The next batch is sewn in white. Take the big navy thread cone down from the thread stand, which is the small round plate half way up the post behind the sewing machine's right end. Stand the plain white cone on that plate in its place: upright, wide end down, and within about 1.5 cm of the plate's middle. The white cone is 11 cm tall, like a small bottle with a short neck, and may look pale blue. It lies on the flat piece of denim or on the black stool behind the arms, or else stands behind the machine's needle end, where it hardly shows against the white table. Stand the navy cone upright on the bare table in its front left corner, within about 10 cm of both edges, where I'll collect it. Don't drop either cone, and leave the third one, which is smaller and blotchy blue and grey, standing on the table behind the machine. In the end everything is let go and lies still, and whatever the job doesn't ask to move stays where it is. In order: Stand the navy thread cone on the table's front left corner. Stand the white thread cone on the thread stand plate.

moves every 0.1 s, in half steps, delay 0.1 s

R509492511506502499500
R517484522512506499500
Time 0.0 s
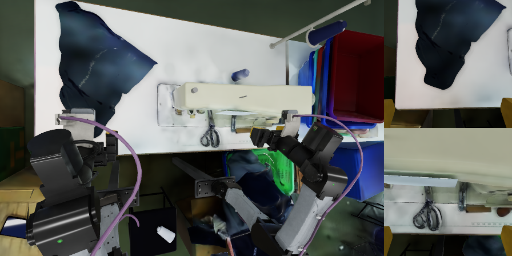C609 R616640247501589547600498501093 L481638246498585553600503499093

R534474544522510497500
R548464565530512494500
R551460572534514494500
R552460582536512494500
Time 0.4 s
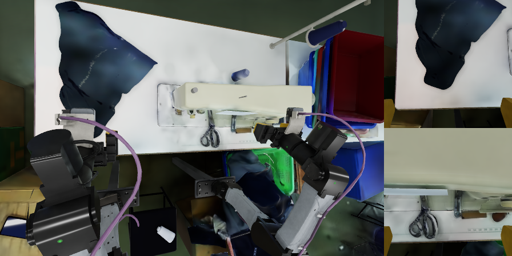C609 R621639252504586551600497497093 L481638246498585553600503499093

R555456588537512493500
R559458592539514493500
R562460595539514491500
R562462595541514491500
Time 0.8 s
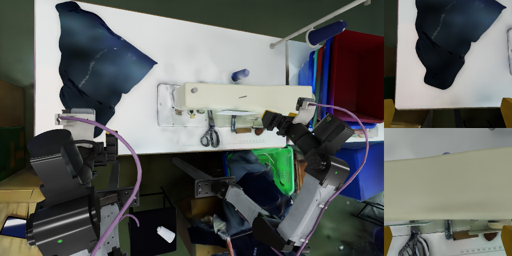C609 R629637262510578561599495490093 L481638246498585553600503499093

R564466595541514491500
R568470593541516491500
R572470594541516491500
R571468592541516491500
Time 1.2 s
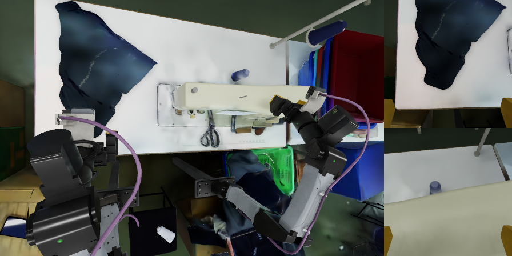C609 R638635275517567573598494482093 L481638246498585553600503499093

R573462592543516489500
R573460590545516489500
R573458588545516489500
R575460588545516489500
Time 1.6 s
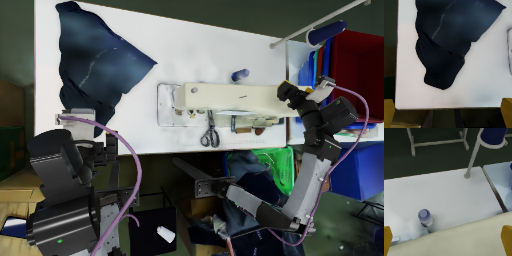C609 R647634287523554581597494476093 L481638246498585553600503499093

R577460587545516487500
R577462585545516487500
R578466583545518487500
R578468581547518486500
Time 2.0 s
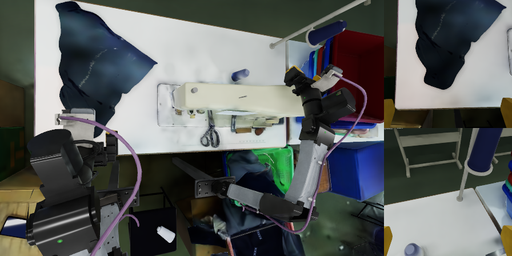C609 R656634300530540587595495470093 L481638246498585553600503499093

R580468579549518486500
R561464553539514489500
R556466546537514490500
R551462540537512490500
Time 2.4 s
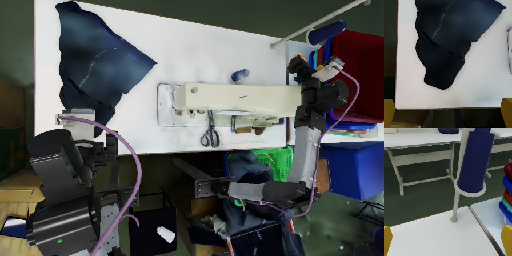C609 R663636309535529589594496465093 L481638246498585553600503499093

R551466542537512490500
R551476538533512490500
R546474531531512492500
R537464522529510492500
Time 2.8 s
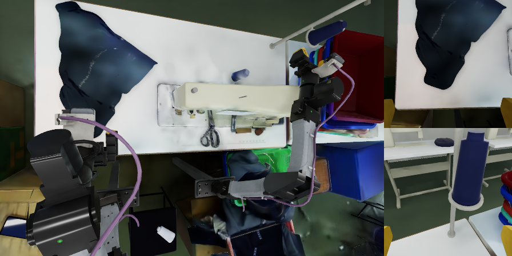C609 R668638315538520590592498462093 L481638246498585553600503499093

R532458516527510493500
R532460514525508491500
R532466514523508493500
R532472514523508493500
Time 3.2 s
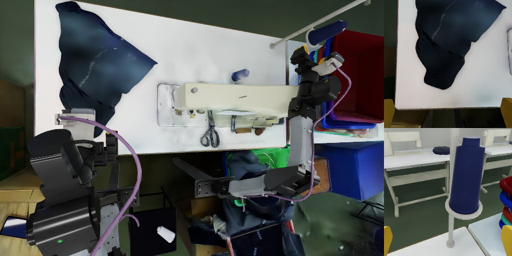C609 R670638317539514591592499460093 L481638246498585553600503499093

R532472514523508493500
R527466511521508493500
R525464507519508494500
R521462504517508494500
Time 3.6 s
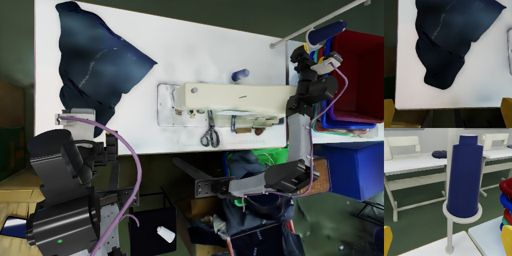C609 R672639319540510591591499460093 L481638246498585553600503499093

R520462502515508494500
R520464502516508496500
R518466502514506496500
R516470502512506497500
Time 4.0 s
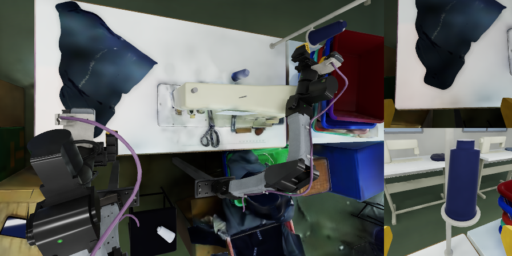C609 R673638319542507590591500458093 L481638246498585553600503499093

R510476501510504497500
R506486499506502497500
R500496500
hold
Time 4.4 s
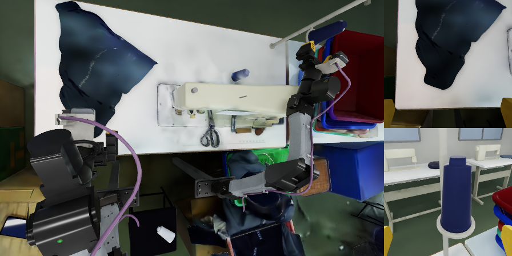C609 R675634319544502590590500456093 L481638246498585553600503499093

R500506500
R500506500
R500506500
R498504500
R498504500
R498504500
R498504500
R498504500
hold
R498504500
R498504500
R500504500
hold
R500504500
R498504500
R510504513
R521504526
R540506546498502500500
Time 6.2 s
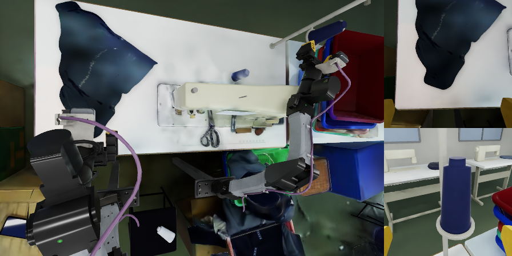C609 R676634321544501590590500456093 L481638246498585553600503499093

R551508558
R547512553496502502500
R545516555494502503500
R544518561494502503500
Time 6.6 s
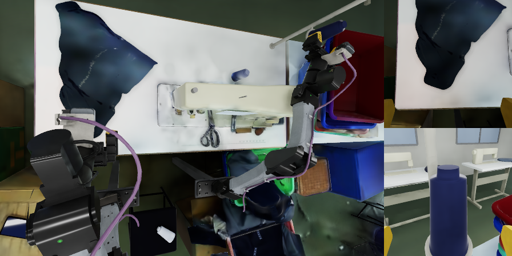C609 R683634329546500589589500454093 L481638246498585553600503499093

R530512547
R523522542493500505500
R521526538491500505500
R518516532494500503500
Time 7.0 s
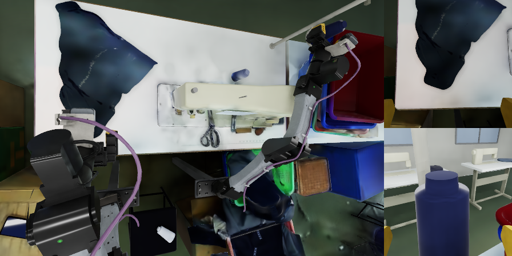C609 R689634338546498589589500454093 L481638246498585553600503499093

R513526521491500505500
R505532509489500505494
R503524506491500505494
R502520502493500505488
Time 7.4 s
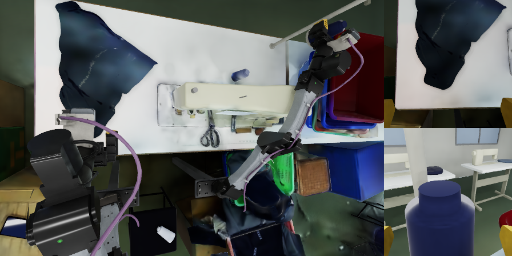C609 R690635341546500589589500454089 L481638246498585553600503499093

R502514502494500503488
R502514502496500502488
R502512502496500502488
R502512502498500502488
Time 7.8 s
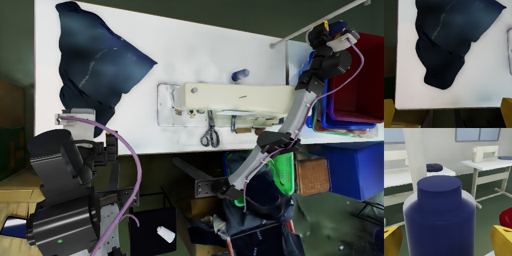C609 R690635341546502589589500454072 L481638246498585553600503499093

R502508502498500500488
R500504500500500500488
R500504500500500500488
R500502500500500500488
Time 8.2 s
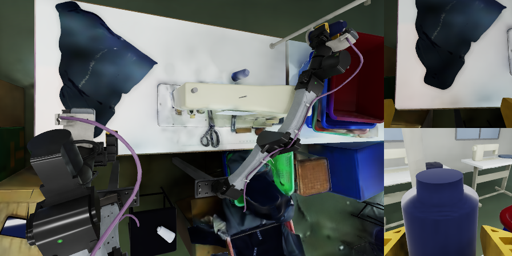C609 R691636341546503589589500454054 L481638246498585553600503499093

R500502500500500500488
R500502500500500500494
R500502500500500500494
R500496498502500500494
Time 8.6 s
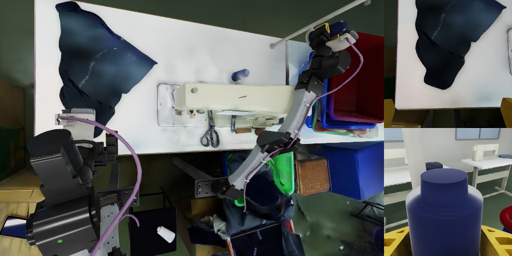C609 R691636341546502589589500454051 L481638246498585553600503499093

R498490496502500498504
R487472492504498498500
R474456487504496498500
R447440480502494500500
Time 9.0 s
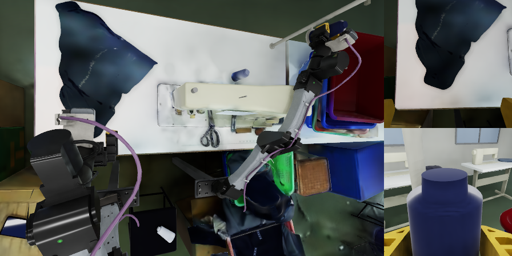C609 R691636341546499589589500454051 L481638246498585553600503499093

R421422477502490500500
R414414474502490500500
R413408478508488497500
R417404482509490495500
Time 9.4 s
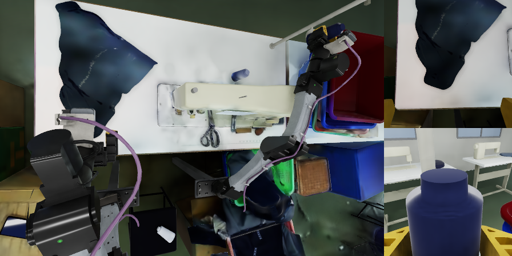C609 R685636338544505590590500456051 L481638246498585553600503499093

R431400480513490494500
R441398479515492494500
R451394476515494492500
R453392475517494492500
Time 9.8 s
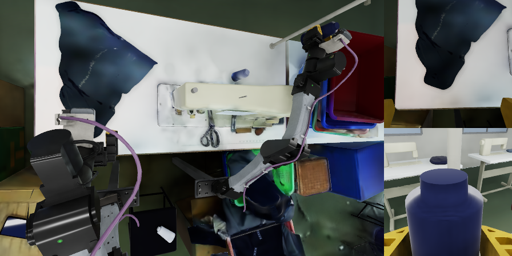C609 R679636338542508591591500458051 L481638246498585553600503499093

R453392475517494492500
R451390476519494492500
R449386476519494492500
R451386478519494492500
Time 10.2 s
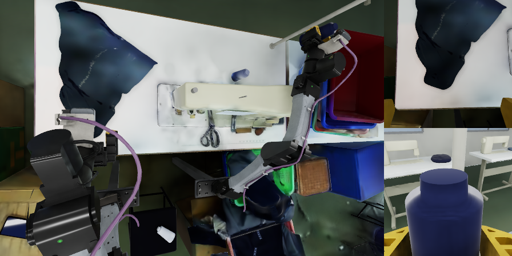C609 R677636337541509591591500459051 L481638246498585553600503499093

R457386479521494491500
R463386478521496491500
R467386478521496491500
R469386478521496491500
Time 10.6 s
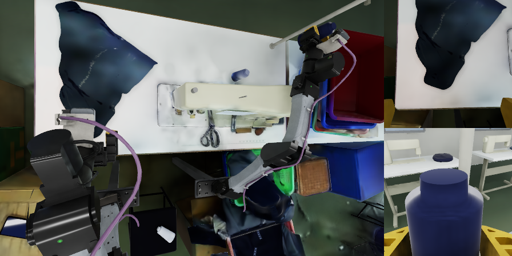C609 R675636337540510591592500460051 L481638246498585553600503499093

R469386478521496491500
R469392480521496491500
R478408481517498492500
R486440488513498494500
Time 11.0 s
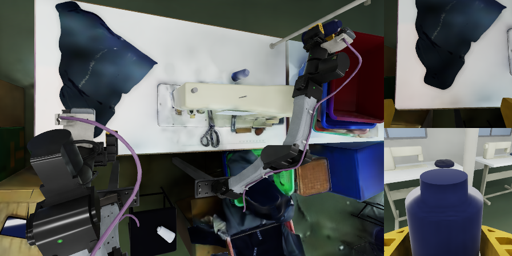C609 R672627335539504592592500461051 L481638246498585553600503499093

R500476496508500497500
R506502503
R507516507
R507516507
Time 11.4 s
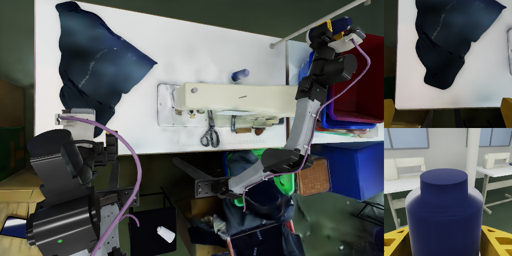C609 R671620333539499592592500461051 L481638246498585553600503499093

R507516507
R507516507
R507516505
R507516507
R505516507
R503516508
R503516506
R502510504
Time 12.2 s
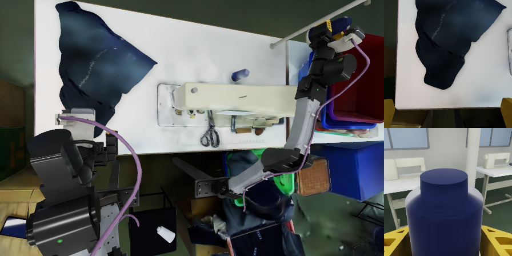C609 R671621334539499592592500461051 L481638246498585553600503499093

R502504502
hold
hold
hold
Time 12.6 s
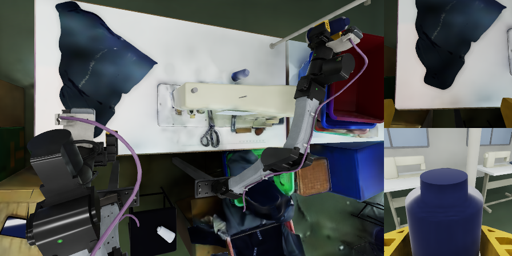C609 R671622334539499592592500461051 L481638246498585553600503499093

hold
R484494502498498500500
R466492504498496500500
R442492503496492500500
R414492504492488501500
R404490503490488501500
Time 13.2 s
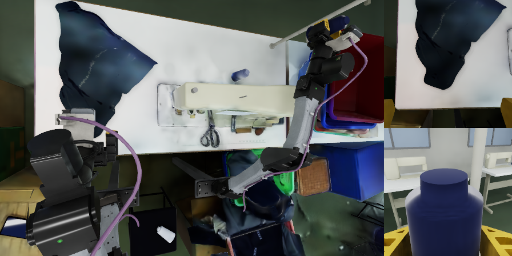C609 R668621335537499593593500463051 L481638246498585553600503499093

R399488494490488501500
R403480481488490501500
R408470473490492501500
R407458467492494499500
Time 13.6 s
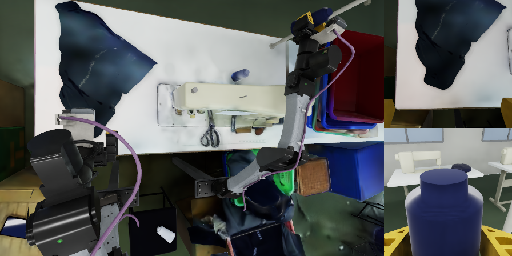C609 R652624340528504596596500472051 L481638246498585553600503499093

R407456463494494499500
R407462463492492499500
R407470465492492497500
R409478465490492497500
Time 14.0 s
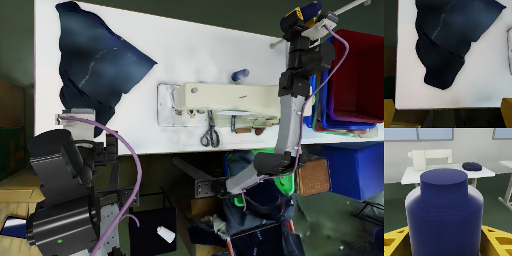C609 R635621339520505598598500480051 L481638246498585553600503499093

R411482464490492497500
R411484460490492497500
R410480458490492497500
R414478456491492495500
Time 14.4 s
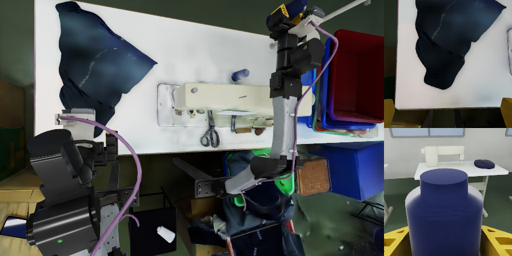C609 R620622339513509599599500487051 L481638246498585553600503499093

R414478454493492495500
R416480452491490495500
R418482453491492495500
R418482451493490495500
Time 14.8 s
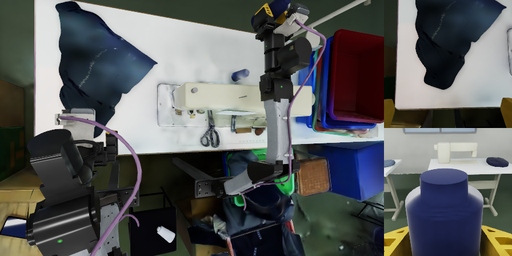C609 R605621337505511599600499495051 L481638246498585553600503499093

R417486449493490493500
R419488447493490493500
R421486447493490493500
R421486445493490495500
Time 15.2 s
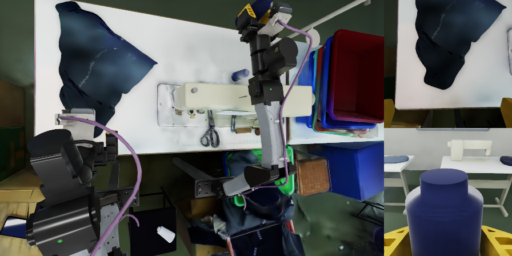C609 R591622334498513599600498502051 L481638246498585553600503499093

R425486445493490495500
R425488443493490495500
R425490443495490493500
R429492442495490493500
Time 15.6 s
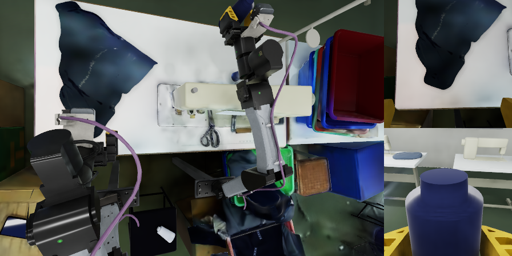C609 R577623331490514598599498510051 L481638246498585553600503499093

R428492440495490493500
R430492440495490495500
R432490440497490494500
R432490438497490494500
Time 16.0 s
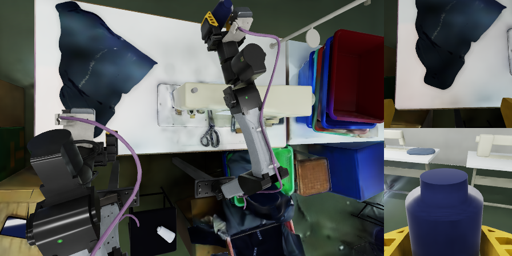C609 R562625326482517597598497519051 L481638246498585553600503499093

R432490438497488494500
R436488437499488494500
R436490435499488494500
R438490435502488496500
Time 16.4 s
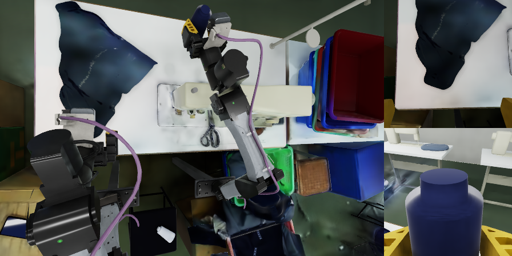C609 R548628321474519595596497527051 L481638246498585553600503499093

R438488437503488496500
R438484437504488498500
R438480437506488499500
R440480439508488499500
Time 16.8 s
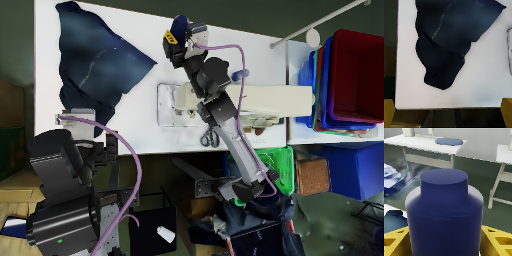C609 R535633314465522591593496536051 L481638246498585553600503499093

R440486439508488499500
R440488439508488501500
R443488442508488501500
R443494442508486501500
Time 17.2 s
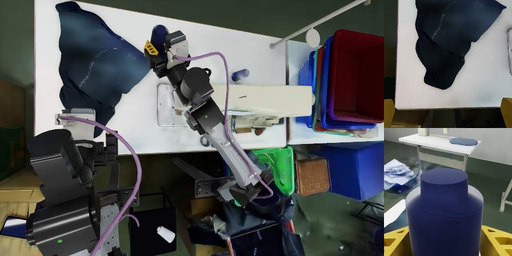C609 R520636306456522587589496546051 L481638246498585553600503499093

R443500444508486501500
R441510447506486501500
R439520449506484501500
R436528451506482503500
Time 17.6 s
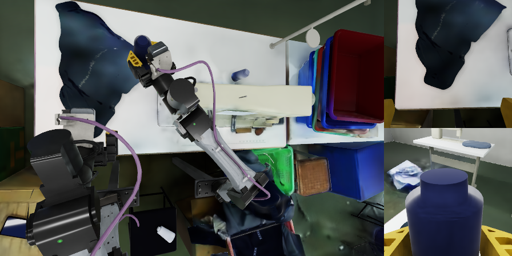C609 R510637299449519584585497553051 L481638246498585553600503499093

R434542456504480503500
R433558460504480502500
R429572462502478502500
R429582462502478502500
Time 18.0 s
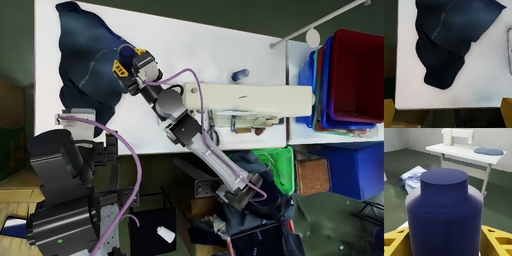C609 R502640294442514581581497558051 L481638246498585553600503499093

R431584460502476502500
R435580459504476503500
R437574459505476505500
R436572457505476507500
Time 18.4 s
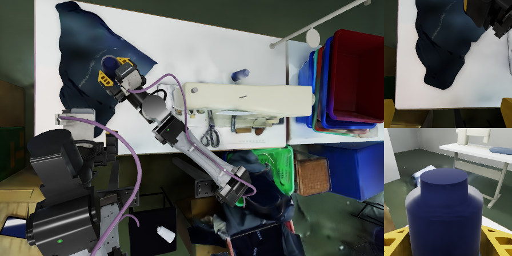C609 R491651290434512574575498566051 L481638246498585553600503499093

R436570453505476507500
R437570449505476507500
R437566443503476506500
R436562439502476504500
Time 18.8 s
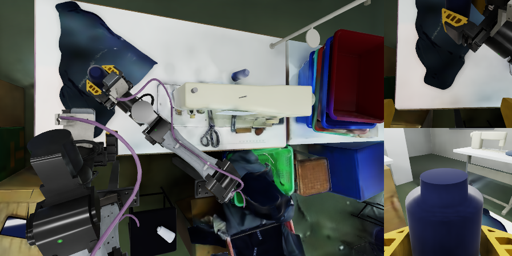C609 R480662284426507567567499574051 L481638246498585553600503499093

R438560437502478504500
R438554433502478504500
R437550431500480504500
R439542431500480504500
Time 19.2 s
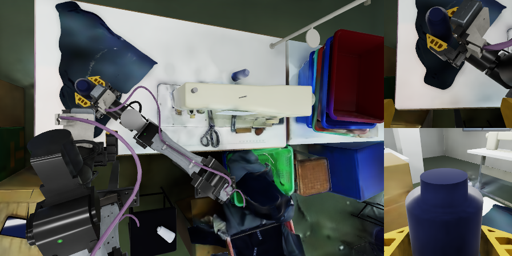C609 R472670277420506560560499580051 L481638246498585553600503499093

R439534429500482504500
R439526427503482506500
R441518429503484506500
R443516426503484506500
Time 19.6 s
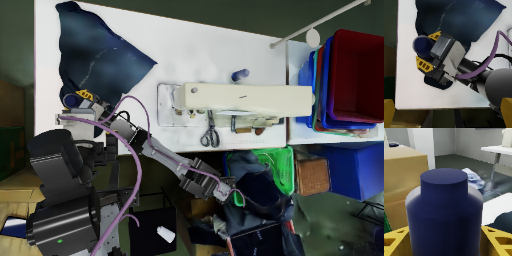C609 R461678265415506552552499585051 L481638246498585553600503499093

R445516424500484504500
R447518426500486504500
R449520424500486502500
R451522423498486502500
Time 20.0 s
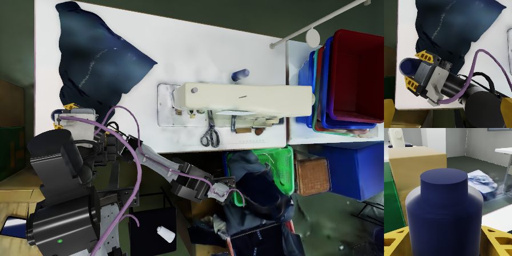C609 R454681255411505546546499589051 L481638246498585553600503499093

R453524423498486502500
R454524423498488502500
R456526423498488502500
R461526426498490500500
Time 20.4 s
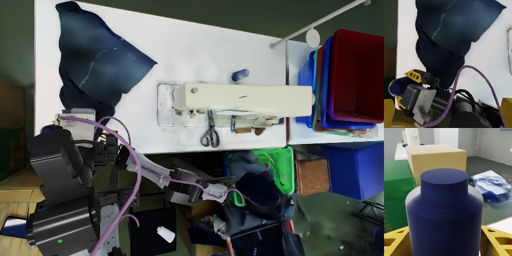C609 R446685242408505538538500592051 L481638246498585553600503499093

R476516453
R486522469
R492526483500500502500
R492532485
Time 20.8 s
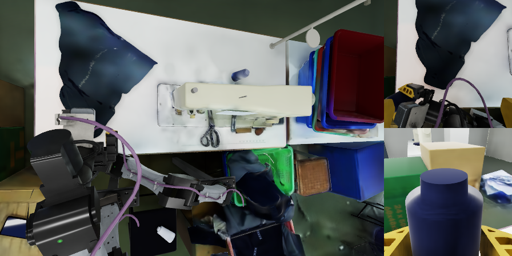C609 R441689233406505533533500595051 L481638246498585553600503499093

R494536485
R494532485
R497520488
R497512494
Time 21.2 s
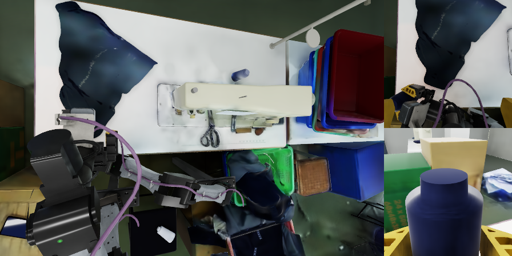C609 R441695232405506532532500595051 L481638246498585553600503499093

R500510498
R500512498
R502514498
R502516498
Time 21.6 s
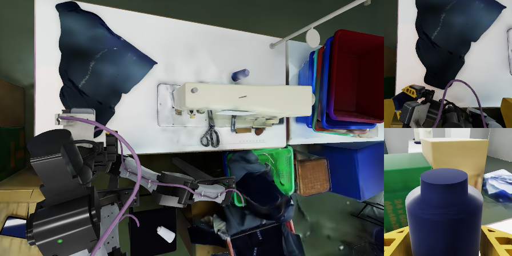C609 R441697231405505532532500595051 L481638246498585553600503499093

R502510498
R500508498
R500508498
R500508498
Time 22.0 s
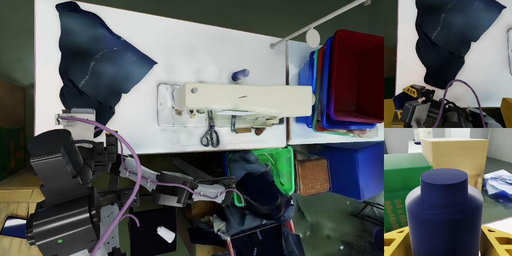C609 R441697232405504532532500595051 L481638246498585553600503499093

R502508498
R502508498
R502508498
R502508498
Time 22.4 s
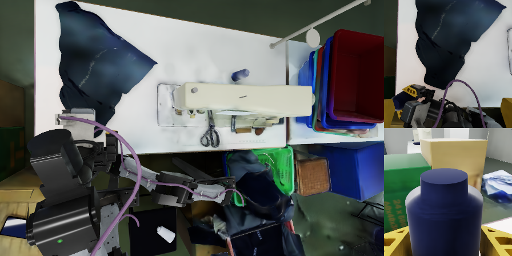C609 R441697232406503533533500594051 L481638246498585553600503499093

R502508498
R502508498
R502508498
R502508498
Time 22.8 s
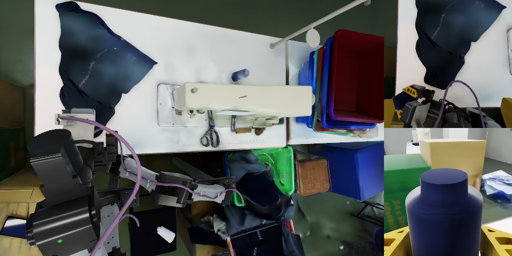C609 R440697232406503534534500594051 L481638246498585553600503499093

R502508498
R502508498
R502508498
R502508498
R502508498
R502508500
R502508498
R502508498
R502508500
R502506498
R500508500
R500506500
R500506500
R500506500498498496540
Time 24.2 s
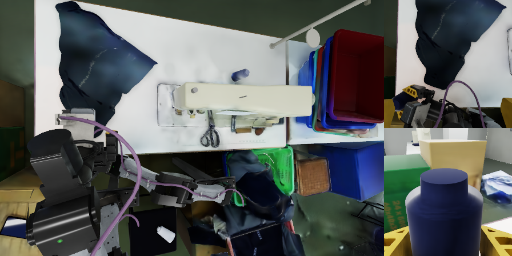C609 R441697231406503534534500594051 L481638246498585553600503499093

R500506500498498496540
R500506500500498496527
R500506500
R500506500
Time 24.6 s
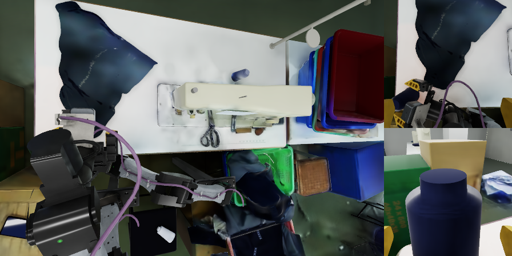C609 R441697231406503534534501594092 L481638246498585553600503499093

R500506502
R500506500
R500506502
R512496497
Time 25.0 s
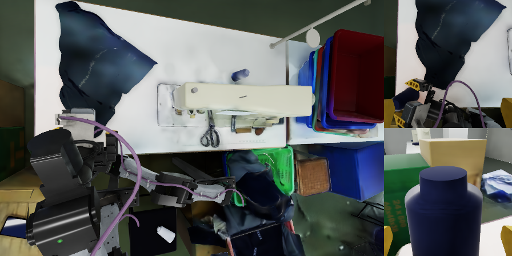C609 R441698231406504534534501594093 L481638246498585553600503499093

R523486493
R549460488500498498500
R567408486500496504500
R577382491498496502500
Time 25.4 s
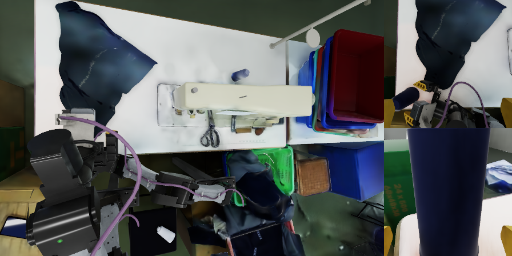C609 R448706228406515532532500595093 L481638246498585553600503499093

R574370497498492502500
R565376504498492502500
R572398510495492495500
R579422503495492489500
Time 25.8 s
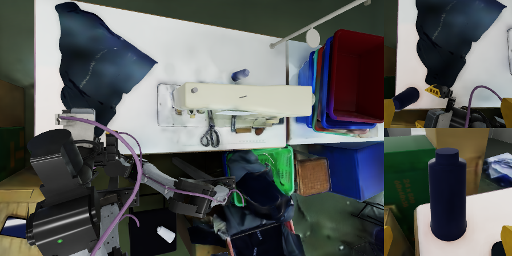C609 R459695226406519529529501596093 L481638246498585553600503499093

R582440494492490485500
R583444488492490485500
R583444486494490485500
R583446484494490485500
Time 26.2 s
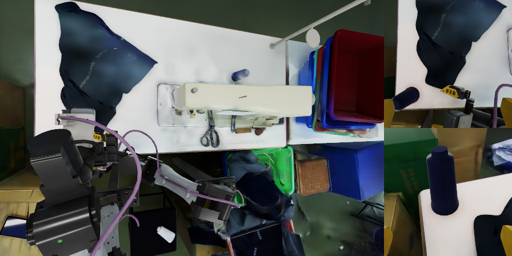C609 R474690225408532523526504596093 L481638246498585553600503499093

R584448482496490484500
R586454478496492482500
R584460476496492482500
R585464472496492480500
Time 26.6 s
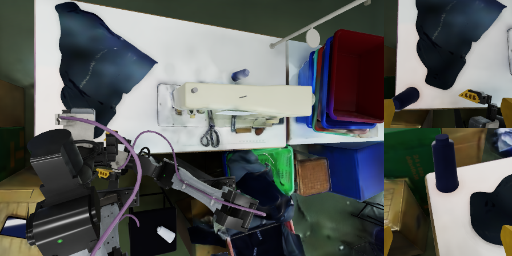C609 R485686222411541519524506597093 L481638246498585553600503499093

R587468469498492480500
R587472467498494480500
R588476461500494480500
R588480457499494478500
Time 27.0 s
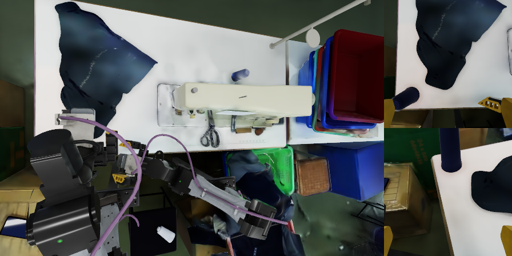C609 R498683218415551516522507597093 L481638246498585553600503499093

R586482458499494478500
R583486454501494478500
R584492448501494476500
R584498448501496476500
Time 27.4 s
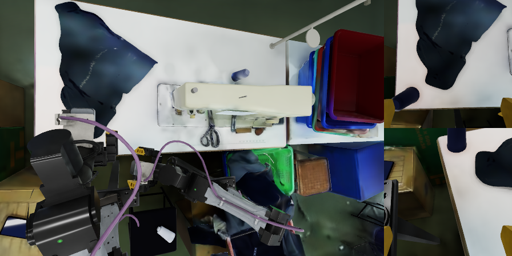C609 R510682211421560513521506598093 L481638246498585553600503499093

R582504444503494475500
R584510444503494475500
R582514448505496475500
R582518448505494475500
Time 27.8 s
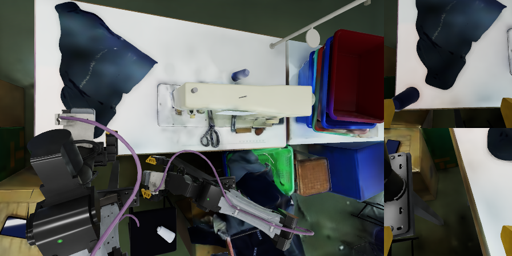C609 R521683202427568509518506598093 L481638246498585553600503499093

R580520448505494475500
R581522452505494475500
R579528450505494475500
R576532449503494475500
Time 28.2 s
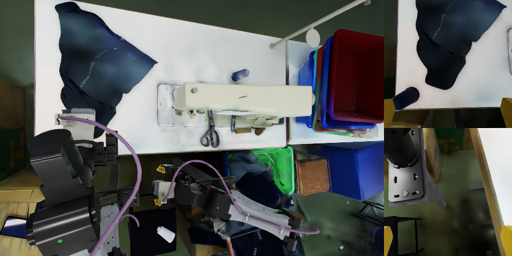C609 R533687192436577505513504599093 L481638246498585553600503499093

R569534453503494475500
R557540451499500476500
R544544446497504476500
R536544447497508478500
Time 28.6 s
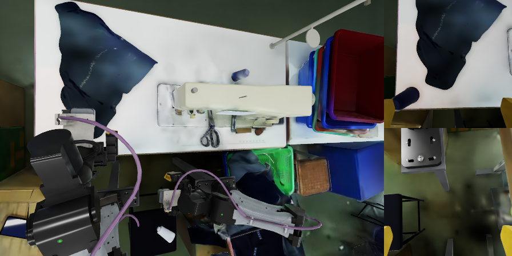C609 R540693183445583501507504600093 L481638246498585553600503499093

R530544448497512478500
R526548451497516478500
R524552451497518478500
R522550451498520482500
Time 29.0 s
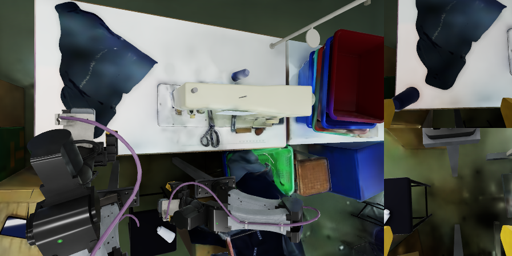C609 R544702169457590497506506600093 L481638246498585553600503499093

R518546449500522486500
R510540450501522490500
R506538449501522492500
R506538449501524494500
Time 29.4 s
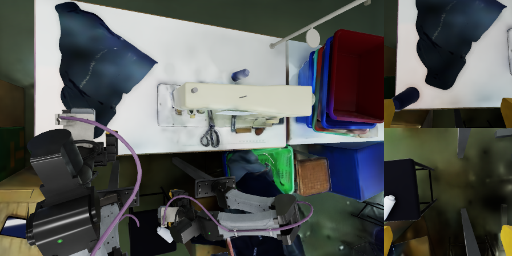C609 R548710160468595497509506599093 L481638246498585553600503499093

R506536449502524496500
R505536445502524498500
R503536443502526498500
R501534443500524500500
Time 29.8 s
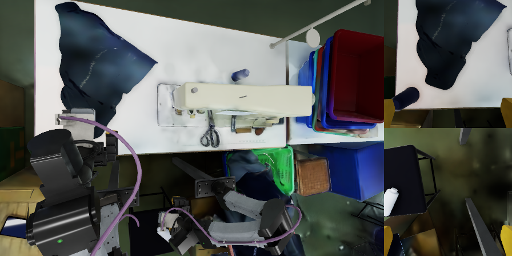C609 R553718150476597499514504599093 L481638246498585553600503499093

R495530438500526500500
R488526431498526504500
R483524427498526504500
R487528429498526504500
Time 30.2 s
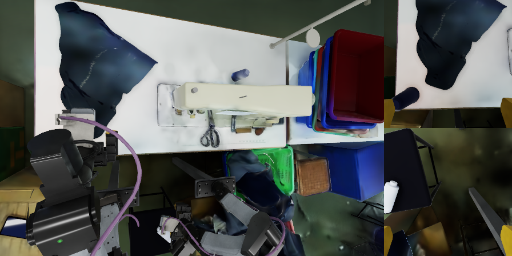C609 R557727140484599502521501598093 L481638246498585553600503499093

R489532429498528502500
R492534430498526500500
R491536429498526500500
R491538429496526498500
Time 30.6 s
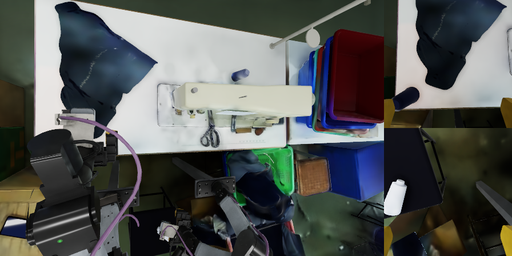C609 R558735130487599504529500596093 L481638246498585553600503499093

R495540428496524497500
R499544428495524493500
R501546425495524491500
R503546427495524491500
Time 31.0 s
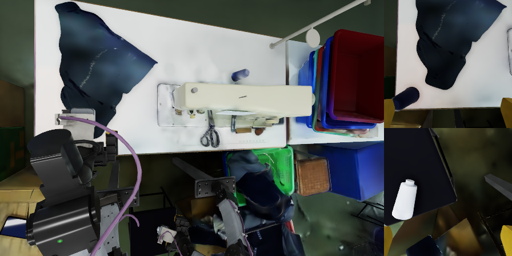C609 R558743119490599503538501592093 L481638246498585553600503499093

R504546429495524491500
R506548431495524489500
R506550433497522488500
R506552433496522486500
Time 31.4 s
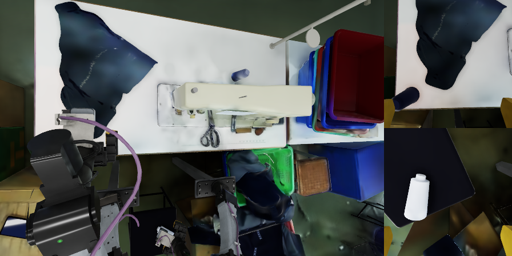C609 R559752108496600501547501588093 L481638246498585553600503499093

R508554433496522486500
R510552436496522484500
R511548444498520484500
R513540454500516486500
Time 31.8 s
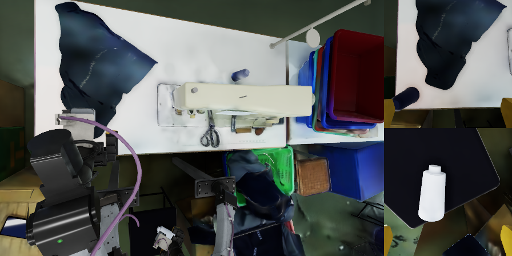C609 R559763095502600496556502583093 L481638246498585553600503499093

R514534466501514488500
R515526478503512488500
R516524486505510487500
R513518488505508489500
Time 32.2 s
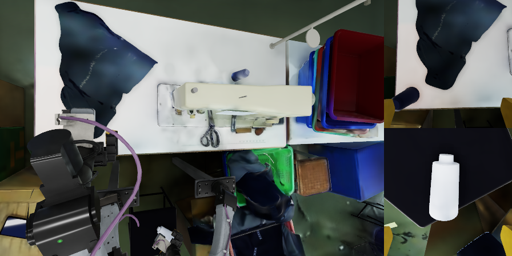C609 R559767090504600493560503580093 L481638246498585553600503499093

R511514493507508491500
R514512496507506491500
R514514498509506491500
R516516502509506491500
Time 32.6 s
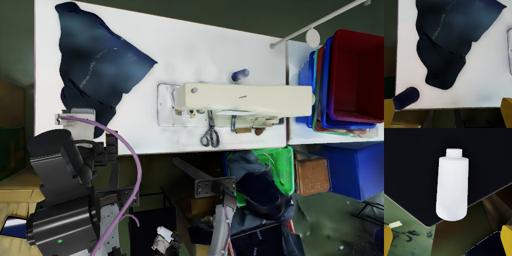C609 R558769086506599491562504578093 L481638246498585553600503499093

R516516502509506491500
R517512508509504491500
R515508508509502491500
R514504512509502493500
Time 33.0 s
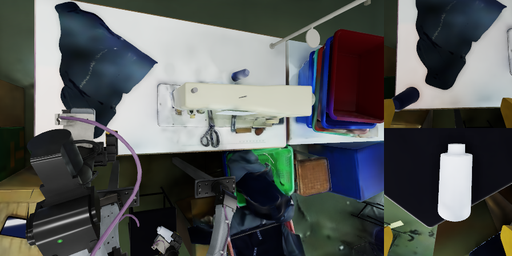C609 R559771085507599490564503577093 L481638246498585553600503499093

R511504511509502493500
R512504515511502495500
R512504515511502495500
R512504515509500495500
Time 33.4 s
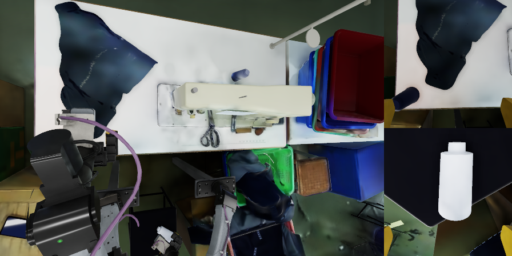C609 R559771084508599491564502577093 L481638246498585553600503499093

R510502515509500495500
R505502511506500497500
R503500506
hold
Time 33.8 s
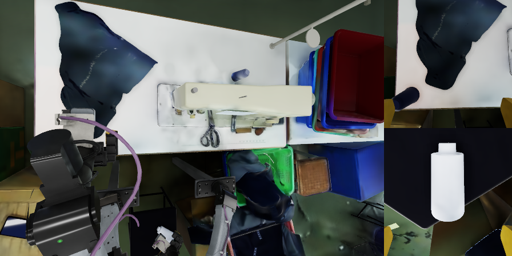C609 R560772086510599494564498577093 L481638246498585553600503499093

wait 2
R498512500
R498522502
R496550502
R492570501
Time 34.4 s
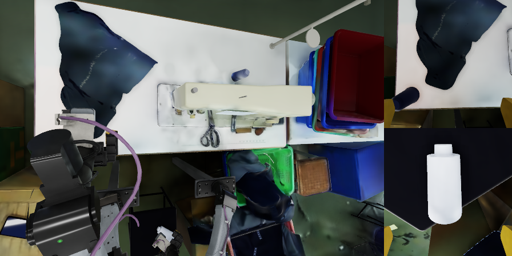C609 R561775088511599497564495577093 L481638246498585553600503499093

R489582493
R487582490493498505500
R484572482491498505500
R483564476489498505500
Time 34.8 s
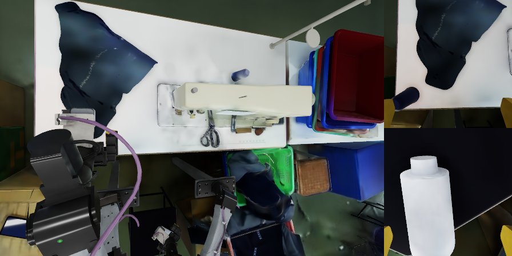C609 R563788090513599499564492576093 L481638246498585553600503499093

R483546474489498505500
R485532476489498505500
R485514480491498505494
R485506480491498505494
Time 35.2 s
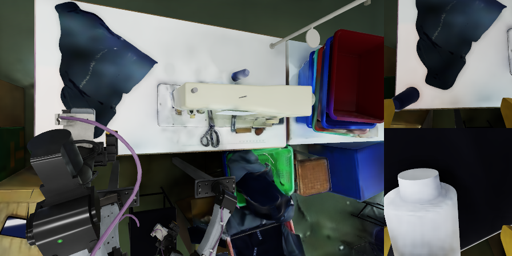C609 R562796089512599499564493577092 L481638246498585553600503499093

R486500482491498505488
R488500483493498505488
R488500485493498505488
R490502485493498505488
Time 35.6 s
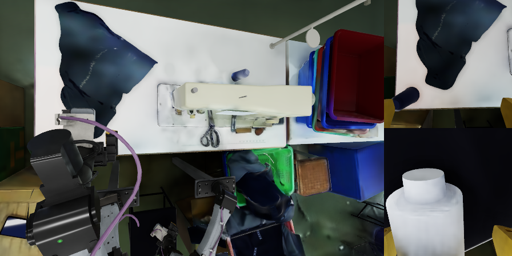C609 R562796089512599498564494577076 L481638246498585553600503499093

R490502487494498503488
R493500491496498502488
R496500497498498500488
R498500500498500500488
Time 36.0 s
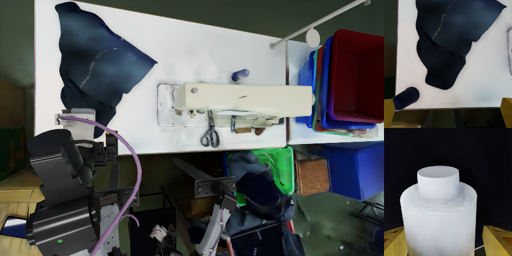C609 R561796087510599495564497577055 L481638246498585553600503499093

R498500502500500500488
R500500502500500500488
R500500502500500500494
R500500502500500500494
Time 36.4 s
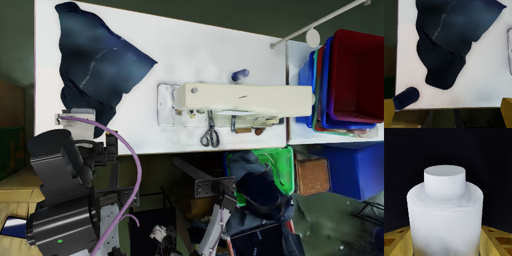C609 R561796087510599495564498577051 L481638246498585553600503499093

R500492502500500500494
R500482502500500500504
R500452504
R498424504
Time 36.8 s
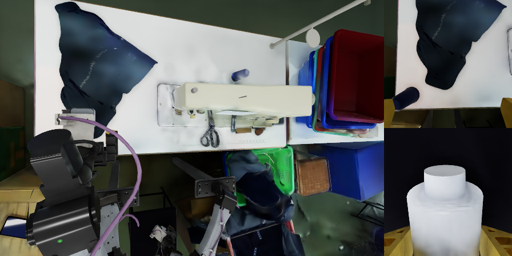C609 R561796087510599494563498577051 L481638246498585553600503499093

R497388510504500502500
R483356496501498506500
R478340505503494512500
R479342525508492515500
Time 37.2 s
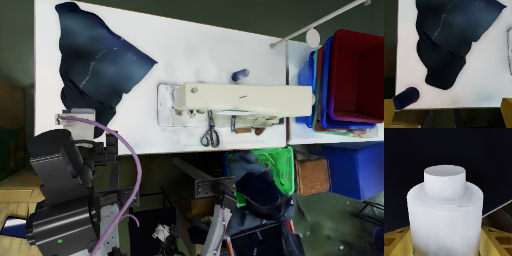C609 R563785091511599497563495578051 L481638246498585553600503499093

R485356560516490516500
R490368584522490517500
R485372594524490517500
R481372593522490519500
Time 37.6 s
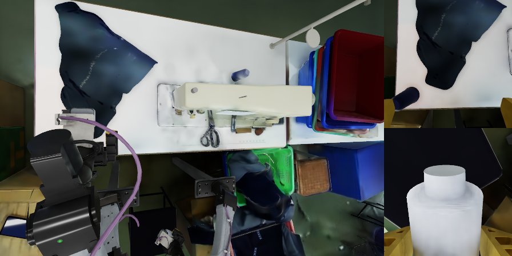C609 R563764100505600503558495581051 L481638246498585553600503499093

R475370592519490520500
R475370596519490520500
R478372599518490518500
R478376603518490518500
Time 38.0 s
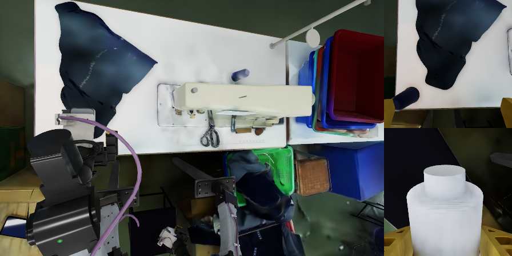C609 R561749110498600507555495583051 L481638246498585553600503499093

R481380609516490516500
R481384613516492516500
R482388617516494516500
R484390617516494516500
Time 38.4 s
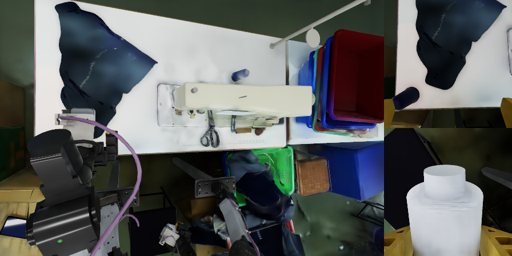C609 R558732123491599509553497585051 L481638246498585553600503499093

R486394620516494516500
R489398624516496514500
R493406624516496514500
R497412623516498512500
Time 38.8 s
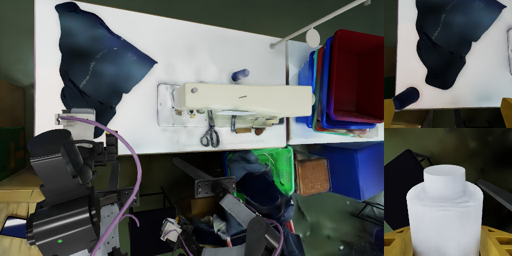C609 R554717138483598510554501584051 L481638246498585553600503499093

R504430602515496510500
R510446583515496508500
R513470555513496505500
R513482539512496503500
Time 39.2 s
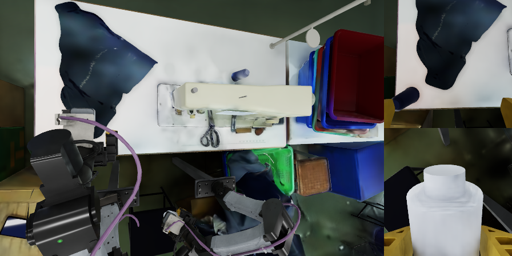C609 R552707150478597511554502584051 L481638246498585553600503499093

R510488529510498503500
R507488523508500503500
R505488522507502505500
R505486522507502505500
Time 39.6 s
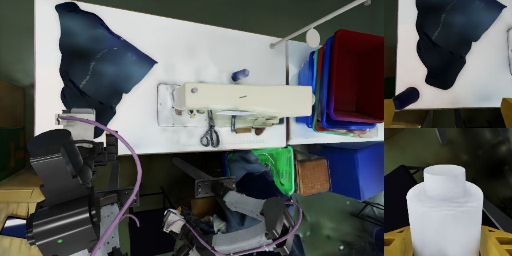C609 R553706152479597513552500585051 L481638246498585553600503499093

R502488518507502505500
R501492512504502503500
R499498508
R500500504
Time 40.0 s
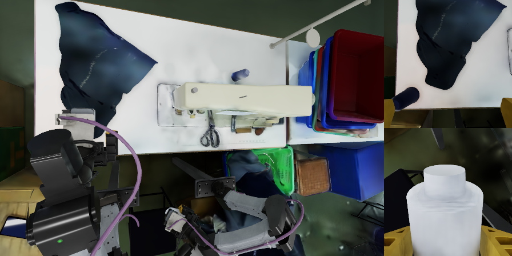C609 R554705154477596516553499585051 L481638246498585553600503499093

hold
hold
hold
hold
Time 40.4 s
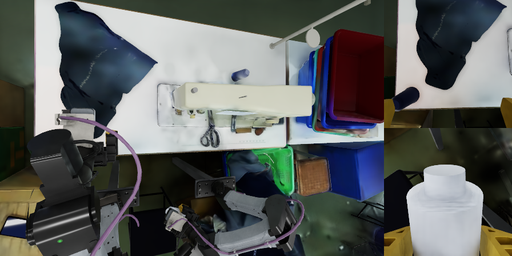C609 R554705154477596516553499585051 L481638246498585553600503499093

hold
R499494512500502500500
R499486526502506502500
R500476552504510502500
R505468572506514503500
R507470574508512501500
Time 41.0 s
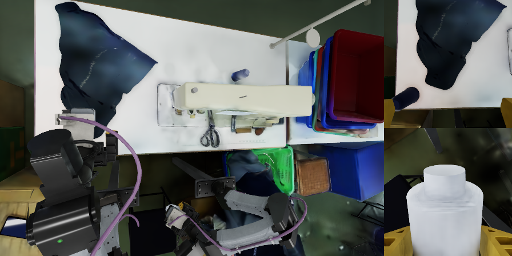C609 R553701161475595517559500581051 L481638246498585553600503499093

R513468575510512501500
R515468575512510499500
R515466575510512499500
R516452587512516501500
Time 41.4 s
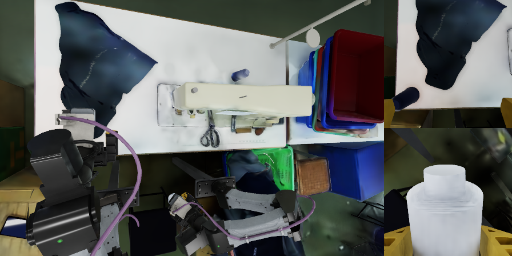C609 R555696174476594524567499575051 L481638246498585553600503499093

R518440597513518505500
R520424602515520508500
R518412601517520510500
R522406596519520510500
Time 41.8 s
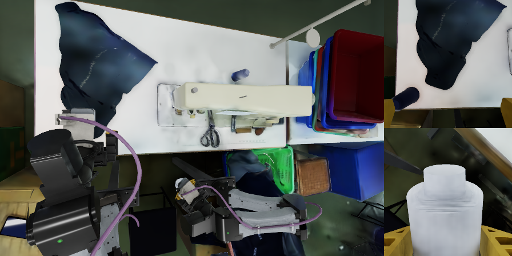C609 R559690188478592531577496564051 L481638246498585553600503499093

R526406596519520508500
R533404593521520508500
R537400590523520507500
R541398586523520507500
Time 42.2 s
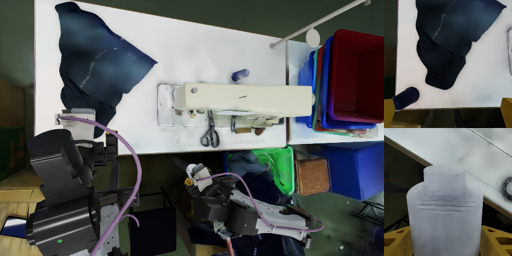C609 R567676206482588544588494548051 L481638246498585553600503499093

R544396585525522505500
R548394583525522505500
R548394581527522505500
R552392580527522503500
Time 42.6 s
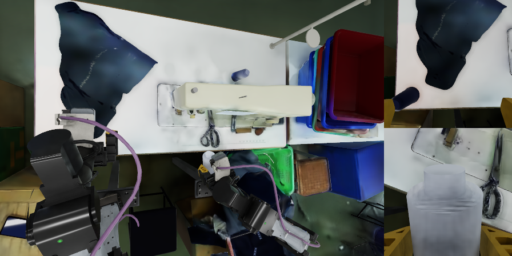C609 R577662219490583555595491531051 L481638246498585553600503499093

R552392580526522501500
R552394584526524501500
R551396587526524499500
R551402593526522497500
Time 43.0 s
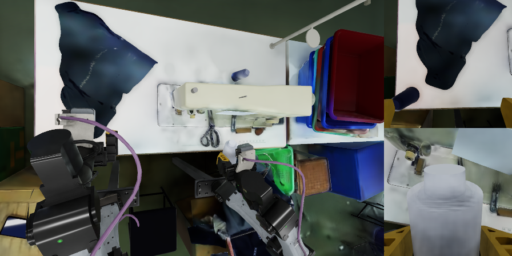C609 R588649228499577564598489514051 L481638246498585553600503499093

R550402597526520499500
R544408595528518501500
R534410595529512503500
R523414592531508504500
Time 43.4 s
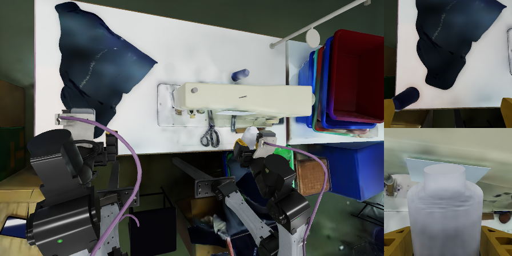C609 R601640240517573566598482495051 L481638246498585553600503499093

R524418596531506506500
R524422600531506506500
R524422602533506506500
R527424608533504506500
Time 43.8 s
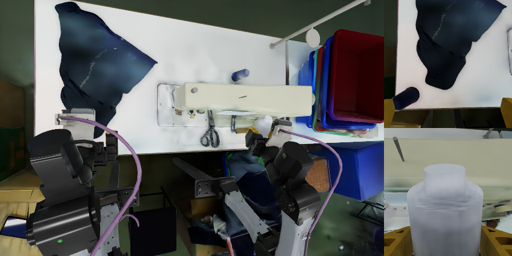C609 R609634249525570567597480485051 L481638246498585553600503499093

R529426609535504506500
R531426609535504504500
R531428611537502504500
R534428613537502504500
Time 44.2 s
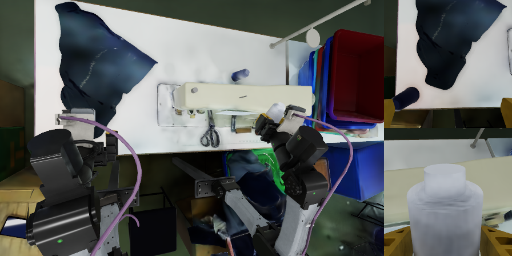C609 R617631259530567568595480477051 L481638246498585553600503499093

R538430612537502504500
R538430614537500504500
R540434616539500503500
R540434614538498501500
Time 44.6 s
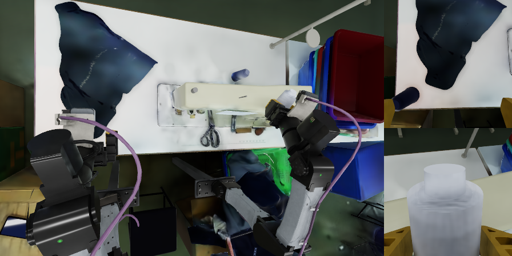C609 R626629270534564569594481470051 L481638246498585553600503499093

R542436616540498501500
R544436616540498499500
R546436615540498499500
R548438615542496499500
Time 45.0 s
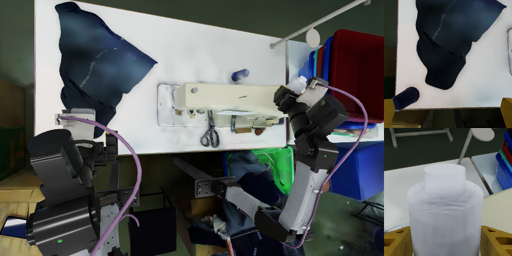C609 R633628280537561570592483466051 L481638246498585553600503499093

R550440617542496499500
R550442613542496497500
R550442615544496497500
R550442615544494497500
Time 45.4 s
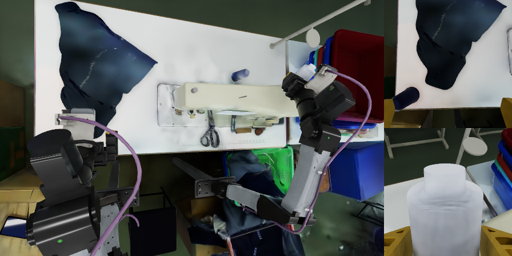C609 R644629292541556572591485461051 L481638246498585553600503499093

R552442613546494495500
R556442612546494495500
R556446612547494492500
R554444610547492492500
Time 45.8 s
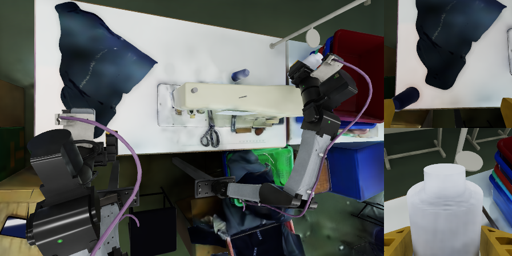C609 R652631301543551574589488457051 L481638246498585553600503499093

R556446610547492490500
R555444608549492490500
R555444606551492490500
R557446604551490488500
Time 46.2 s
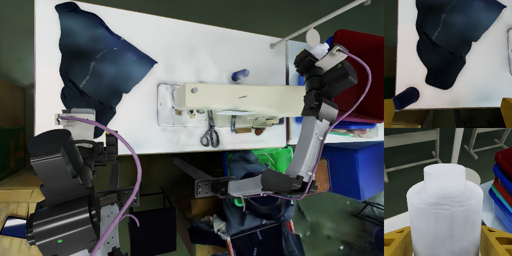C609 R662633312545544578588490454051 L481638246498585553600503499093

R559446604553490488500
R558446600555490487500
R558450598557490485500
R556450596558488483500
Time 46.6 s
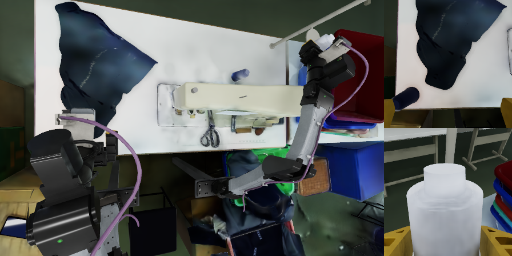C609 R672636323547535581588493452051 L481638246498585553600503499093

R553448590558488483500
R552452580554488483500
R546454567551490486500
R539454558547490486500
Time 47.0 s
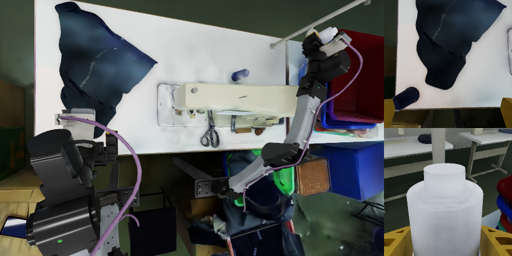C609 R683639334548520585587496451051 L481638246498585553600503499093

R521458542539490489500
R512464535533490492500
R510470529525490493500
R512476531523490493500
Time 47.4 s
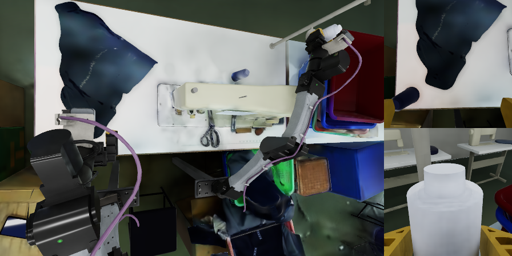C609 R687640337549515586587497451051 L481638246498585553600503499093

R513484527522490495500
R507488521518490496500
R502492520516490498500
R500492518514490498500
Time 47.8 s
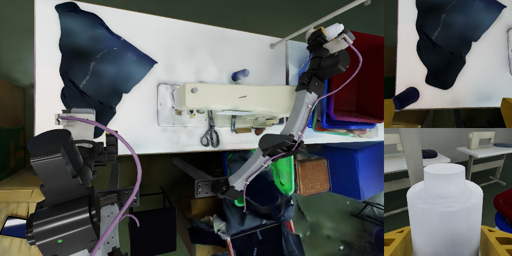C609 R690640338550512586587498450051 L481638246498585553600503499093

R500498520512490499500
R502498518512490499500
R502502518512492499500
R502504518512492501500
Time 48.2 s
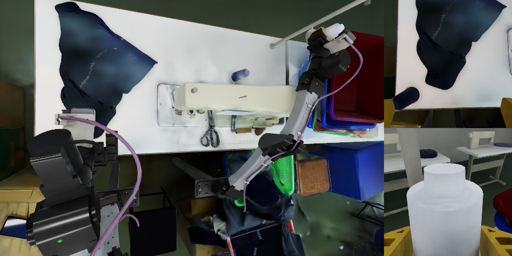C609 R690640338550513586587498450051 L481638246498585553600503499093

R500506518512492501500
R500504518512492499500
R500506518510492499500
R500504518510492499500
R500504518510492499500
R500504516510492499500
R497504512508494499500
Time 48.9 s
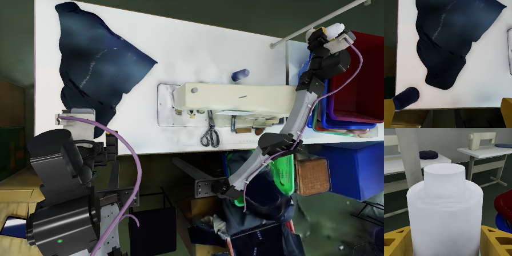C609 R691640339549511587587499451051 L481638246498585553600503499093

R497504510506494499500
R497504506
R497504504
R496504502
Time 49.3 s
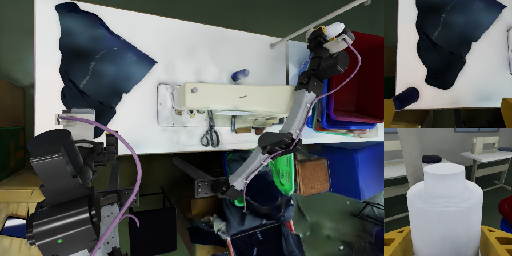C609 R691640340546508588589500454051 L481638246498585553600503499093

R498504502
hold
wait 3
R500504500498502500540
R500504500498502502540
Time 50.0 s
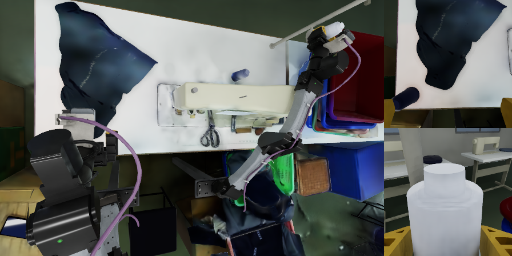C609 R691640340546508588589500454059 L481638246498585553600503499093

R500502500500502500527
R500496498
R500490496
R500492496
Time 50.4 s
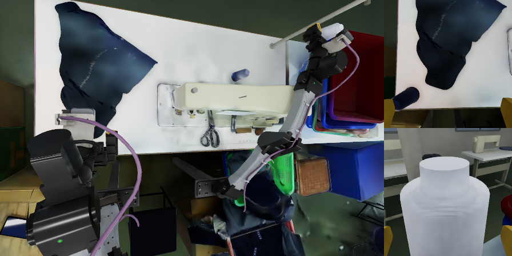C609 R691642341546509588589500454093 L481638246498585553600503499093

R500492496
R500488496
R497474490
R494468483
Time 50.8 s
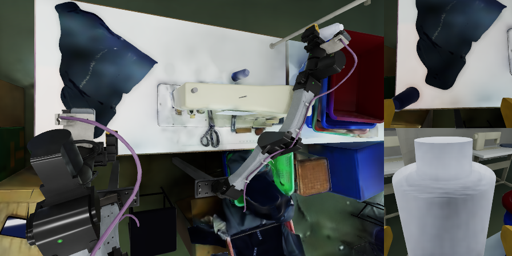C609 R691645341546510588589500454093 L481638246498585553600503499093

R483458460
R470424437508500497500
R500500500500500500500
R500500500
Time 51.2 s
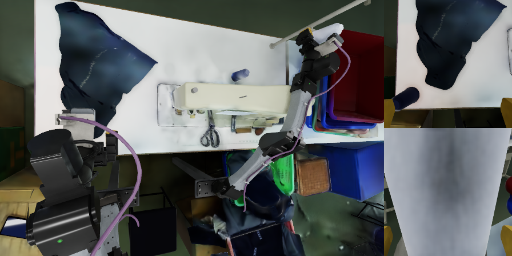C609 R691650339546515588589501453093 L481638246498585553600503499093

R507510523
R504522518
R501520512
R497522506494498503500
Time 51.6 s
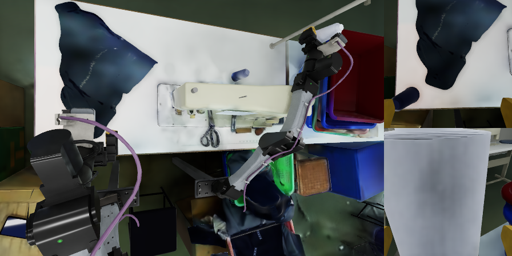C609 R692649340546512588588501453093 L481638246498585553600503499093

R497516504
R497516504
R497516504
R497512504
R497506504
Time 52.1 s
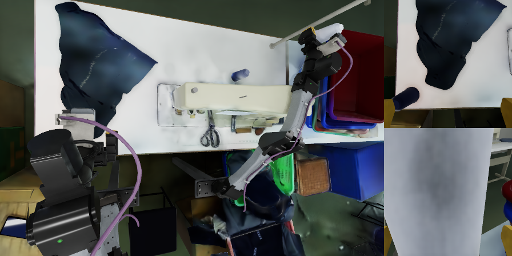C609 R692649340546513588588501453093 L481638246498585553600503499093

R496490500500500498500
R496476498
R493460495505500495500
R491444493507498493500
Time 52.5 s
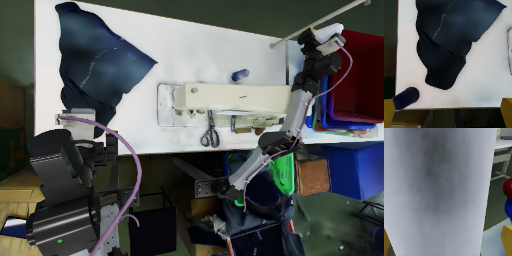C609 R692650340546515587588501453093 L481638246498585553600503499093

R488436487509498493500
R486424482509498491500
R483418474511498491500
R478404464513500490500
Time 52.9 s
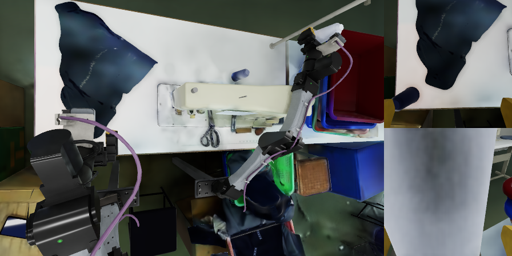C609 R692650340546515587588501453093 L481638246498585553600503499093

R475394457515500490500
R472386453517500488500
R470382449519498488500
R467384444518498486500
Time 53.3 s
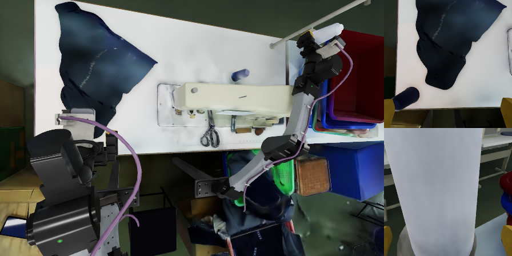C609 R690649336546518587588501453093 L481638246498585553600503499093

R467390444518498486500
R469396445518500486500
R472402451519500488500
R477410462519500488500
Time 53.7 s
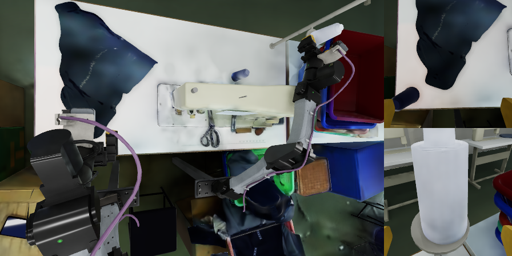C609 R686645329546517587588501453093 L481638246498585553600503499093

R480416466517498488500
R480420468517498488500
R478424466515498488500
R480420464515500488500
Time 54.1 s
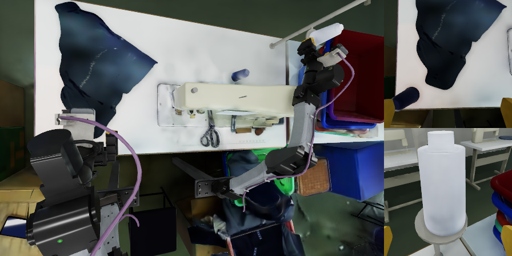C609 R685644326546516587588501453093 L481638246498585553600503499093

R480414468515500488500
R482414468517500488500
R480416470515498488500
R483424472515498488500
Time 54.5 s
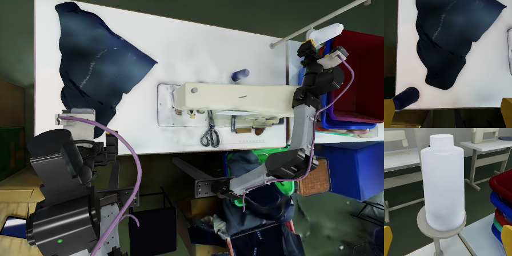C609 R684643324546515587588501453093 L481638246498585553600503499093

R485426476515498490500
R485428480513500490500
R487428479513500490500
R487428479513500490500
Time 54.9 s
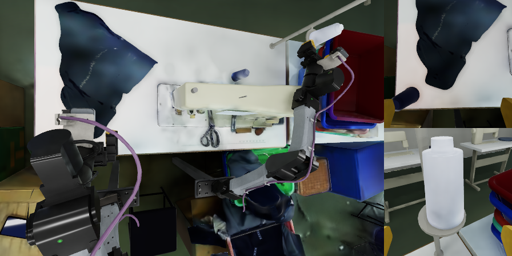C609 R683642324546515587588501453093 L481638246498585553600503499093

R485428480513498490500
R488432481513498490500
R490446487511500491500
R495472495505500495500
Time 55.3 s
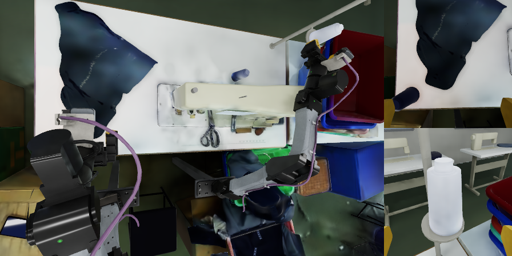C609 R682633321547508588588501453093 L481638246498585553600503499093

hold
R501522506
R501524506
R501524506
R501522506
R501522506
R502522504
R502522504
R502520504
R502520504
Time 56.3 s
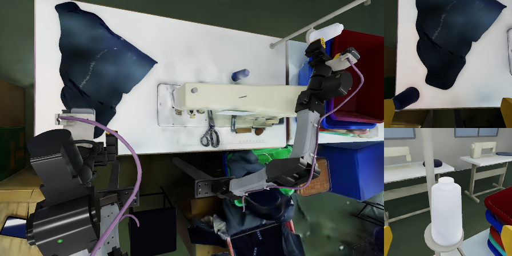C609 R681630321546506588589500453093 L481638246498585553600503499093

R502518504
R502516504
R502512504
R502512504
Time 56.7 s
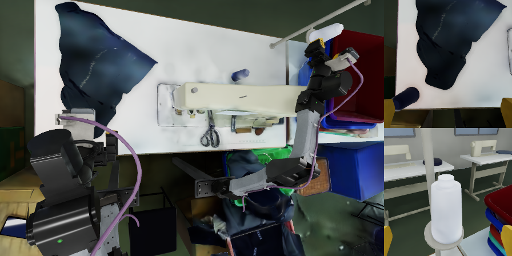C609 R681631321546507588589500453093 L481638246498585553600503499093

R502510502
R502504502
hold
hold
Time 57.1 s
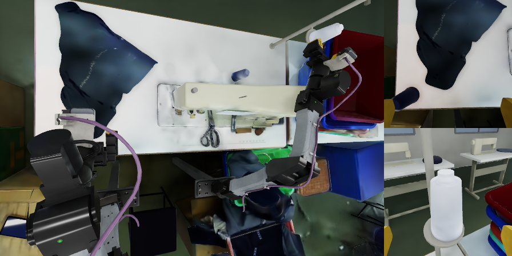C609 R682633321546508588589500453093 L481638246498585553600503499093

hold
hold
hold
hold
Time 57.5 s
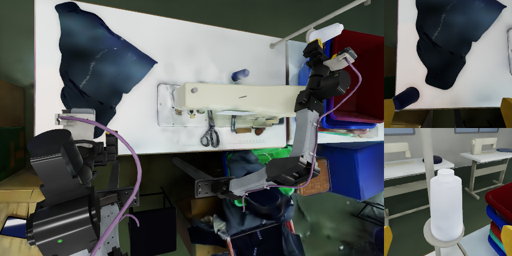C609 R682633321546508588589500453093 L481638246498585553600503499093

hold
hold
R500496500
R500496498
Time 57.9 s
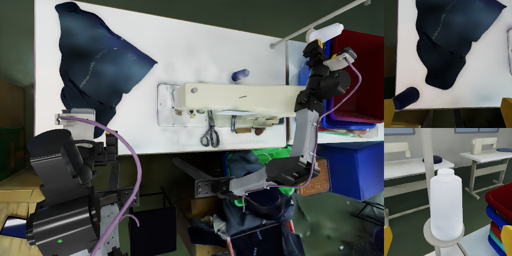C609 R682633321546508588589500453093 L481638246498585553600503499093

R500496500
R500496500
R500496500
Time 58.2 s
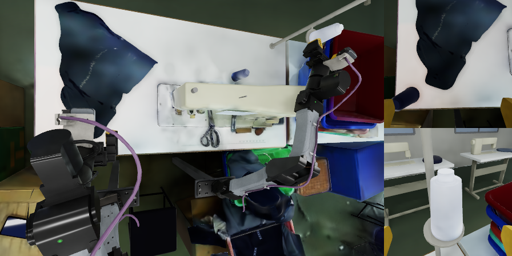C609 R682633321546508588589500453093 L481638246498585553600503499093

done
